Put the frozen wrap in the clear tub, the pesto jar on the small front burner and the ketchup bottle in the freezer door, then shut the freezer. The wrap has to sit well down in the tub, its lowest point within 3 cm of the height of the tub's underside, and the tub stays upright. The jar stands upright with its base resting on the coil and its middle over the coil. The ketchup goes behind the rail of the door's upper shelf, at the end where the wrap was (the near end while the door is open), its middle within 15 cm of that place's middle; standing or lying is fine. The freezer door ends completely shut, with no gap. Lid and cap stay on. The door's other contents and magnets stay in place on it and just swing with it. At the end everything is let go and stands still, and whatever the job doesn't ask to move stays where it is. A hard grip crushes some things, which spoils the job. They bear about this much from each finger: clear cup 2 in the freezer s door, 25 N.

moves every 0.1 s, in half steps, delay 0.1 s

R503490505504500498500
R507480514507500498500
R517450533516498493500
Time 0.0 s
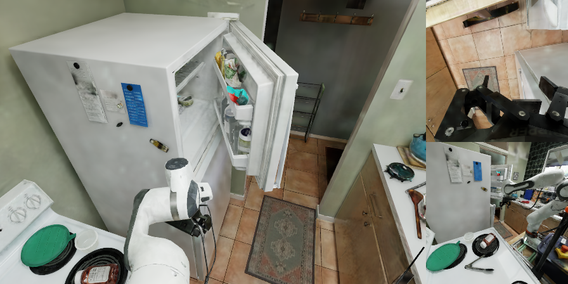C538 R483708376511599500414509550088e480628256

R525422551526498488500
R540384574540496481500
R549356587548496478500
R554340594552496476500
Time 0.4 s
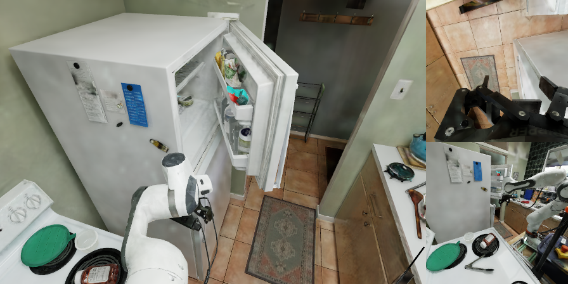C538 R486696386517597516414506550088e479628255

R556332598555494476500
R556332601555494473500
R557332602555494473500
R555336605552492473500
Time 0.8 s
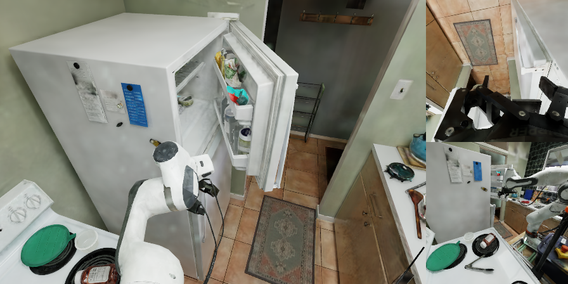C538 R492674399525588541413502550088e476630253

R552338608551492475500
R546342613548490475500
R539346620546490477500
R531352630544488477500
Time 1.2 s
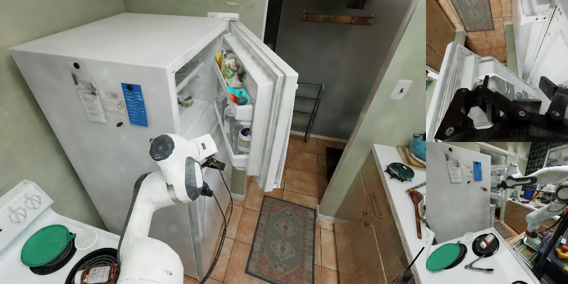C538 R499650414533570564412499547088e474629255

R525356637541488477500
R515364639537486479500
R511372641535486480500
R512394624529488485500
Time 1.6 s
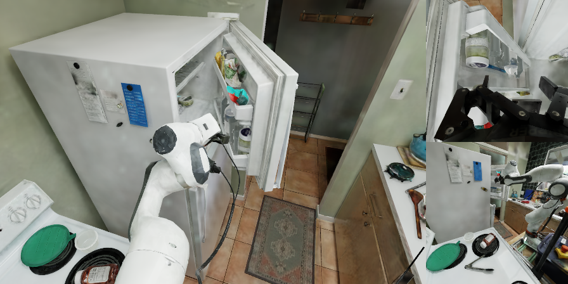C538 R503628434534548581408499539088e475626267

R518412608523490488500
R526440580515494495500
R531460559510498498500
R537474540505500497500
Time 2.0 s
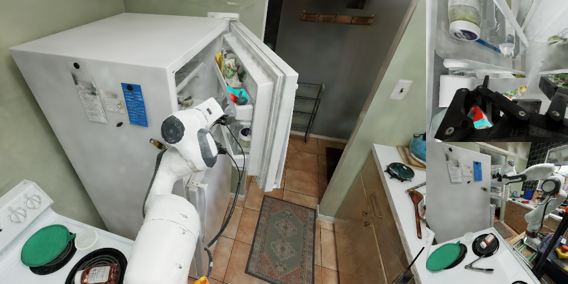C538 R505619445533540586407500536088e478623276

R542480531
R562484519
R582484512
R604486508
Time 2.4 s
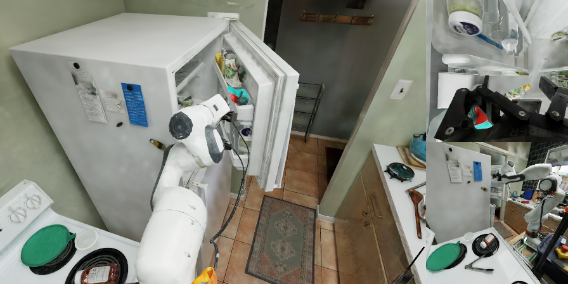C538 R512618448533538586407499537087e481622281

R618488507
R620490508
R614492511
R606492517
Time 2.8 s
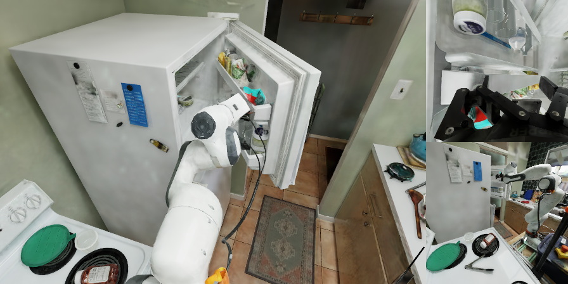C538 R528617448535538586407500538087e485622282

R601492521
R597490525
R596490527
R578480517503494497500
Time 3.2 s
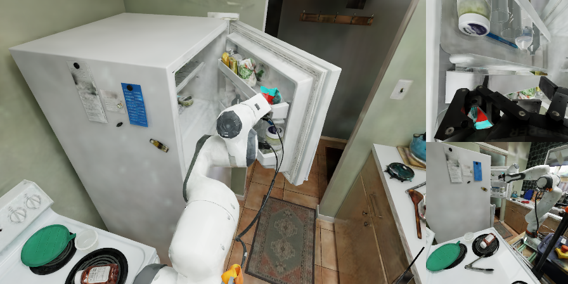C538 R543617448535538586407500538087e490621285

R559472508504494493500
R543444484507494485500
R530422462508494478500
R528404443509494474500
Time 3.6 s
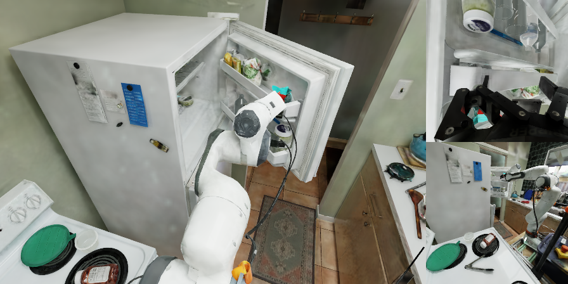C538 R553614448535536587407502537087e493621287

R527394426511494472500
R526396420511492472500
R525400421509492474500
R519424438508494478500
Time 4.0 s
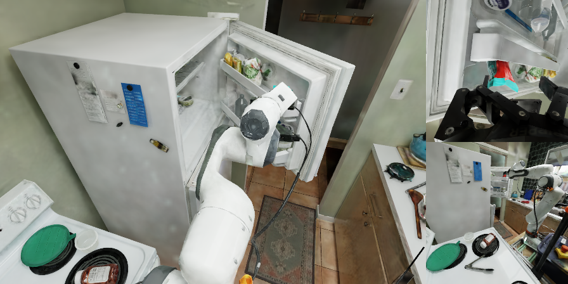C538 R558599438538526589407513535087e493621282

R512446455504494483500
R504472477502496489500
R498488490501496493500
R497496497
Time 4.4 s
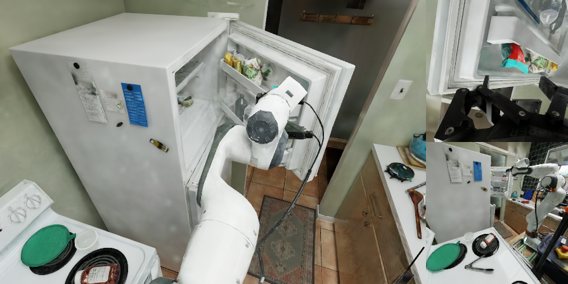C538 R561590431539521590408519535087e493621277

hold
hold
hold
hold
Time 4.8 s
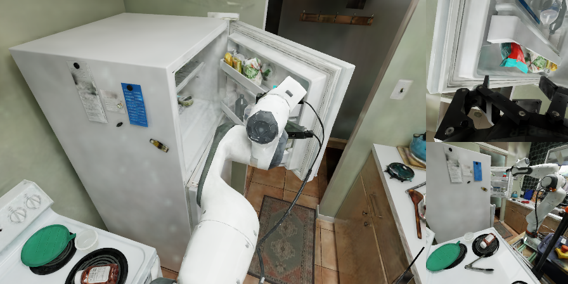C538 R561590431538521590408520534087e493621277

hold
hold
hold
hold
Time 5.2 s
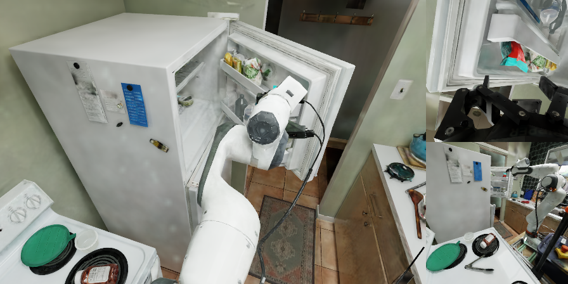C538 R561590431538520590408521534087e493621277

hold
R502510507
R505518515
R511536536499498502500
R520550557499496502500
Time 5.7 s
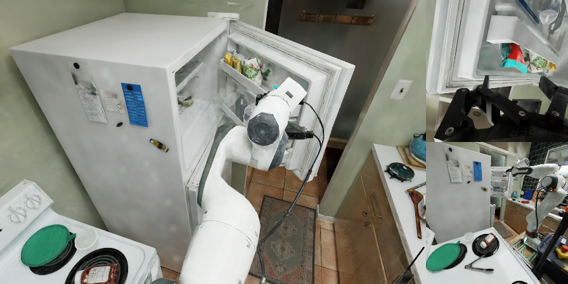C538 R561591432537521590408521533087e494621277

R527550573
R532546583
R532530585
R532514585
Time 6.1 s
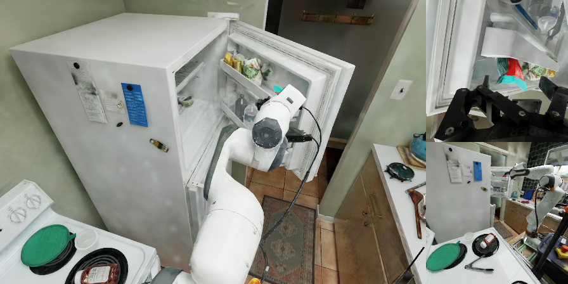C538 R563600440535522591407520531087e496621282

R535502585
R535496585
R538492575
R538490564
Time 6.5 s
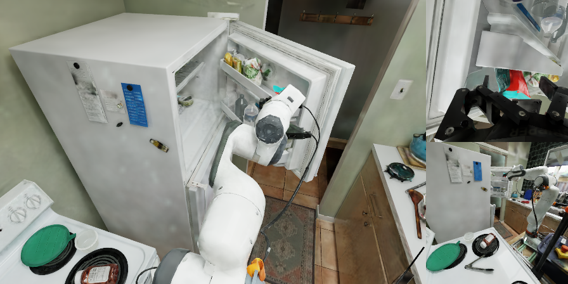C538 R567604449535522591407520531087e499621291

R529486546
R520484533
R512484523
R508486518
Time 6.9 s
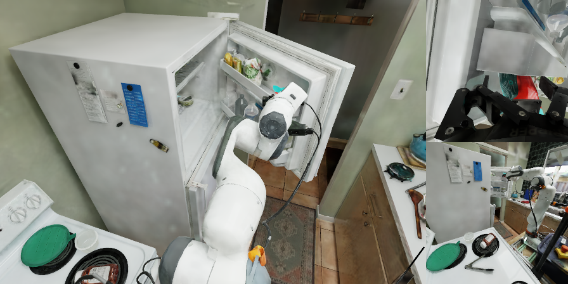C538 R570604454535522591407520531087e500622298

R507488516
R507492514
R504496511
R502500507
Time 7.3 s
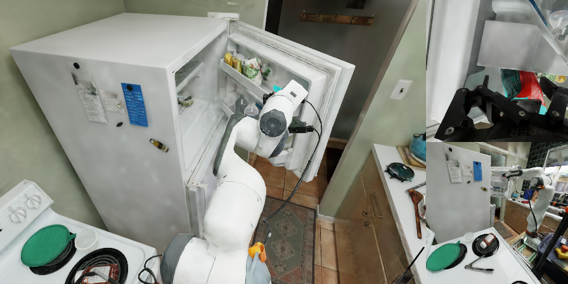C538 R571602455536521591407520532087e501623299

R502502501497498500460
R501502498499498502460
R500502497497498500460
R498502496497500500460
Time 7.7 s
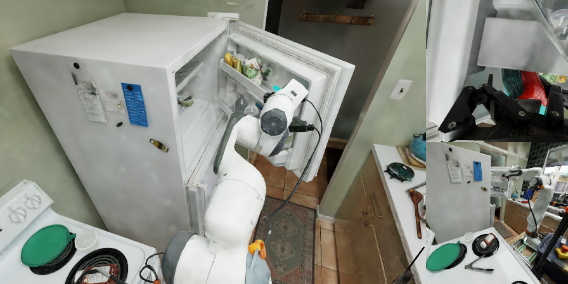C538 R572602456536521591407520532071e501623301

R497502497497500500460
R497502497500500500460
R498502496500500500460
R500502497500500500460
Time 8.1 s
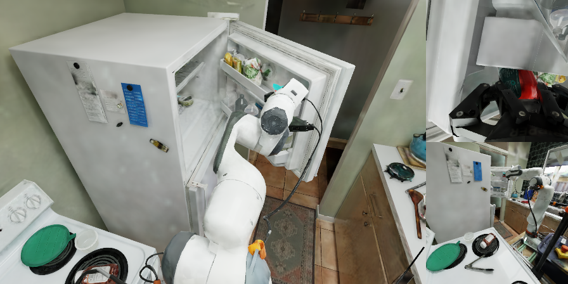C538 R571602457535521591407520531042e501623301

R501502496500500500460
R501502496500500500460
R501502496
R501502496
R501502496
R501502496
R500502497
R498502496
R498502496
R497502497
hold
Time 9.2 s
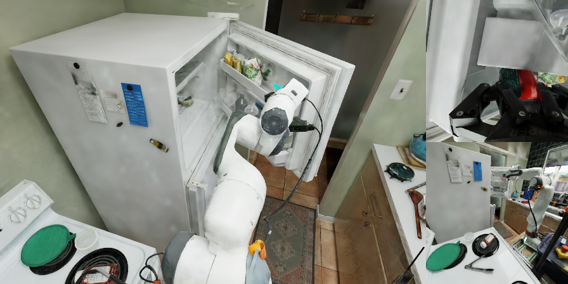C538 R572602456535521591407520531042e501623301

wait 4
R497488500
R496476502
R493444499
R488410495
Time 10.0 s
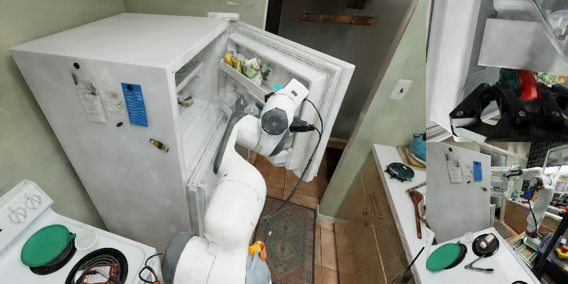C538 R571602456535522591407521531042e501623300

R483374483
R479352472
R476364448
R475384431
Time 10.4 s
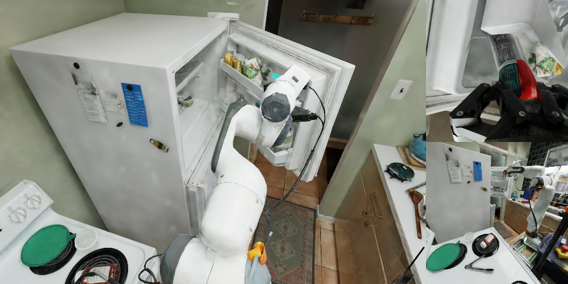C538 R568588452534522592407522529042e501622298

R463420408502506504490
R453446392499504504490
R426482392496504507490
R405512395492504512490
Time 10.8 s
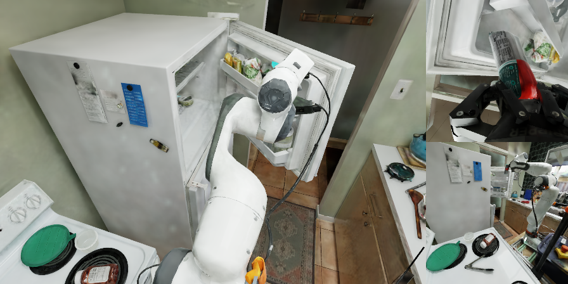C538 R561575438534522591407522529042e498621287

R373546412487504515490
R351568428483506520490
R341582440482506521490
R341586446480508523490
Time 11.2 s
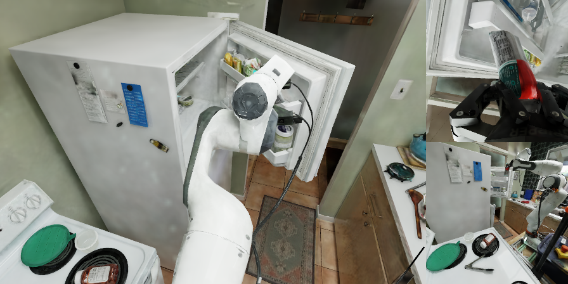C538 R543582428531531590405518527042e492622273

R348584446480508523490
R353582447480510520490
R357578449482506518490
R357576451483502517490
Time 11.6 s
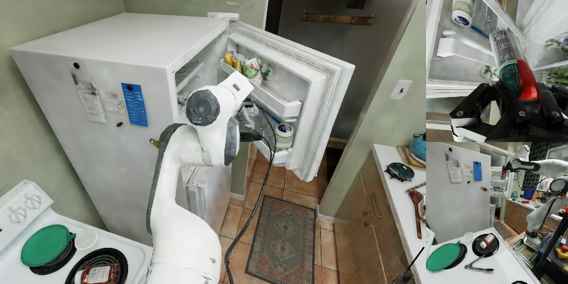C538 R513598421525547585403510523042e485625262

R357574454483494514490
R353572456483488514490
R346572458483478514490
R344572458483472514490
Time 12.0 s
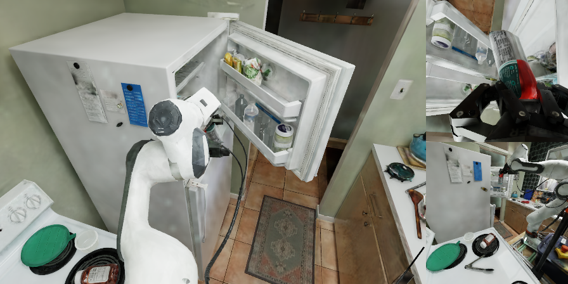C538 R493610415518556581402509516042e482628255

R342574460482462511490
R341574461482454506490
R343574462482444503490
R341572464483438501490
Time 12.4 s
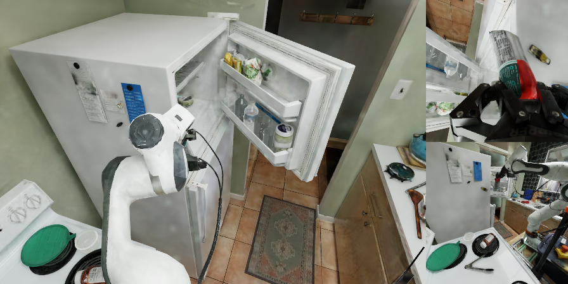C538 R468624408500565576400506495042e487629250

R343572465483432501490
R346572468484428500490
R346572474485428503490
R345574478483430504490
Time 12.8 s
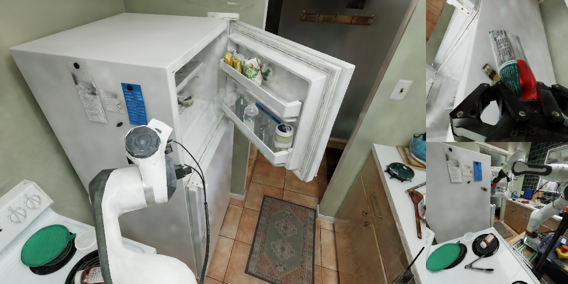C538 R443638401476572565409505460042e495629251

R344574485484434507490
R343576492484440510490
R343576499483448514490
R343578505483454517490
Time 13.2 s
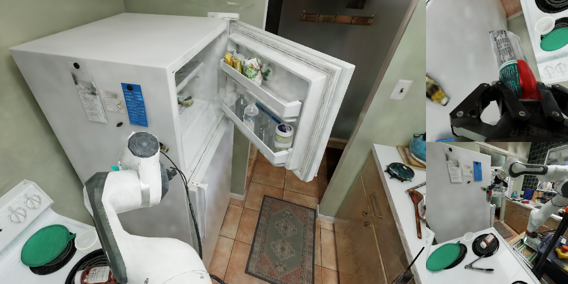C538 R420653394455578544428498430042e501625259

R344580513483464523490
R344582519482472524490
R347584524481480528490
R349586529480488530490
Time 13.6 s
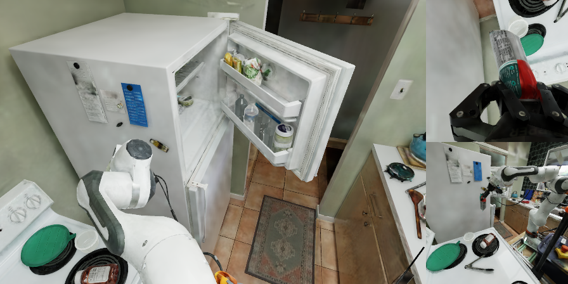C538 R398670391441577524446484418042e500622273

R351586533478492531490
R349588534475496532490
R358586539477498530490
R366586543481500528490
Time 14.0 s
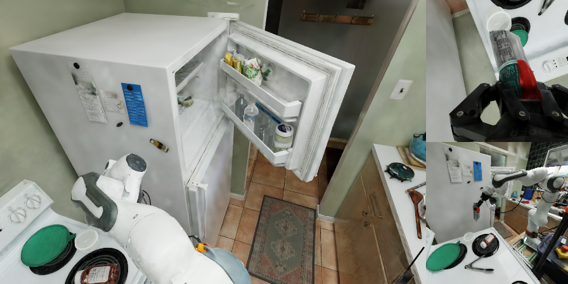C538 R378687389429570509455466417042e492621287

R397584546487502521490
R426582547493504515490
R454562545498504509490
R468540541501506508490
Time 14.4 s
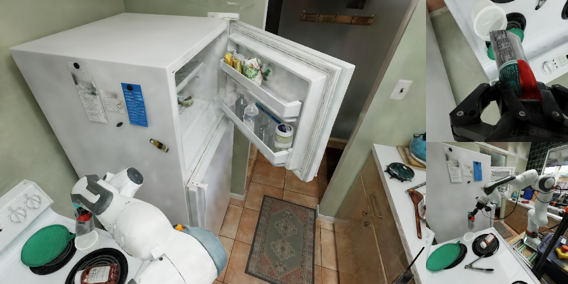C538 R366704389424565502460455420042e482623298

R476510537502506507490
R479490534503506505490
R480478533503506505490
R480476533503506505490
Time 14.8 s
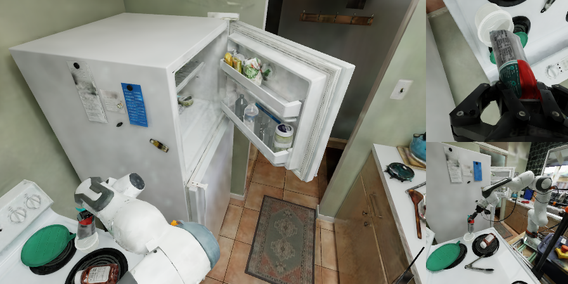C538 R365710390423564501461455420042e479624302

R481476531502508504490
R481478531502508504490
R484484525500506503490
R486492517
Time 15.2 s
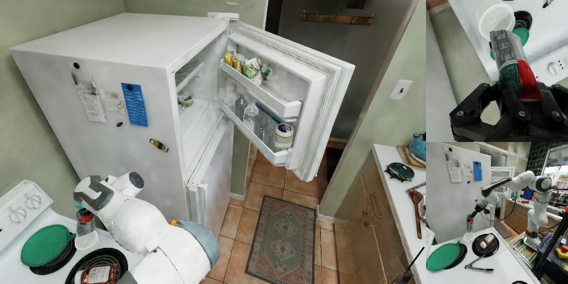C538 R364708393422563503461456419042e479624302

R489500509
R495502503
hold
hold
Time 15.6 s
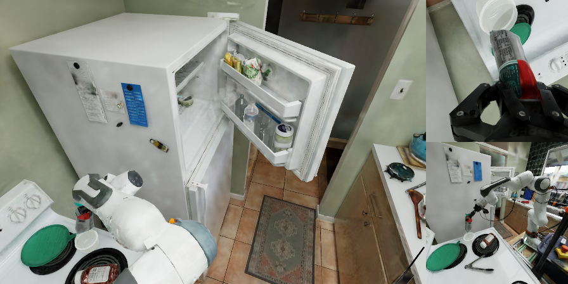C538 R362707395422562504460455420042e478625304

R503498497
R504498498
R504498498
R504498498
R504498498
R504498498
R504498498
R504498498
R501498493497498503490
R499496486493496508490
R497506485492494509490
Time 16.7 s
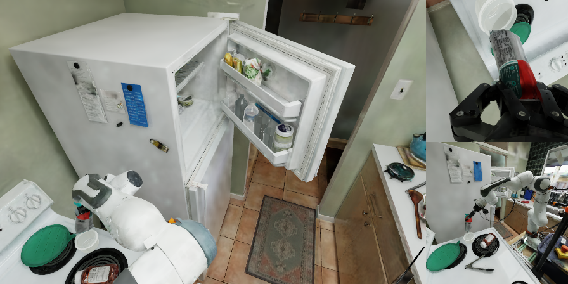C538 R362707395422562504460454421041e478625304

R497516482494494510490
R500534484496492507490
R502548489499492504490
R501556490502494501490
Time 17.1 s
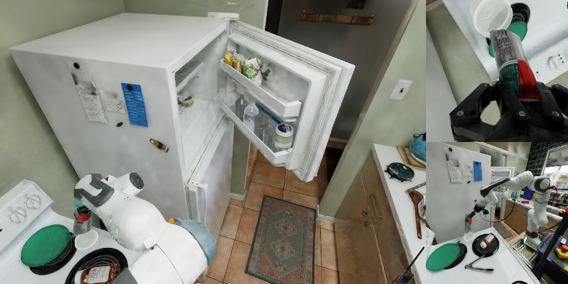C538 R361708393420560502461451422041e477625304

R499558492503494500490
R497552492509494492490
R494546492516496485490
R489538488520496480490
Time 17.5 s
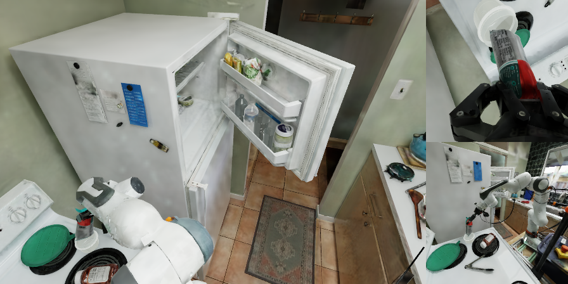C538 R361716392422562502461454421041e475626305

R487534484521496479490
R490536484514498483490
R495540488510498488490
R501546493505500491490
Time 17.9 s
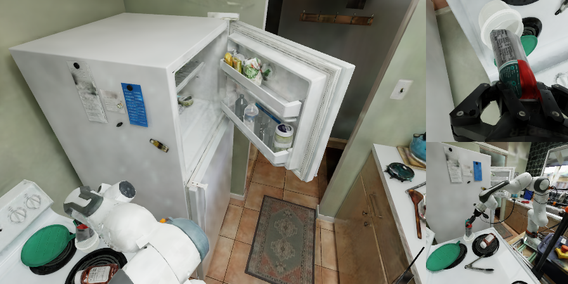C538 R358718390426567507458464417041e474626305

R503550497505498491490
R504546498504498493490
R504540495504496493490
R502534494504496495490
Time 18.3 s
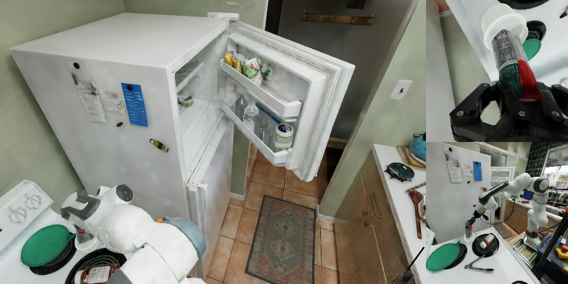C538 R358722390428569509457465417041e473627306

R502530494504496495490
R502528494504496495490
R505528494503496497490
R505526494503496497490
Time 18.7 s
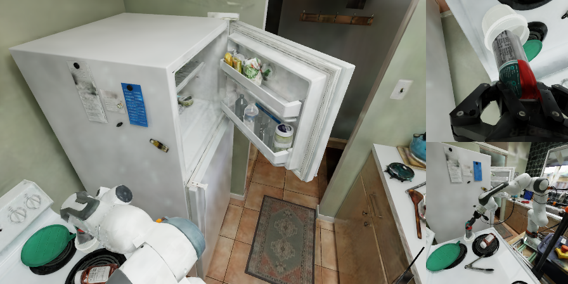C538 R358722390428569509457466417041e472627306

R505524494
R504522495
R504518495
R504516495
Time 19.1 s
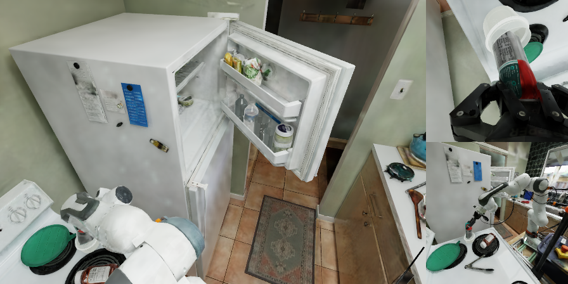C538 R358724390428569509457467416041e472627306

R504514495
R504512495
R504512495
R504512495
R504510495
R504510495
R504510495
R504510495
R504510495
R504510495
R504510495
R504510495498498499540
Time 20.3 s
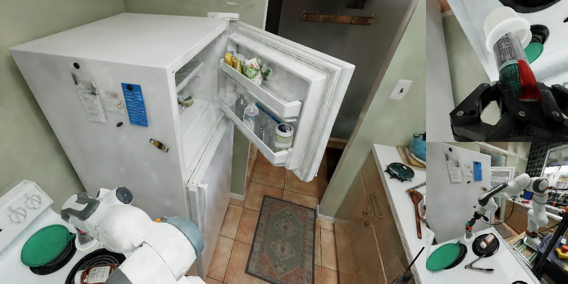C538 R358724390428569509457467416041e472627307

R504510495498498499540
R504510495498498499540
R504508495498500499540
R497492500500500500536
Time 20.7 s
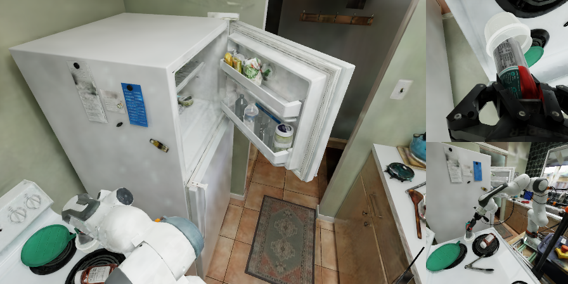C538 R359728389430571508458468415055e471628307

R492474506500500503528
R499458507502502504519
R509450508502502504511
R533432502
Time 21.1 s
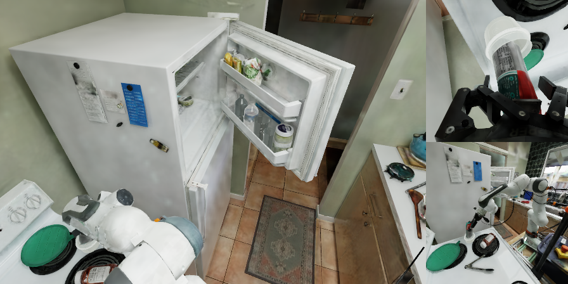C538 R359728389430571508458468415086e472627307

R554418499
R573410489498498496500
R583406477495494493500
R577422463499486483500
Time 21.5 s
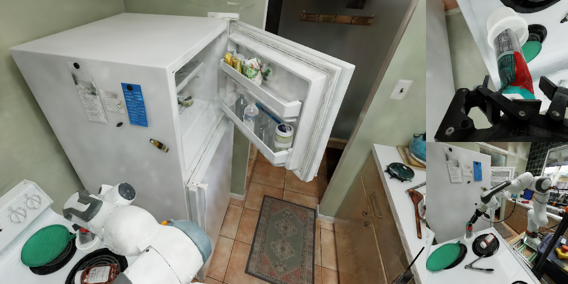C538 R365715390429570510459470414087e478625301

R569438454502478473500
R552464442508468460500
R539480439510462451500
R531494437511458444500
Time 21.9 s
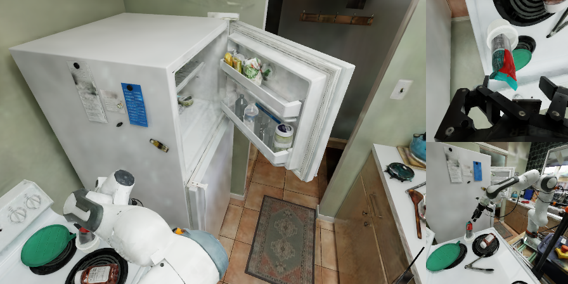C538 R372708383441580504469482407087e484622295

R522496440512456439500
R518506442512458437500
R515514442512460434500
R511536438510466430500
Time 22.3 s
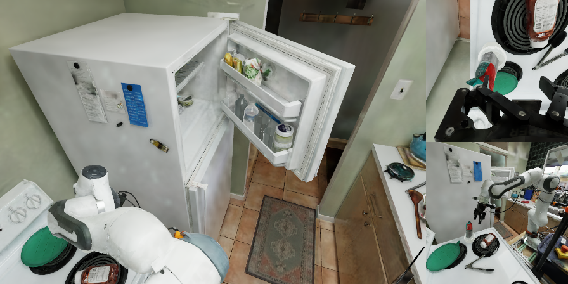C538 R374708373464593499488495401087e484622293

R508554433509472428500
R501576425506480426500
R498590419504484425500
R495586429505490430500
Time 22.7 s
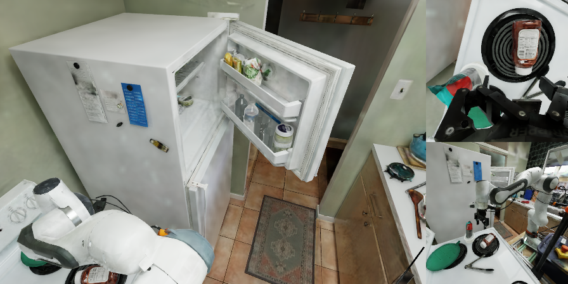C538 R377719357504600501507501400087e476624297

R493578444505494439500
R493554468505500454500
R495534488505502467500
R498512506504506480500
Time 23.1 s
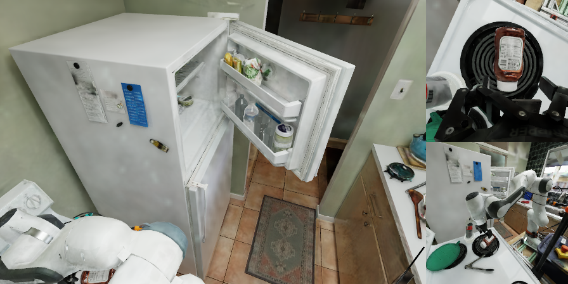C538 R376731346529596503514499401087e465629303

R500496513503506487500
R503488515504508493500
R504486514505508494500
R504488514505506494500
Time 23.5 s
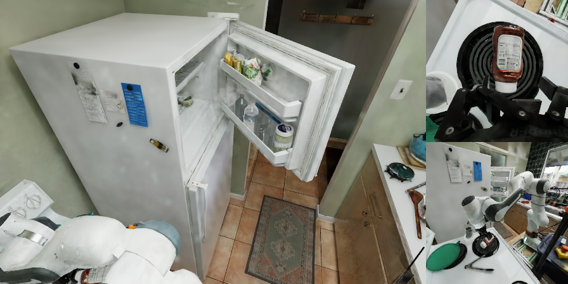C538 R375731346532595503514498401087e462631305

R505490512505506494500
R502494510504506495500
R500498506
hold
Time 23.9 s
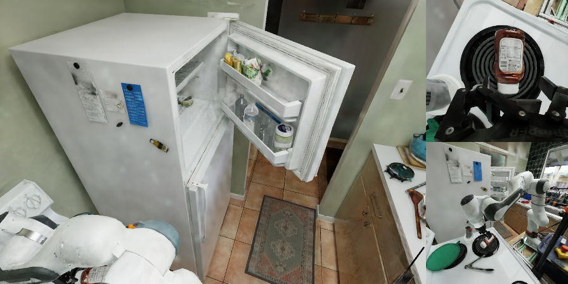C538 R376730348534594504511500401087e461631306

hold
hold
hold
hold
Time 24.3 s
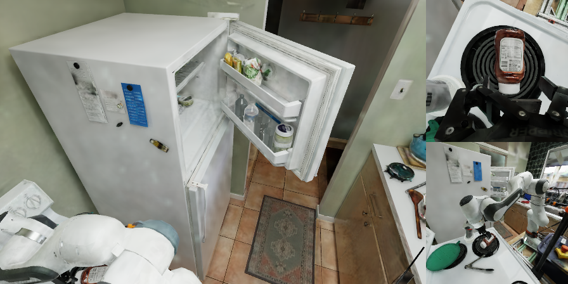C538 R376730348534594504510500401087e461631306

hold
R506510500
R508520499
R518548497
R528572498
R530586499
R531588500500498503500
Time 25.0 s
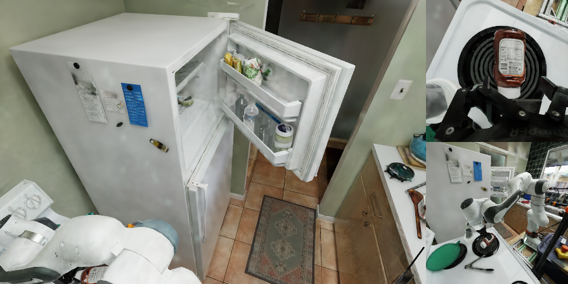C538 R378735348536593503510499401087e460632307

R530584502
R530580502
R524568502503498505500
R521556503503498505500
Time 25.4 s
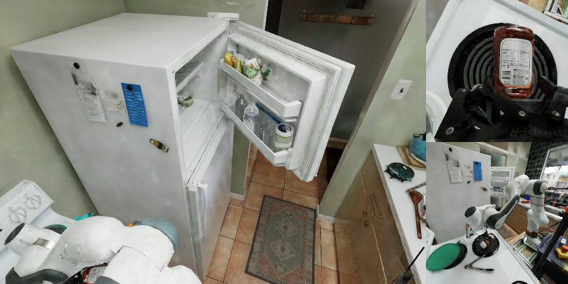C538 R382747348537593503511499401087e460633309

R514536502503500505500
R510522501502500507500
R504512501502500507500
R504508501502500507500
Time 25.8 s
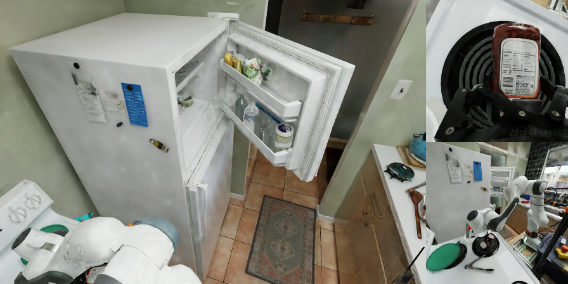C538 R383752348536593503511499401087e460633309

R504506501
R504506501
R507504501
R508500499
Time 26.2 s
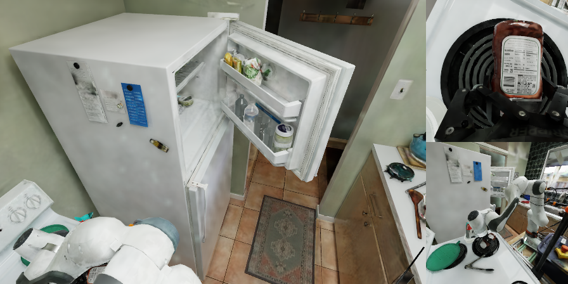C538 R383753348535594503511499401087e460633309

R507496501
R504494498
R503496500500500500460
R500498500500500500460
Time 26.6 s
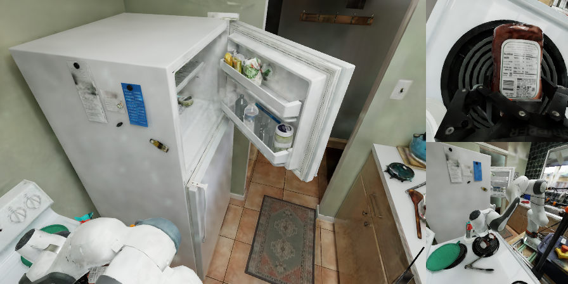C538 R384753348534594504512500401085e461632308

R497502500498500499460
R497504500498500499460
R497504500498500499460
R497504500498500499460
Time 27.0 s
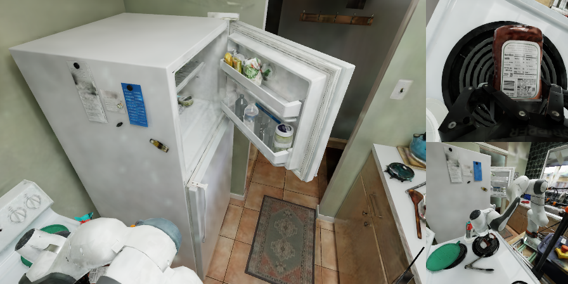C538 R384753348534594504512501401075e461632308

R497504500
R497504500
R497504500
R497504500
R497504500
R497504500
R498504499
R498504499
R498504499
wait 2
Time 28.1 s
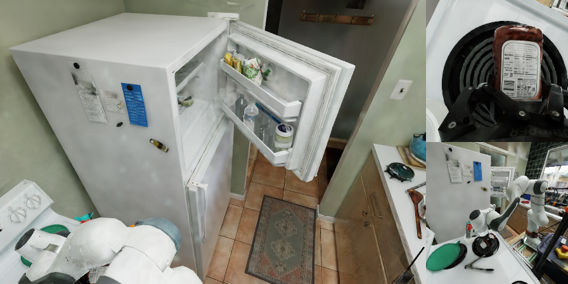C538 R384753348534594504511500401075e461632308

R498504499
R498504499
R498504499
R500488497
R500474497
R500434497
R500392497
R506342500500506506490
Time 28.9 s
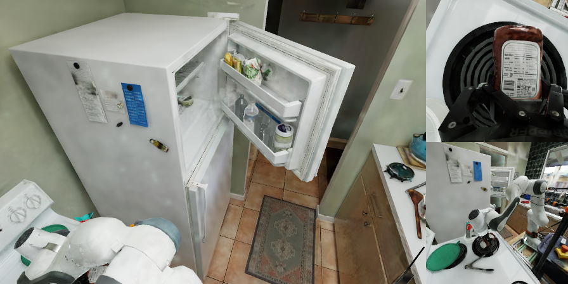C538 R384750349535594503510499401075e462631307

R514304499504514511490
R533286502506528521490
R550284503506540526490
R566292506508552533490
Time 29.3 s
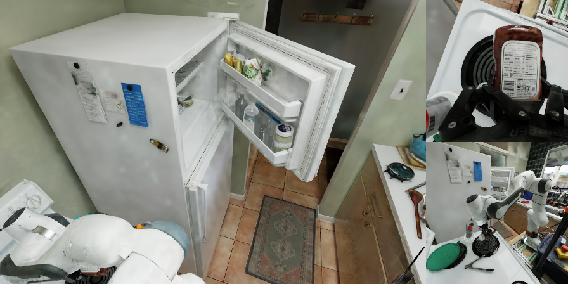C538 R383728350529596500501500400075e468627302

R573302507510562535490
R571330503510560532490
R566358496509554529490
R553402490509542521490
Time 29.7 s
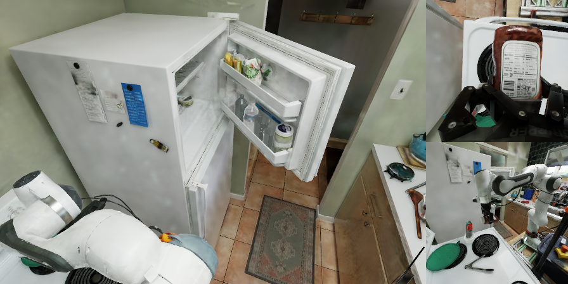C538 R390699353512599497474500403075e482622291

R543434487507530514490
R531466485505520507490
R526486485503512503490
R520494486502508501490
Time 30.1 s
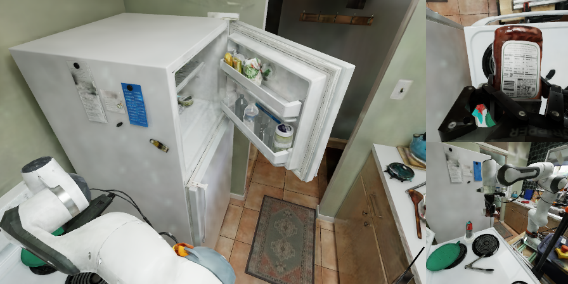C538 R393689353504600498461499408075e488621284

R519496487503506500490
R518494489503506500490
R518492489504506501490
R515492489
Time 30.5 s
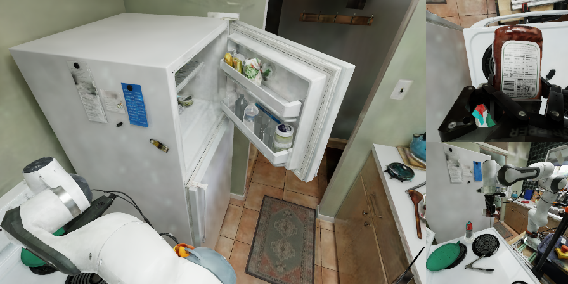C538 R394690353504600497459499409075e489621283

R512492489
R507496492
hold
R497502500
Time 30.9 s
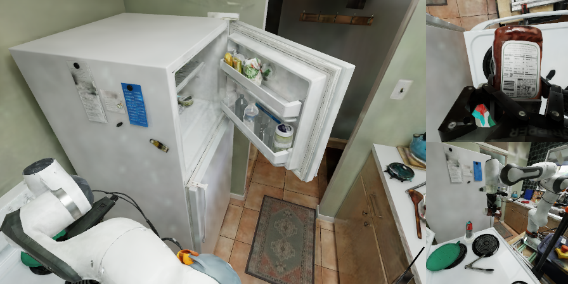C538 R397688351504600499458500409075e491621280

R495504506
R492502506
R492502506
R490502505
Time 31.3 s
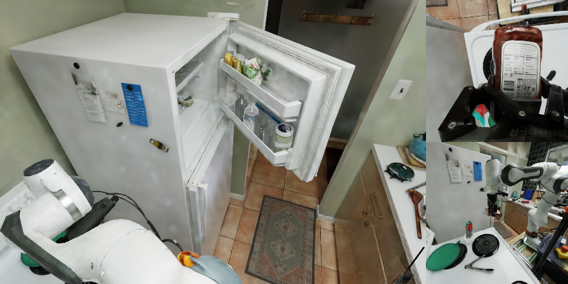C538 R397688351504600499457501409075e491621280

R492502503
R495502503
R496500502
hold
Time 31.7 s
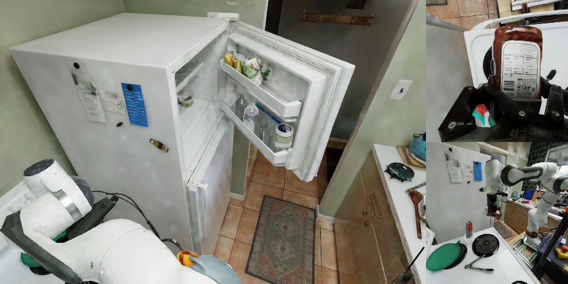C538 R396689352503600499458501409075e491621280

hold
R497496500
R497496500
R505490507502502501490
R512484513503506503490
R535468530506520505490
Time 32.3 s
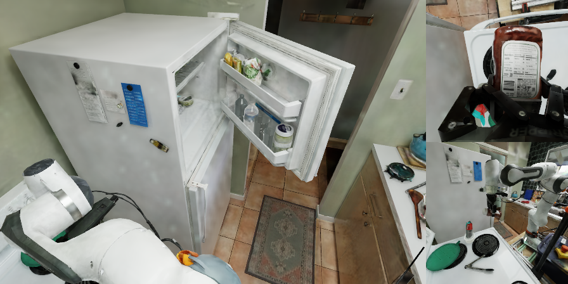C538 R396688352503600499457501410075e491621280

R559452545511532509490
R590426567518546513490
R614408579523558517490
R631396586528566519490
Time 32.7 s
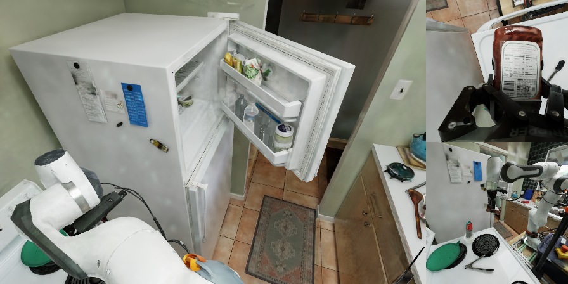C538 R404680362498600505441503419075e494622276

R642394590531570519490
R646396591533572517490
R649400591534572516490
R649404591535570512490
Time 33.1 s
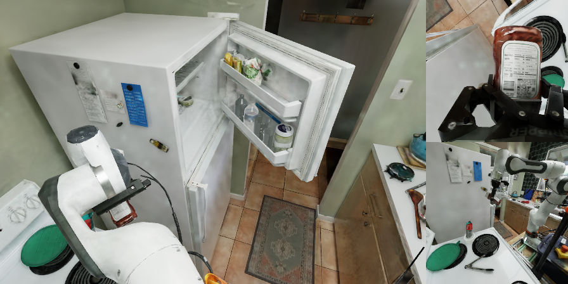C538 R423662376491597521416504446075e498623267

R650404589538568508490
R649402588540566505490
R649398588541564504490
R650396586543562500490
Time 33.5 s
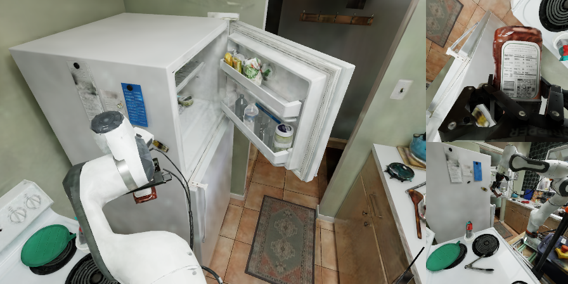C538 R444647390497591542403507478075e498625261

R653394586542560497490
R654394585545560494490
R655392583546558489490
R655392580546558487490
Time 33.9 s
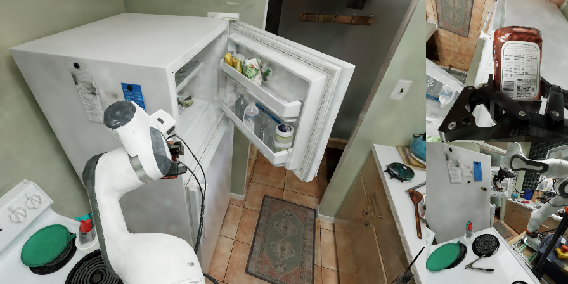C538 R466631404513579560401509510075e494625259

R654392579547556485490
R651392582547554482490
R651394585547552479490
R651396588545550478490
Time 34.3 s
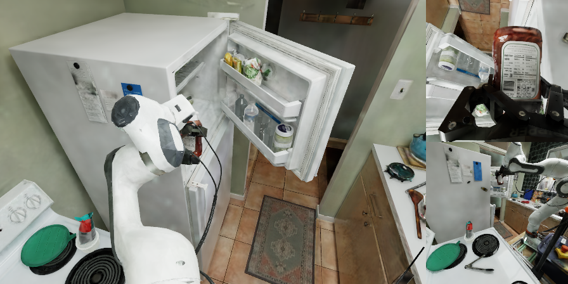C538 R486616413533564570407509535075e489625261

R650396589545550478490
R650398592544546477490
R649398594542544475490
R648400598540538471490
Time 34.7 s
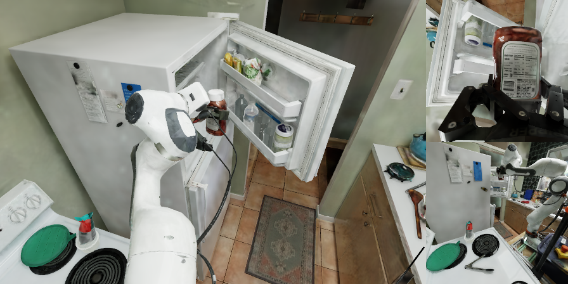C538 R508602425556543571420507559075e484623270

R648402601539534470490
R646408607534526466490
R645414611528520464490
R630424606521514463490
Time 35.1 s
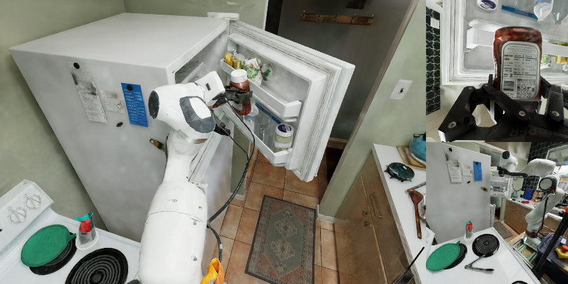C538 R530589438573520566432506573075e485622285

R617432600517510465490
R585446579513506472490
R560456559510502479490
R533466536505500485490
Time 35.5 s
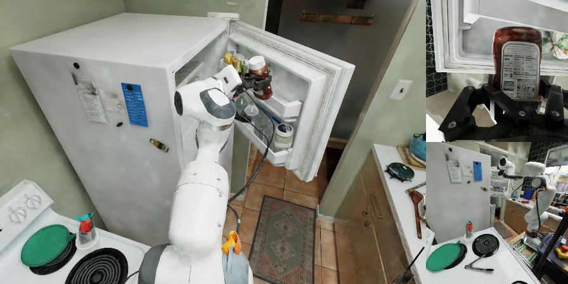C538 R548582452578502562438510578075e492622299

R513472519503500490490
R503478508502500491490
R500484506502500491490
R503488503501500493490
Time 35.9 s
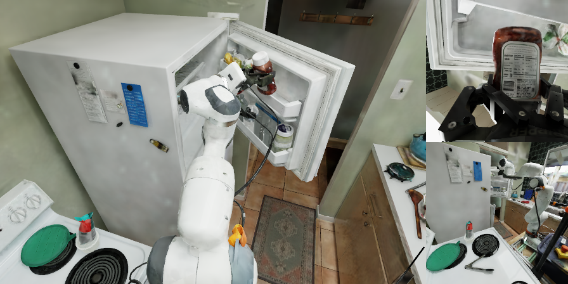C538 R549580453578500562438510578075e495623303

R505490504501502493490
R505494504
R505496504
hold
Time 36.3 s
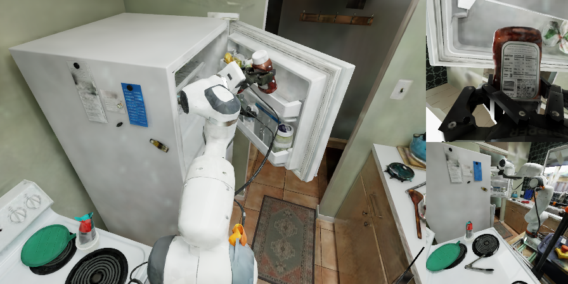C538 R550579454578498562439511578075e495623303

hold
hold
hold
hold
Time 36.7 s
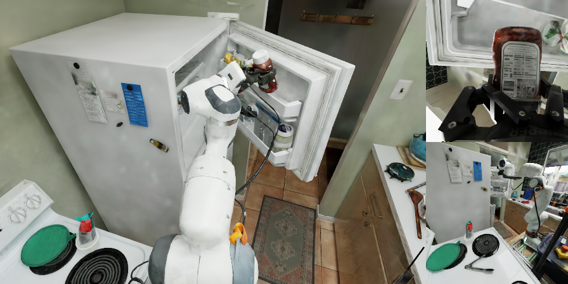C538 R550578454578497562439512578075e495623304

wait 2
R510504503
R520506507
R545512518501500496490
R566516528502500494490
R575526535502498494490
R578534538
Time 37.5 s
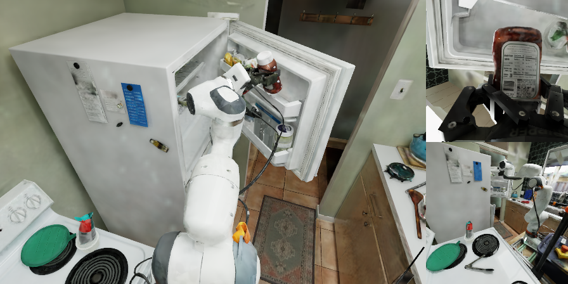C538 R558581456579495561440512579075e498624306

R567542536
R555546531
R542548525499496502490
R534550521499496504490
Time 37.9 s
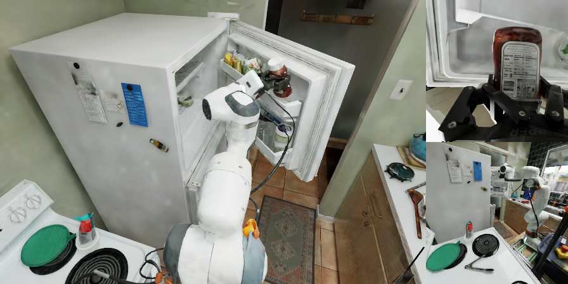C538 R568588461579495561440513579075e502626311

R530550518495498509490
R525552514495498512490
R519552511491498516490
R515550507489496522490
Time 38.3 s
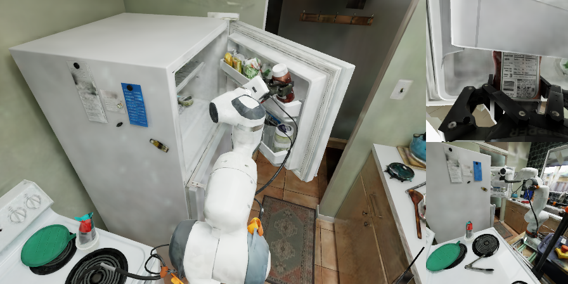C538 R572595464579498561440512579075e503626313

R509546505485496527490
R504540501482496530490
R502532501482496530490
R502528501481498531490
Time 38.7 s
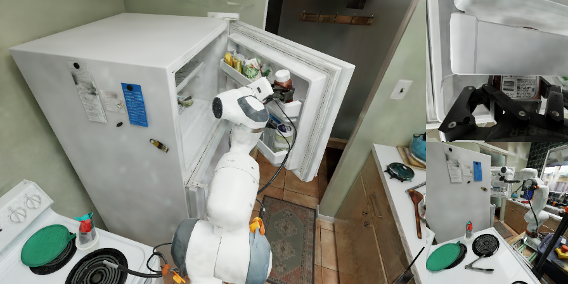C538 R573602464577514562437506577075e504627314

R502524501482500527490
R500524503484500525490
R502522504486500517490
R503520505488498511490
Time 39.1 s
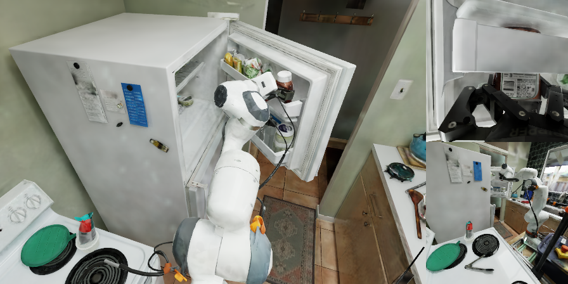C538 R573604464575526561437503577075e505627315

R502516504491498508490
R499512504493498505490
R496508502493500505490
R494508500492500503490
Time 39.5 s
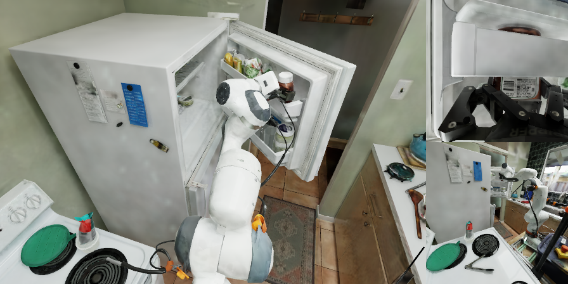C538 R574605465574528561436502577075e506628316

R494506500493498502490
R494504500
R497504500
hold
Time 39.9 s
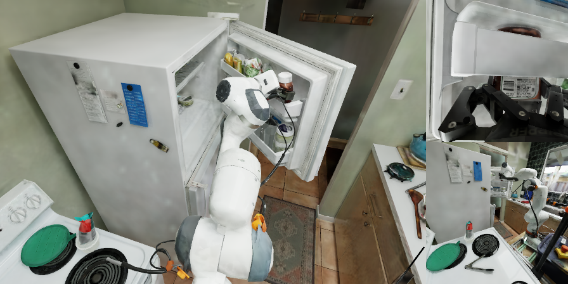C538 R574605464574530560436504576075e506628316

hold
hold
hold
R500502500500502500514
R500502500500502500513
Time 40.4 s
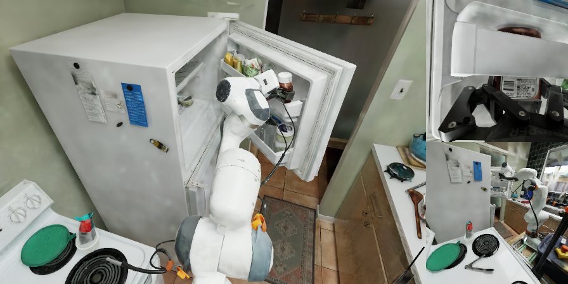C538 R574605465574531560436504576075e506628316

R500502500500502500513
R501502498502500501507
R497496495
R491494489
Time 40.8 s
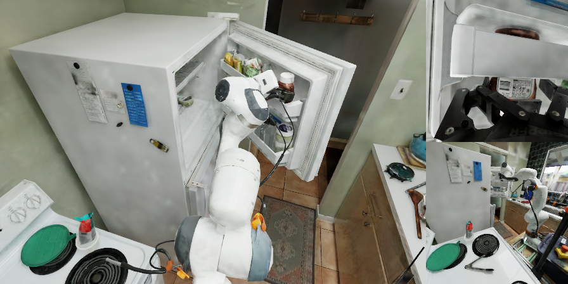C538 R573606465574531560436504577088e506628316

R479488479
R468484470
R446478449
R430476432
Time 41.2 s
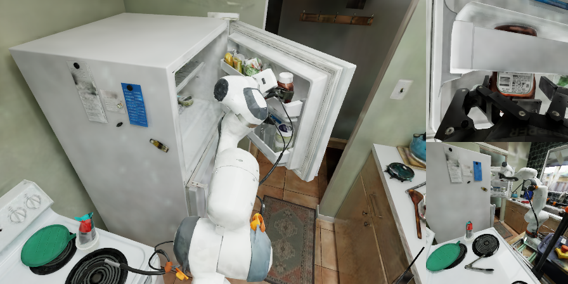C538 R571604464573530561435503576088e504628315

R418484417500504497500
R413492407501506496500
R420526405507510492500
R430558406513514488500
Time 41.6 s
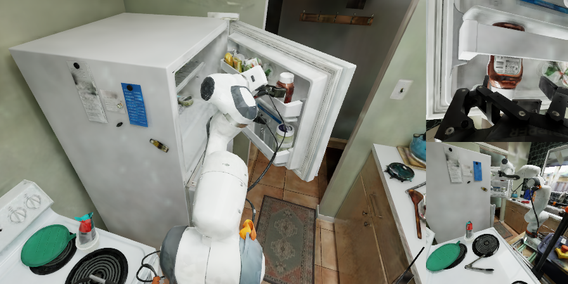C538 R559598455574528561435503576088e497624306

R444604405520520477500
R452638406526522470500
R471660420527520468500
R486668430526516472500
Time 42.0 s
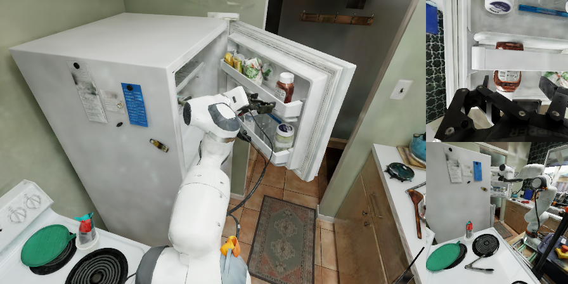C538 R551612447582513555444502583088e489622295

R519660453520512477500
R539646476514510483500
R555626497509506489500
R562612516505502494500
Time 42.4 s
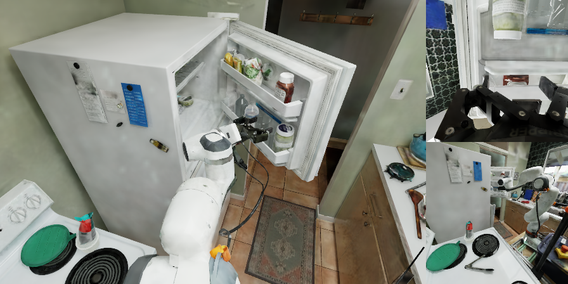C538 R556634443586502550450500586088e487622294

R549586523
R536564523
R515538513
R502516507505496497500
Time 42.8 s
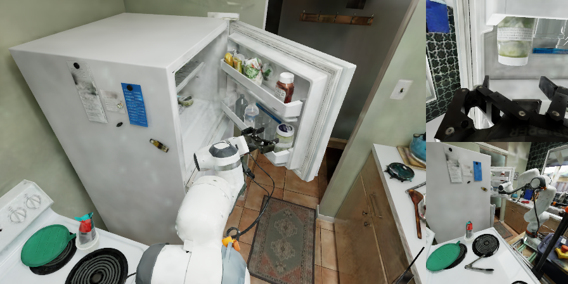C538 R564645446587502549451501587088e491622298

R495504503505496497500
R493500502505496497500
R494502500
R496502502
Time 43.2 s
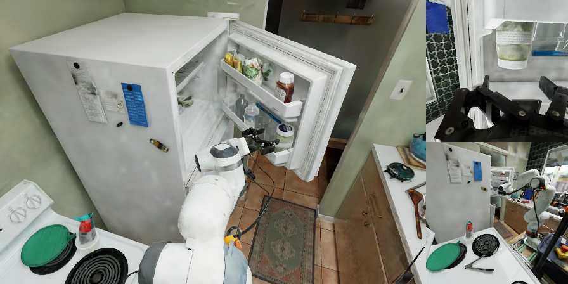C538 R564646446587501550450500587088e491622299

R497504500
R498506499
R498508496
R498508496
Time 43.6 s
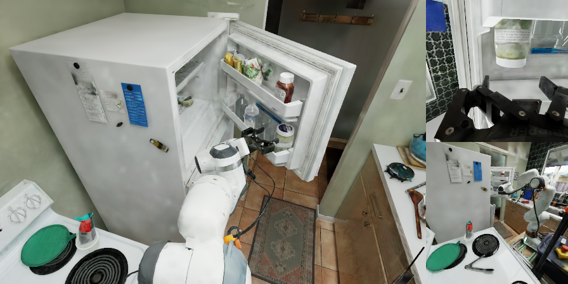C538 R563645447586499551449499586088e491622299

R498504496
hold
hold
hold
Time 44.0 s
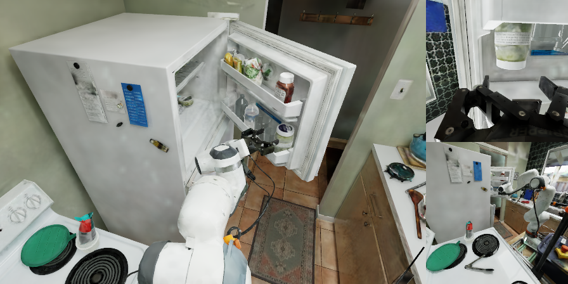C538 R563646446586499551449499586088e491622300

hold
R503498508500504500500
R507498519499508502500
R524500539499514502500
R540504558499516502500
R559512572497514503500
R575520578495510503500
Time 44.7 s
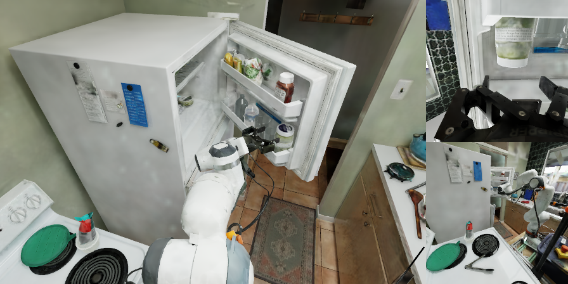C538 R565645448588497547453498588088e494623303

R577518574495506503500
R575514567494504500500
R568506556494502500500
R563502549
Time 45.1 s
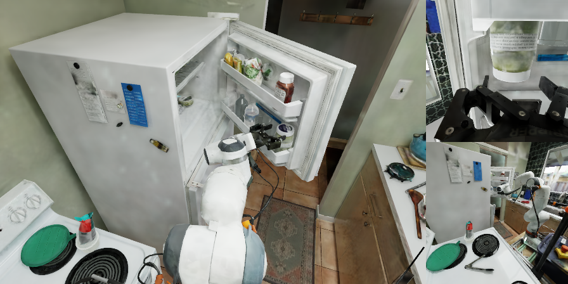C538 R575647456589498545455497589088e501626311

R559502545
R559502545
R557506538494500500500
R554506533494498500500
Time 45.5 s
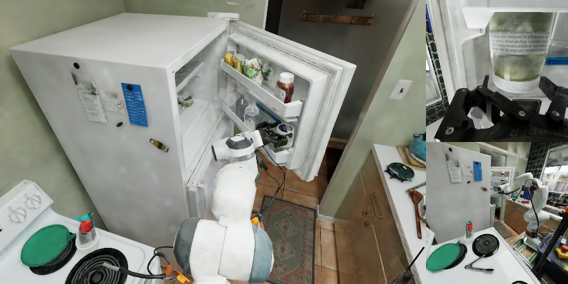C538 R582646459590498543457497590088e506628315

R539508525493498502500
R525508524493498502500
R513506522494498500500
R509506521494498500500
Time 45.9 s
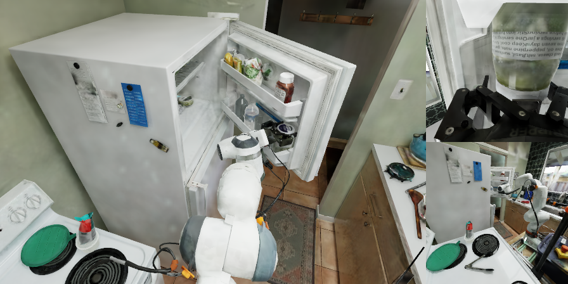C538 R587646460590498543457497590088e508629317

R509508521494498500500
R509508521494498500500
R508508518494498500500
R505506515
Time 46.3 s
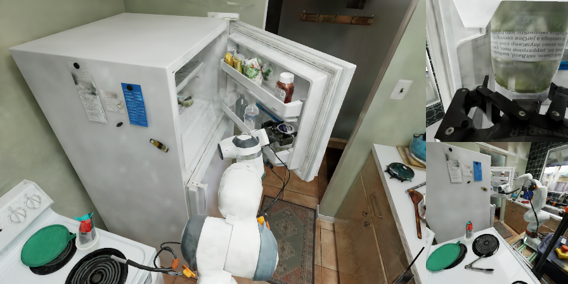C538 R587647461590499544456498590088e509629317

R502502510497500500460
R500500506500500500460
R500500500500502500460
R500500497500502500460
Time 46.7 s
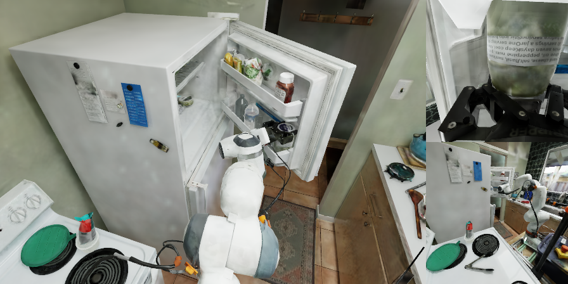C538 R588647463590499545455500590074e510630319

R501500496500502500460
R501500496500502500460
R501500496500502500460
R501500496
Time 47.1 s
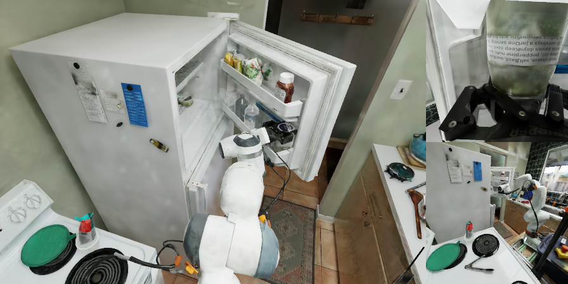C538 R588647463590499544456500590074e510630319

R501500496
R501500496
R501500496
R501500496
R501500496
R501500496
R501500496
R497490492500498500490
R492480491
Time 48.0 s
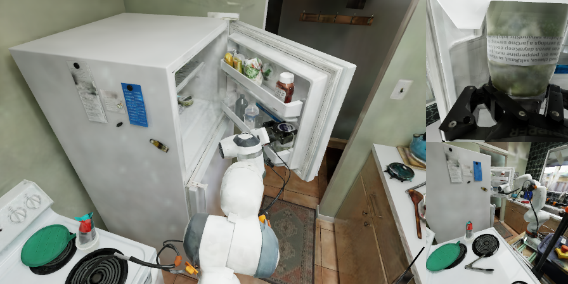C538 R588647463590499544456500590074e510630319

R486464488500494500490
R480448483500492500490
R473430479504488493490
R468414475507486485490
R459410470512480471490
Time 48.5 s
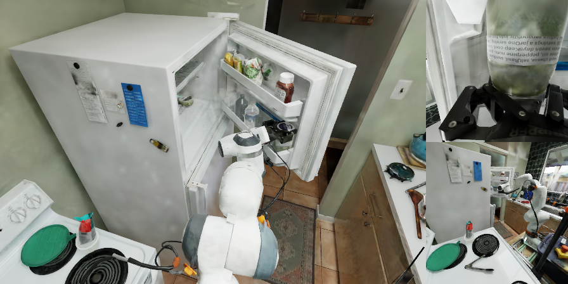C538 R587645462589500545455499589073e509629317

R451414466517476459490
R439432461519470450490
R433448456520468446490
R427458450523470443490
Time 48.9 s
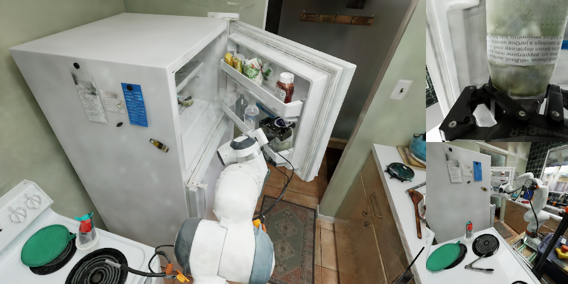C538 R581637461581479554445505584073e505627313

R424460448524474441490
R421460448525480443490
R420456449526484446490
R417446452525488453490
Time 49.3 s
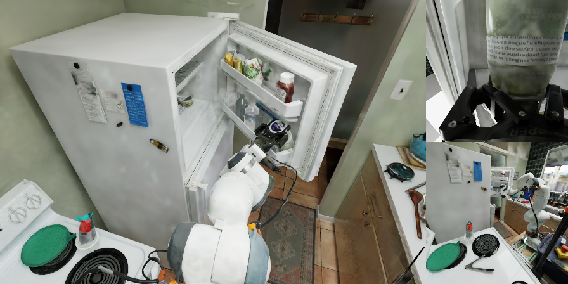C538 R574637457570457557442512580073e503626310

R416436457522488459490
R412422459518490470490
R412410459513490479490
R407404455505490494490
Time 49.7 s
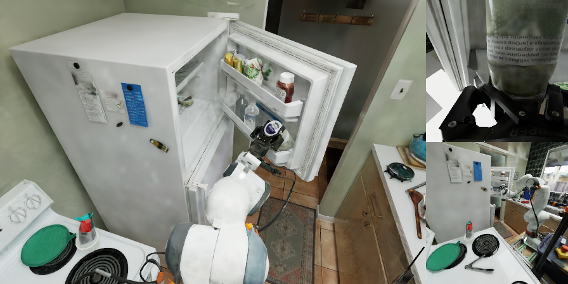C538 R567634452561442554443516581073e501625309

R404400449499490504490
R396408443489492522490
R387412438481492531490
R367412425480492533490
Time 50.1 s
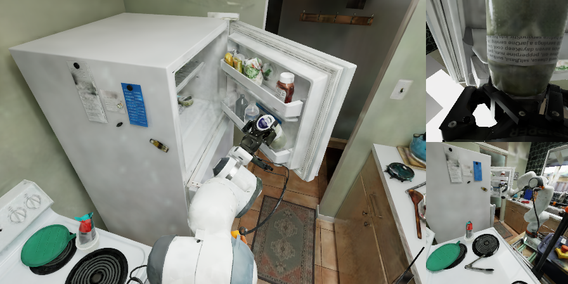C538 R557625449564448556441512579073e493623301

R349408415479490527490
R335406406479490524490
R331408402478488526490
R329408398478488526490
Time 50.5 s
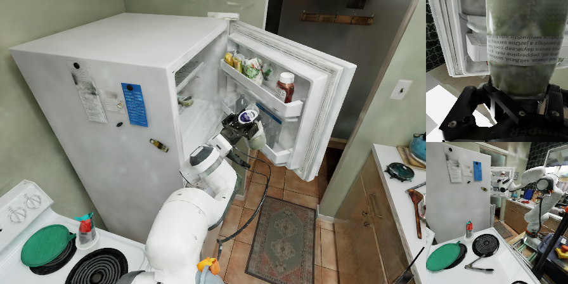C538 R533613439571471564435509576073e479623281

R331406400478488526490
R328408405478484523490
R326410414479480521490
R324410428480472517490
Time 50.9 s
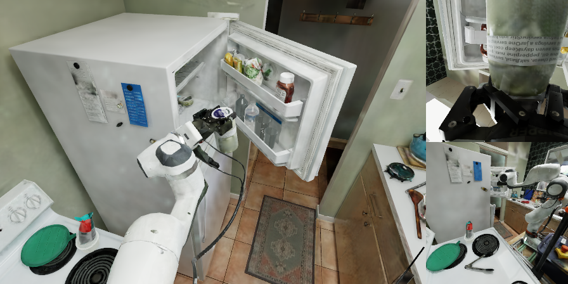C538 R511604427571489569431507572073e473626266

R325408437481466516490
R327410447481460513490
R325412455482456511490
R321414463485448508490
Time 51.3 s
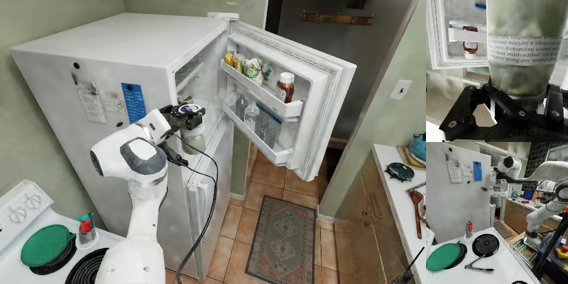C538 R484595418558506581419506558073e477628257

R318416470486444507490
R315418479489436504490
R310418488490430502490
R307420498492424501490
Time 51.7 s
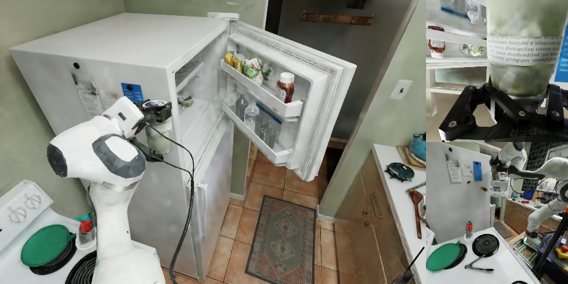C538 R457588411533517593405506532073e484627255

R305418504494418500490
R302418507496416502490
R299416507497414503490
R302416507499416504490
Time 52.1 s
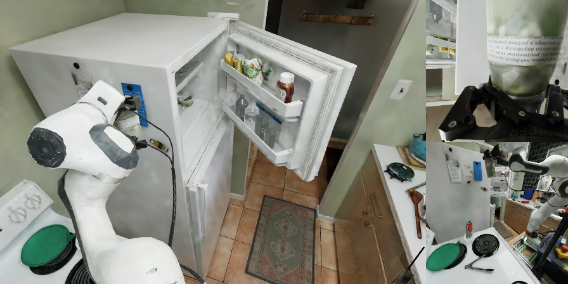C538 R425582409489527596401505487073e493624264

R303414505502418504490
R327416505503428505490
R351418504505438507490
R391424507508456507490
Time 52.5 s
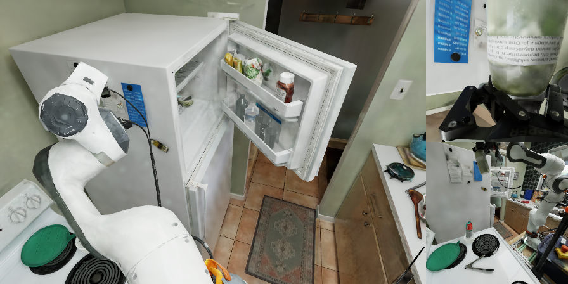C538 R402578408457532584411502454073e495621277

R424428506509468508490
R456436505510482506490
R477442502510490506490
R491446498509496508490
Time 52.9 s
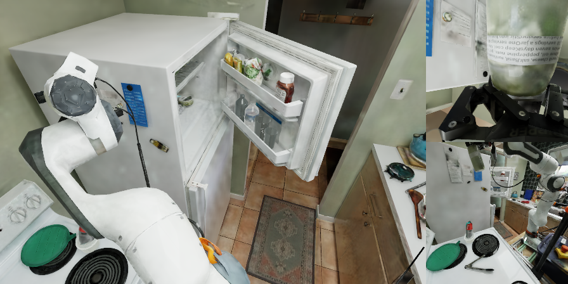C538 R390575409443532576420502440073e492621285

R497450497509498508490
R500452497508500507490
R500454497508500507490
R498460499508500507490
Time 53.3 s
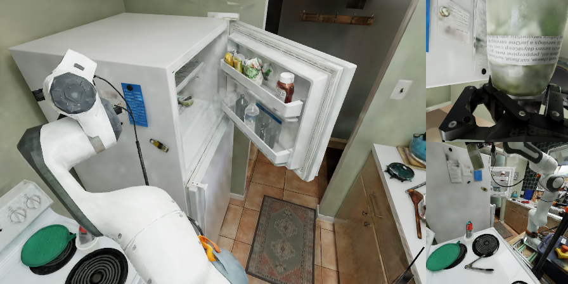C538 R390572409443531576421502439073e491621286

R497474500505500504490
R496486502
R496496505
R497500503
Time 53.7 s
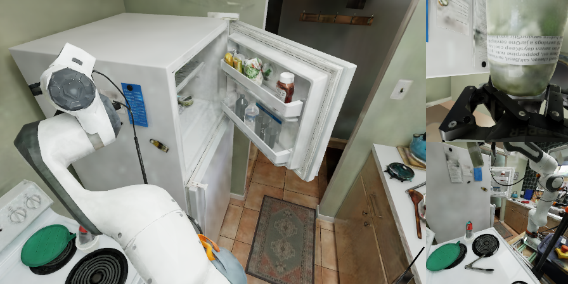C538 R390569409442529576421502439073e491621287

hold
hold
hold
hold
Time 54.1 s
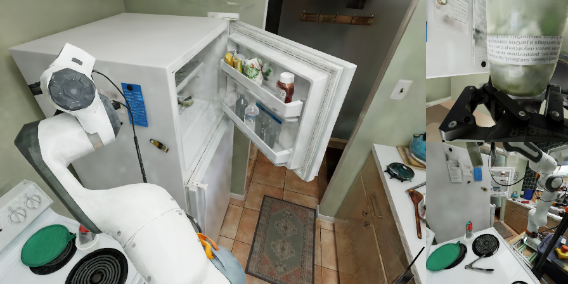C538 R390569409442528576421502439073e491621287

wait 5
R496506489500496500490
R490512481500492500490
R471528457499478502490
R455546435496466502490
R437570404493450502490
R427586382493440502490
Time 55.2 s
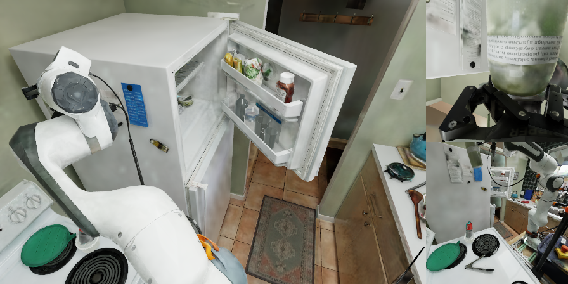C538 R384571404434528570428501431073e492621286

R421598364493432502490
R418604356493428502490
R418606350492426503490
R416606349493426505490
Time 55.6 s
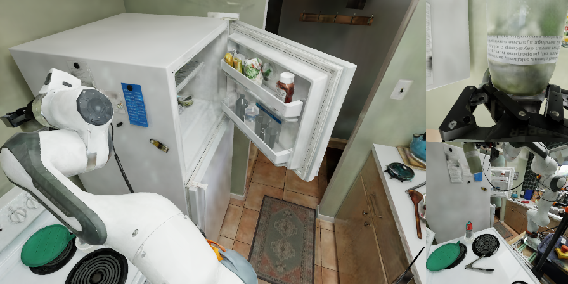C538 R368584383412529538459497409073e498621285

R420608344492426503490
R424608340492426503490
R436608335492426503490
R445604334492428506490
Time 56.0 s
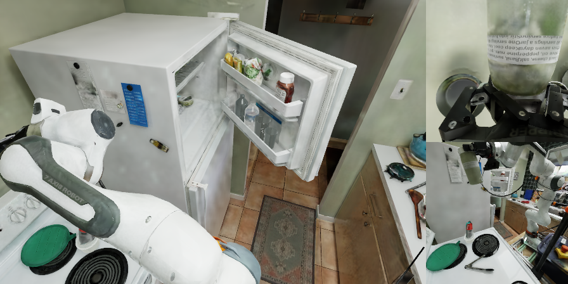C538 R353601362404529505494495400073e502621288

R457606332491432508490
R464604333492434509490
R476606332491438511490
R483606333491440511490
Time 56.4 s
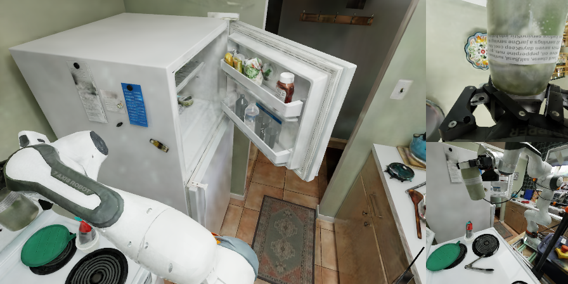C538 R346616342407527477522493403073e502622290

R490606336490444512490
R497606337488448514490
R505606341488450514490
R512604342488452514490
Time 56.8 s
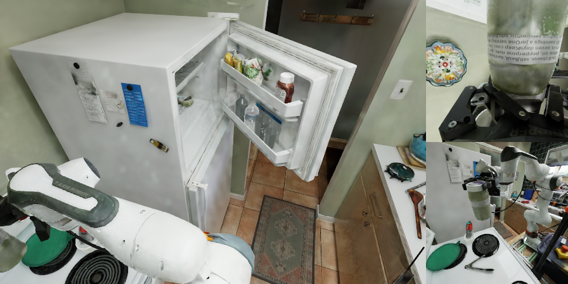C538 R341637317417524450549492413073e501622292

R519602345487456515490
R525600348487458515490
R530598349486462517490
R534596350486464517490
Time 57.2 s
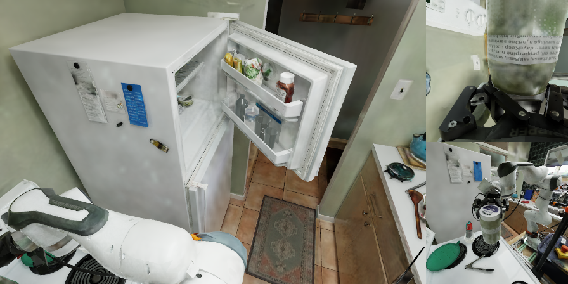C538 R342656296428520434566493425073e497621292

R535596348484464515490
R535594348484464515490
R534592350484466515490
R531592353484466515490
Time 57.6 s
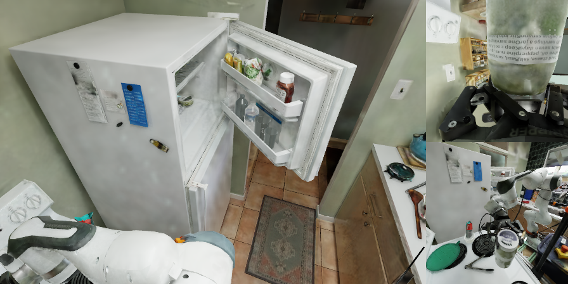C538 R345673277438516423577495437073e492621292

R530590357484466515490
R529588362484468515490
R525588379483472514490
R521586392484476513490
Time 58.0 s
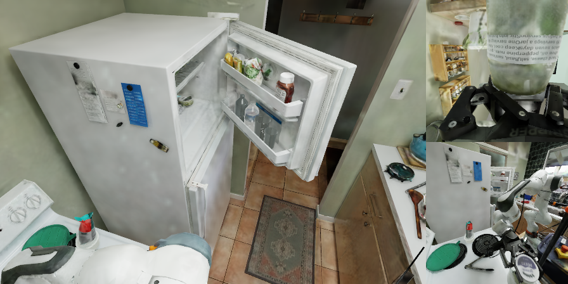C538 R348692257451512413587497451073e481622291

R515584424484484510490
R512582449485490508490
R508564472485494508490
R506546487484498507490
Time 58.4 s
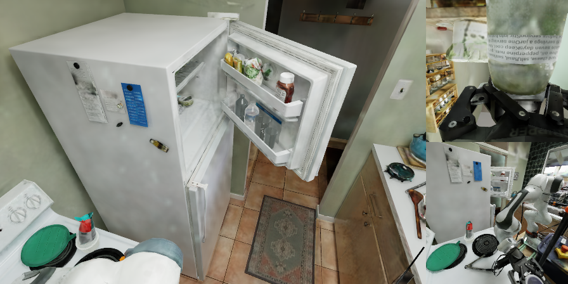C538 R351711245459510409591499459073e468626290

R502518494484500507490
R500502497485500505490
R501506496490500502490
R502510494492500503490
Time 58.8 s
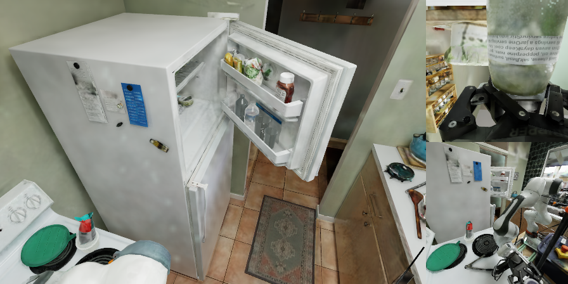C538 R351716245460506409592499460073e462628290

R501510493493500502490
R502510494493502502490
R502510494494502500490
R505510494494502500490
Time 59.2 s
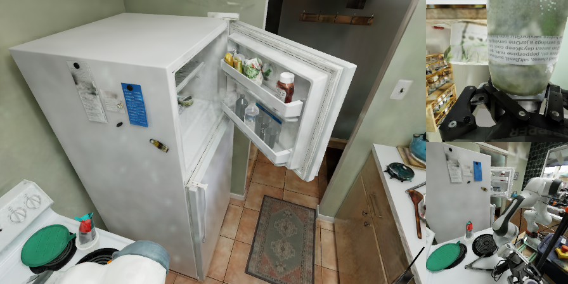C538 R350716245460506408592500460073e461628290

R505510494494502500490
R505510494494502500490
R505510494494502500490
R507512495
R507512495
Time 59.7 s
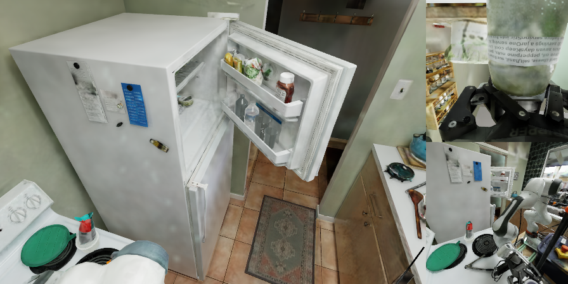C538 R350716245459503409591499459073e460629290

R508512494
R508512494
R508512494
R508512494
R508512494500500500514
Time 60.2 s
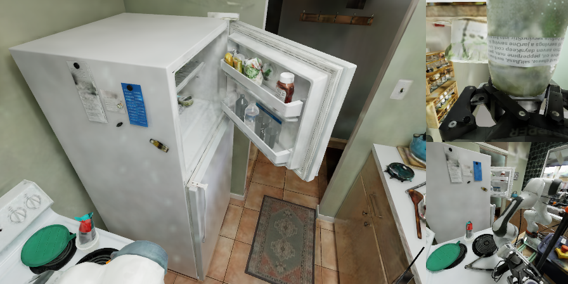C538 R350716245459503409591499459073e460629290

R508512494500500500514
R510504501498500499514
R512492505500500497509
R518476513
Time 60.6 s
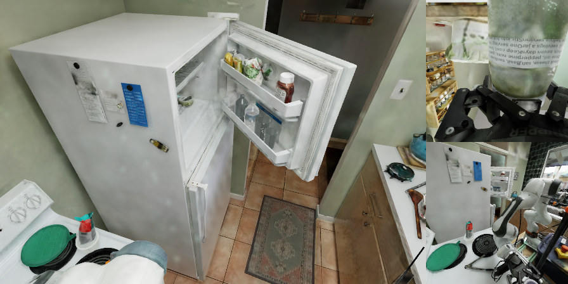C538 R350717245459503409591500459087e460629291

R523460520
R535434546
R549410571
R569398601
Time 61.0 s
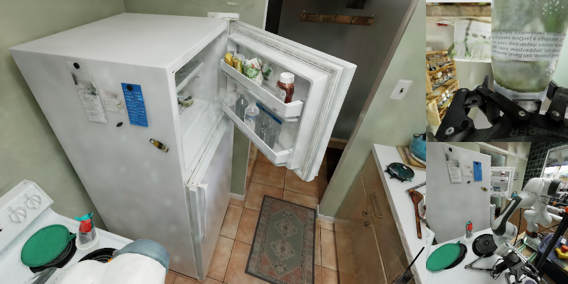C538 R350714250458503409591501458087e463628292

R585398625498502493500
R603418641501508490500
R615438649502514486500
R625454649502518483500
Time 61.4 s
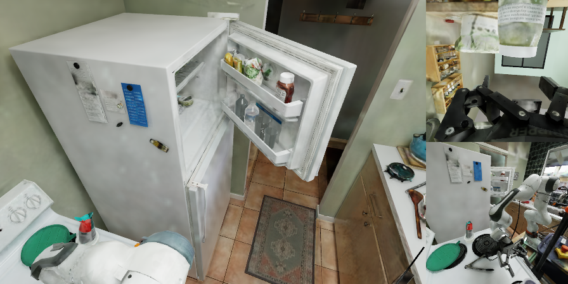C538 R359704271455506411589501455087e475624295

R629464648503520481500
R629470645503520481500
R629472642502520483500
R624472641502522483500
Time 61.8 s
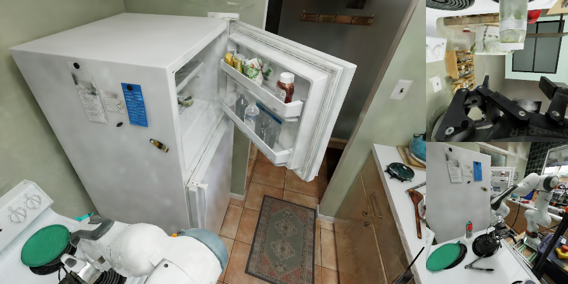C538 R373703296445513418583497444087e488622296

R623474640502522483500
R620474640502522483500
R620476640502522483500
R617476640500520482500
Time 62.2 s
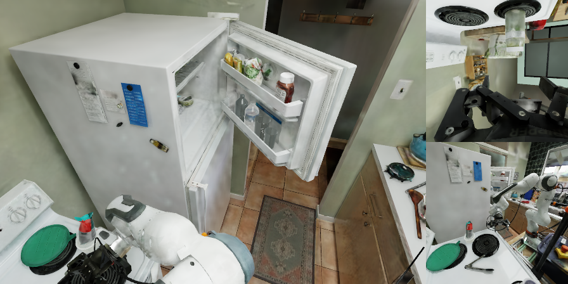C538 R389702320435519426574494433087e497622295

R613476642500520482500
R599476627502518483500
R587480614500514484500
R566484580499510486500
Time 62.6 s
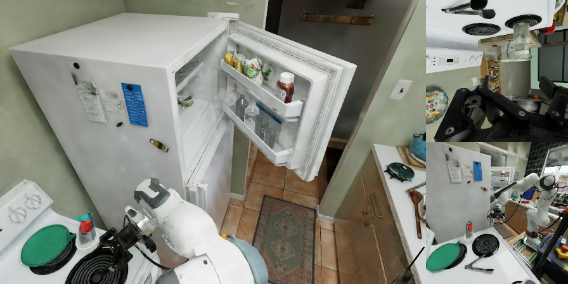C538 R401701339428524435566493425087e500622295

R548488554498504487500
R532492527496500489500
R523492510495498490500
R520490501494496492500
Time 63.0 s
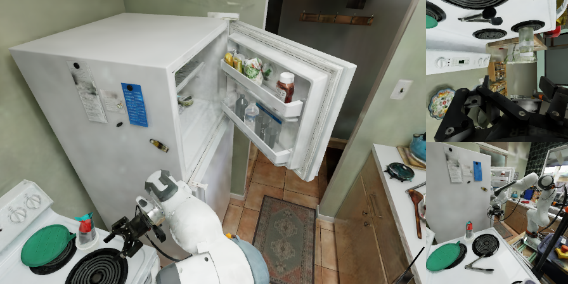C538 R407700348426527439562493422087e500622296

R520490498494496492500
R520488498494496492500
R520488498494498492500
R516488500494498495500
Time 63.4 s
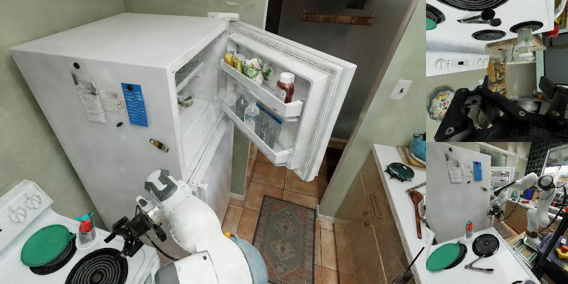C538 R407700348427528438563491423087e499622296

R511490499
R505494497
R501496496
R498498496
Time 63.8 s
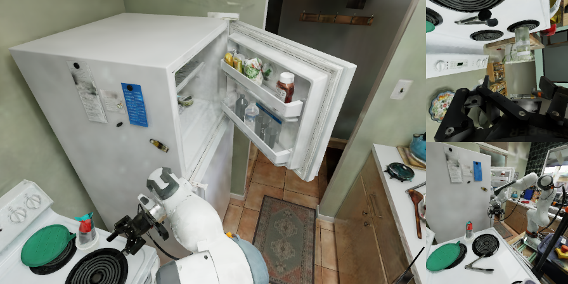C538 R409699348428527436563488423087e500622296

R498498496
R498498496
hold
hold
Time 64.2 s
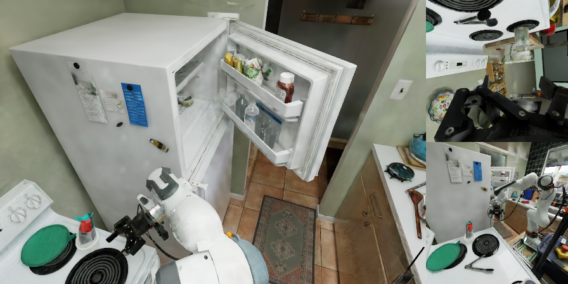C538 R409699348428527436563488424087e500622296

hold
hold
hold
hold
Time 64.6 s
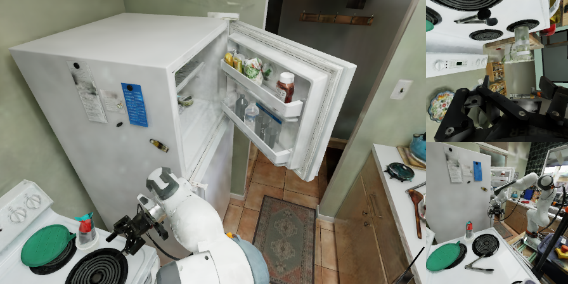C538 R409699348428527436563488423087e500622296

hold
R506504508503504497460
R513504516504508495460
R536504541508520488460
R553504564511532481460
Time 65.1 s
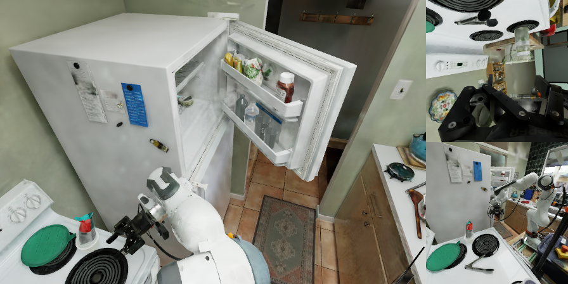C538 R410699349428529437562487423071e501622295

R582502594515546473460
R605498614519556466460
R622494625520564462460
R631494630520568459461
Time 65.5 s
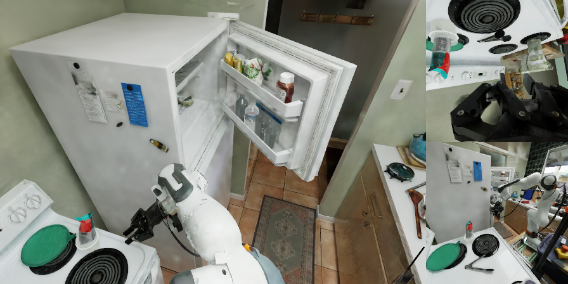C538 R422700364422544456542485411034e507622289

R636492624516568456471
R641494618512568455480
R647492608507566456489
R655492602502566457500
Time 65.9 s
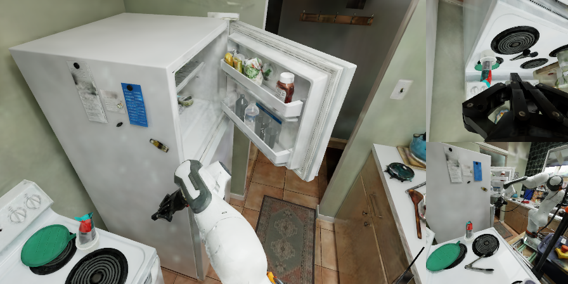C538 R444698383424563487506487401001e513624277

R662488597497564458500
R667482594494564458500
R670478590490564460500
R673478587487564460500
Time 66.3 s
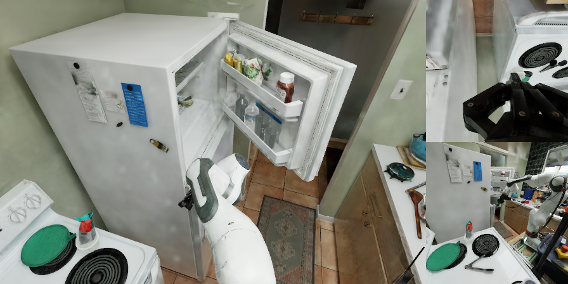C538 R473695398440579512467488406000e511624271

R675478584483562462500
R678480584480562462500
R679482583479560463500
R679482580476558466500
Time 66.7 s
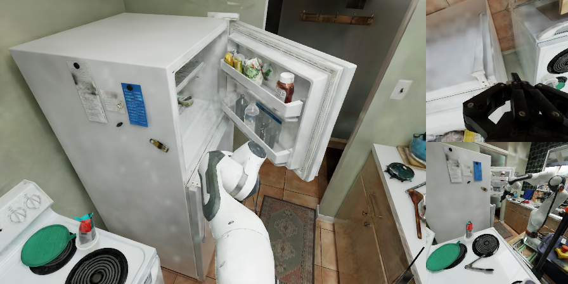C538 R500690407460589523436491423000e507623273

R681484571476556469500
R684484565477552472500
R688484561478550476500
R690484555480546480500
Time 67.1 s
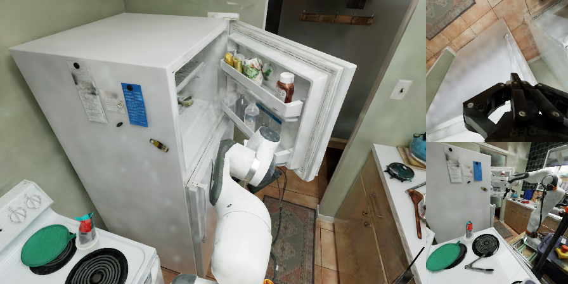C538 R527685415479594525416496446000e504622283

R692484549485542484500
R693484545488538487500
R694484538494532492500
R693484533498528496500
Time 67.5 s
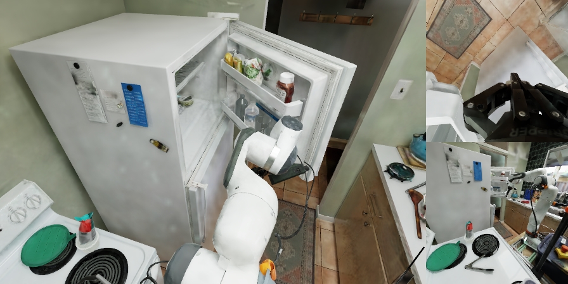C538 R557681419492596526406501466000e504622295

R689486525506520502500
R689488522510512506500
R690490518518506510500
R691492517521500513500
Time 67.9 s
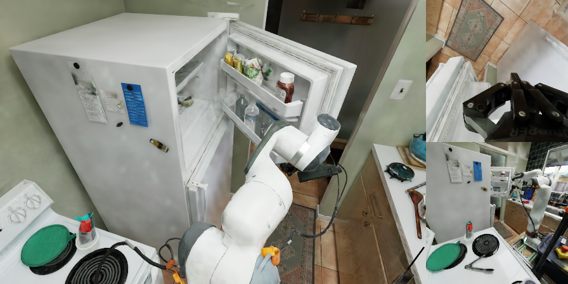C538 R582677419494594533402501478000e508625305

R691492526531498513500
R693494539538496514500
R679496564549496513500
R667500585556496511500
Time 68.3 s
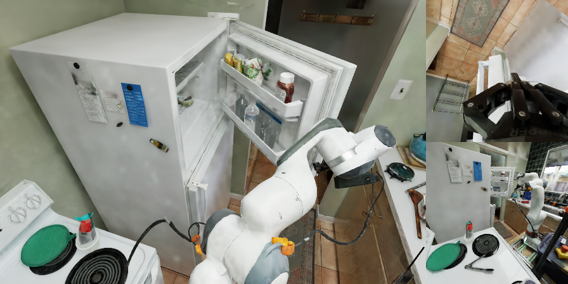C538 R613670419488583554401497483000e520633317

R629504613565496511500
R601504631572498509500
R572502646579500507500
R556498653580504505500
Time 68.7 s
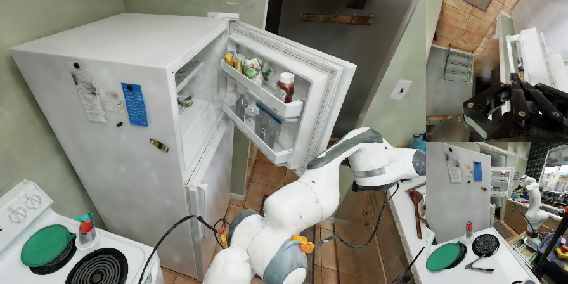C538 R629667434485559580401497484000e533642323

R543500640575506504500
R539502623568506503500
R537506589551506502500
R536508562538504501500
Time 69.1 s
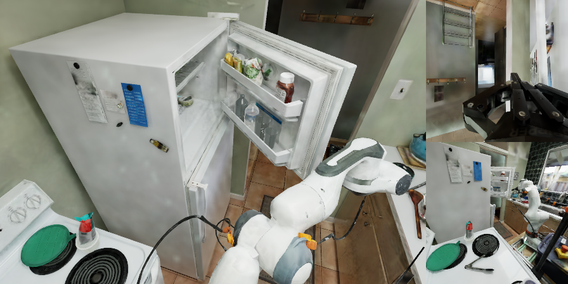C538 R631664451486531594401498485000e537647327

R534510534524504500500
R533510517517502499500
R529514509510502498500
R529516506510502498500
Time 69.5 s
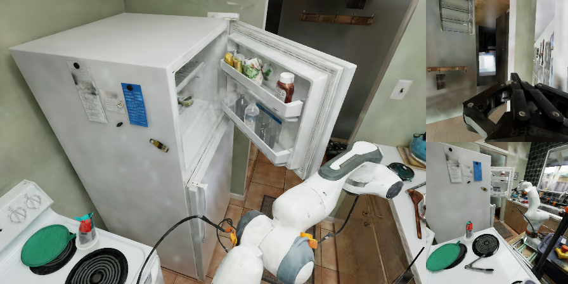C538 R632663456486521597401499486000e539651329

R526520507507502498500
R525524508507502498500
R522524505506502500500
R515516505
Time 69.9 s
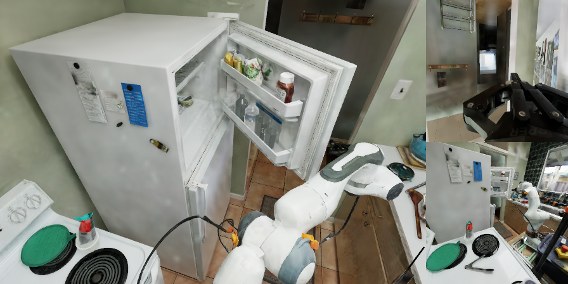C538 R634664457487519597401499487000e540652329

R507506504
R500496503
R497492500
R497494500
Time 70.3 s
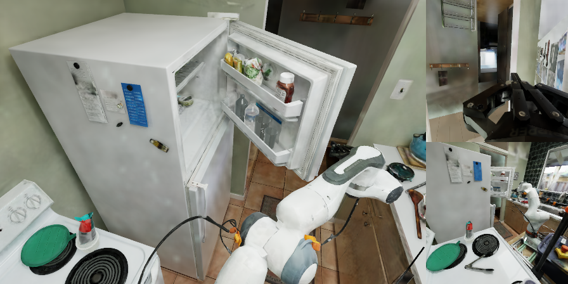C538 R635666457487518598401500487000e542654329

hold
R497502497
R497504497
R497504497
R497504497
R497504497
R497504497
R494502495
R490502494
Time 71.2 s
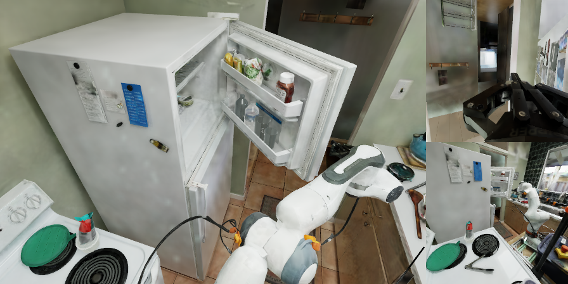C538 R635665458487517598401500487000e542654329

R482498490497500500500
R472494487
R464490480496500499500
R460488476494500498500
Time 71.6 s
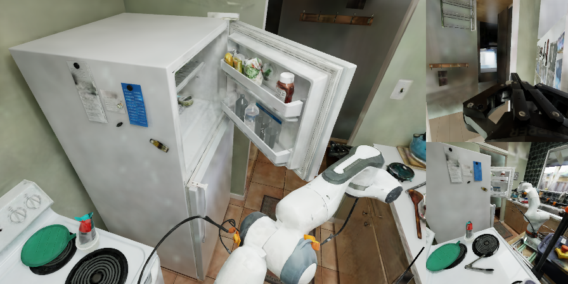C538 R634666457487517598401499487000e541652329

R443484465488500495500
R427480456484502494500
R400468438477502493500
R378458424470502495500
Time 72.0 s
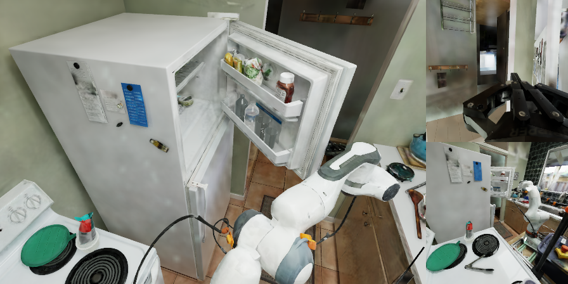C538 R629663454488522597401500488000e535645326

R348454417470502498500
R332456414470502501500
R320472415475502502500
R316488416479502503500
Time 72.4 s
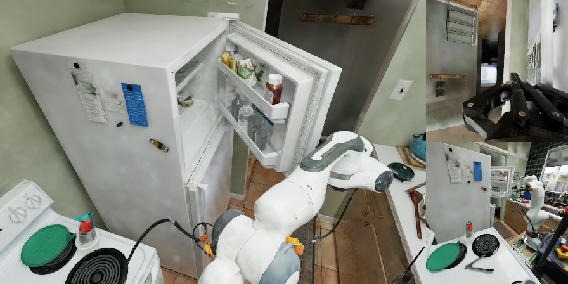C538 R610655444491537593401502490000e519631313

R318504420483502504500
R321512423485502503500
R324516426486502501500
R326514430486504501500
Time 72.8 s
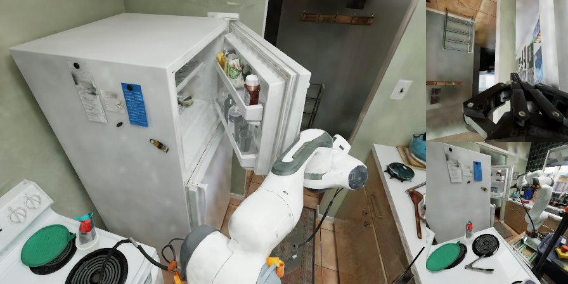C538 R585654437492543590400501491000e504623297

R329512435487504502500
R331510439489504501500
R333508446489504501500
R336508452487506500500
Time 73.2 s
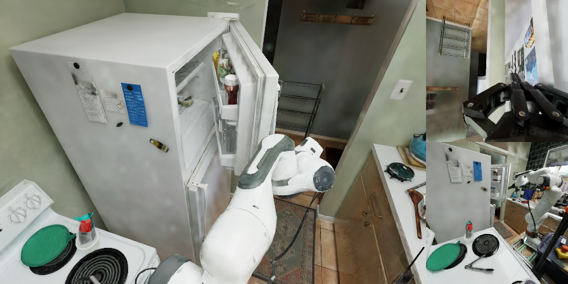C538 R560655431493548588400500492000e493621281

R338506459487506500500
R340506465487506500500
R342504472487506500500
R347504479487508500500
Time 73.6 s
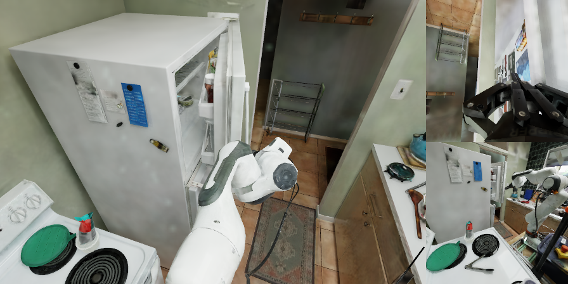C538 R535655428494553585400501492000e484623270

R359504487489508501500
R372504490489510501500
R395504494490510499500
R415502498490510499500
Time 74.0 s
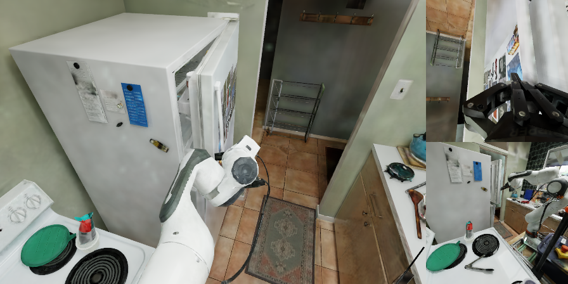C538 R513656428495557582400500493000e477625265

R436500501493508499500
R448498503494508500500
R456498505494508500500
R452498507494506500500
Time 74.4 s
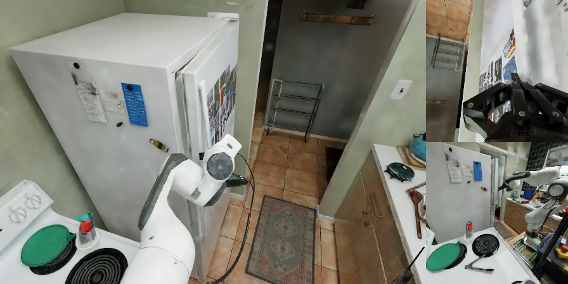C538 R501656428498559581400501496000e472627264

R448498508493504502500
R445498508495500503500
R454496508495500503500
R475494505
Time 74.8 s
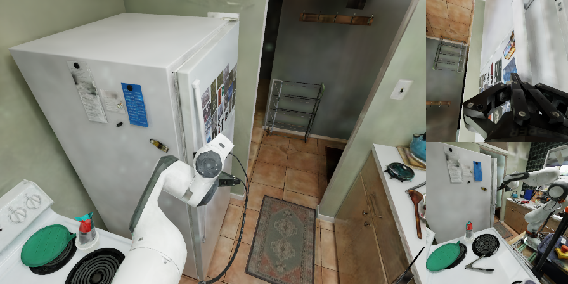C538 R495657429498560580400501497000e469628264

R501488498
R516484493
R539478479
R561472463
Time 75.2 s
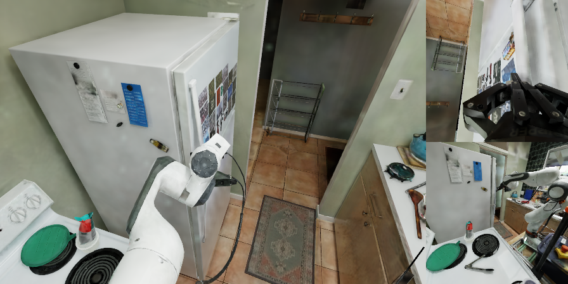C538 R494657429499560580400501498000e469628263

R579466441496500502540
R585462425497498500540
R574460416496498499540
R560460415496496499540
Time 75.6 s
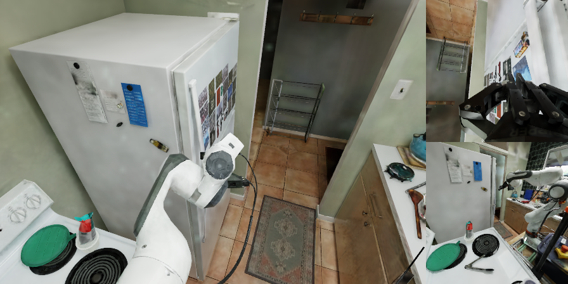C538 R508651421500560580400500500020e469629259

R538468428496496499540
R524476444496496499540
R511490462496496499540
R504498477494496500540
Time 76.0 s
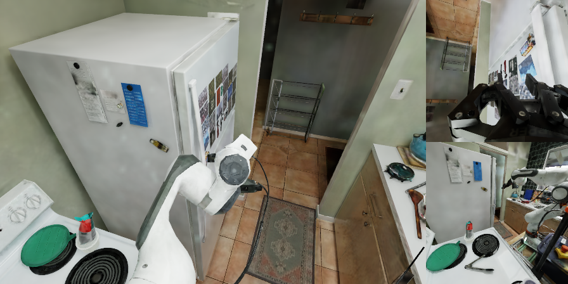C538 R513646414500560580400500500050e468632254

R502502486494496500533
R502502489494496500524
R503502490497496500515
R503502490497496500507
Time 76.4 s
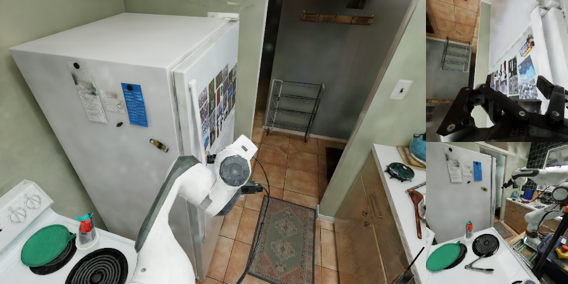C538 R513647412500561580400500500088e468632253

R502500491
R500500494
hold
hold
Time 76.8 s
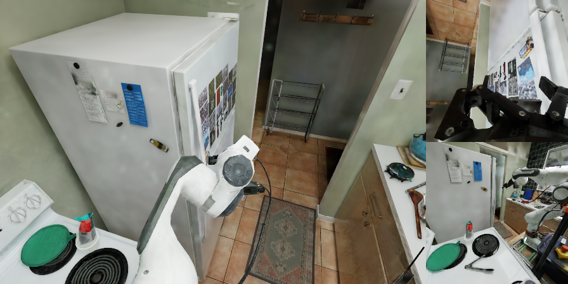C538 R513647411499561579400500498087e469632253

hold
hold
hold
hold
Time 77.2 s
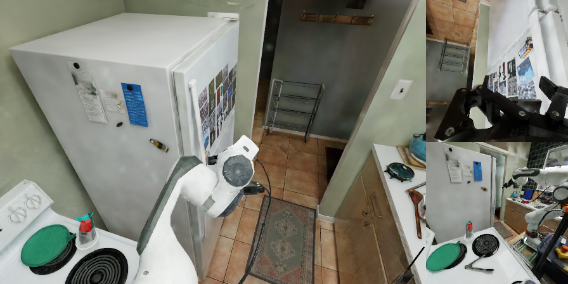C538 R513647411498561579400500498087e469632252

hold
hold
hold
hold
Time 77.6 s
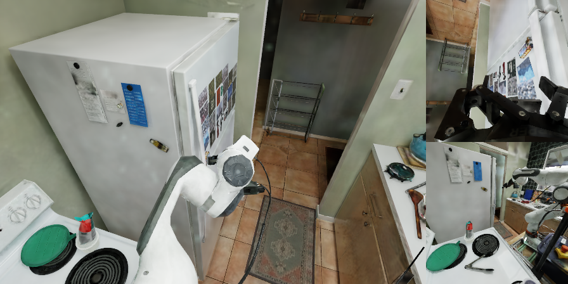C538 R513647411498561579400500498087e469632252

hold
hold
hold
hold
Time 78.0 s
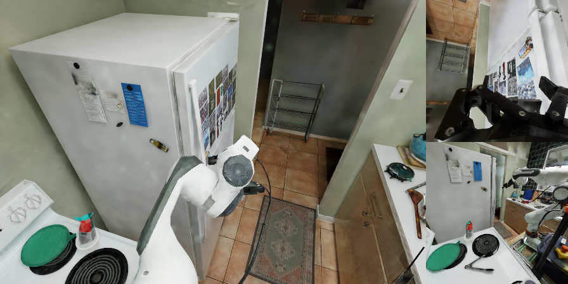C538 R513647411498561579400500498087e469632252

done
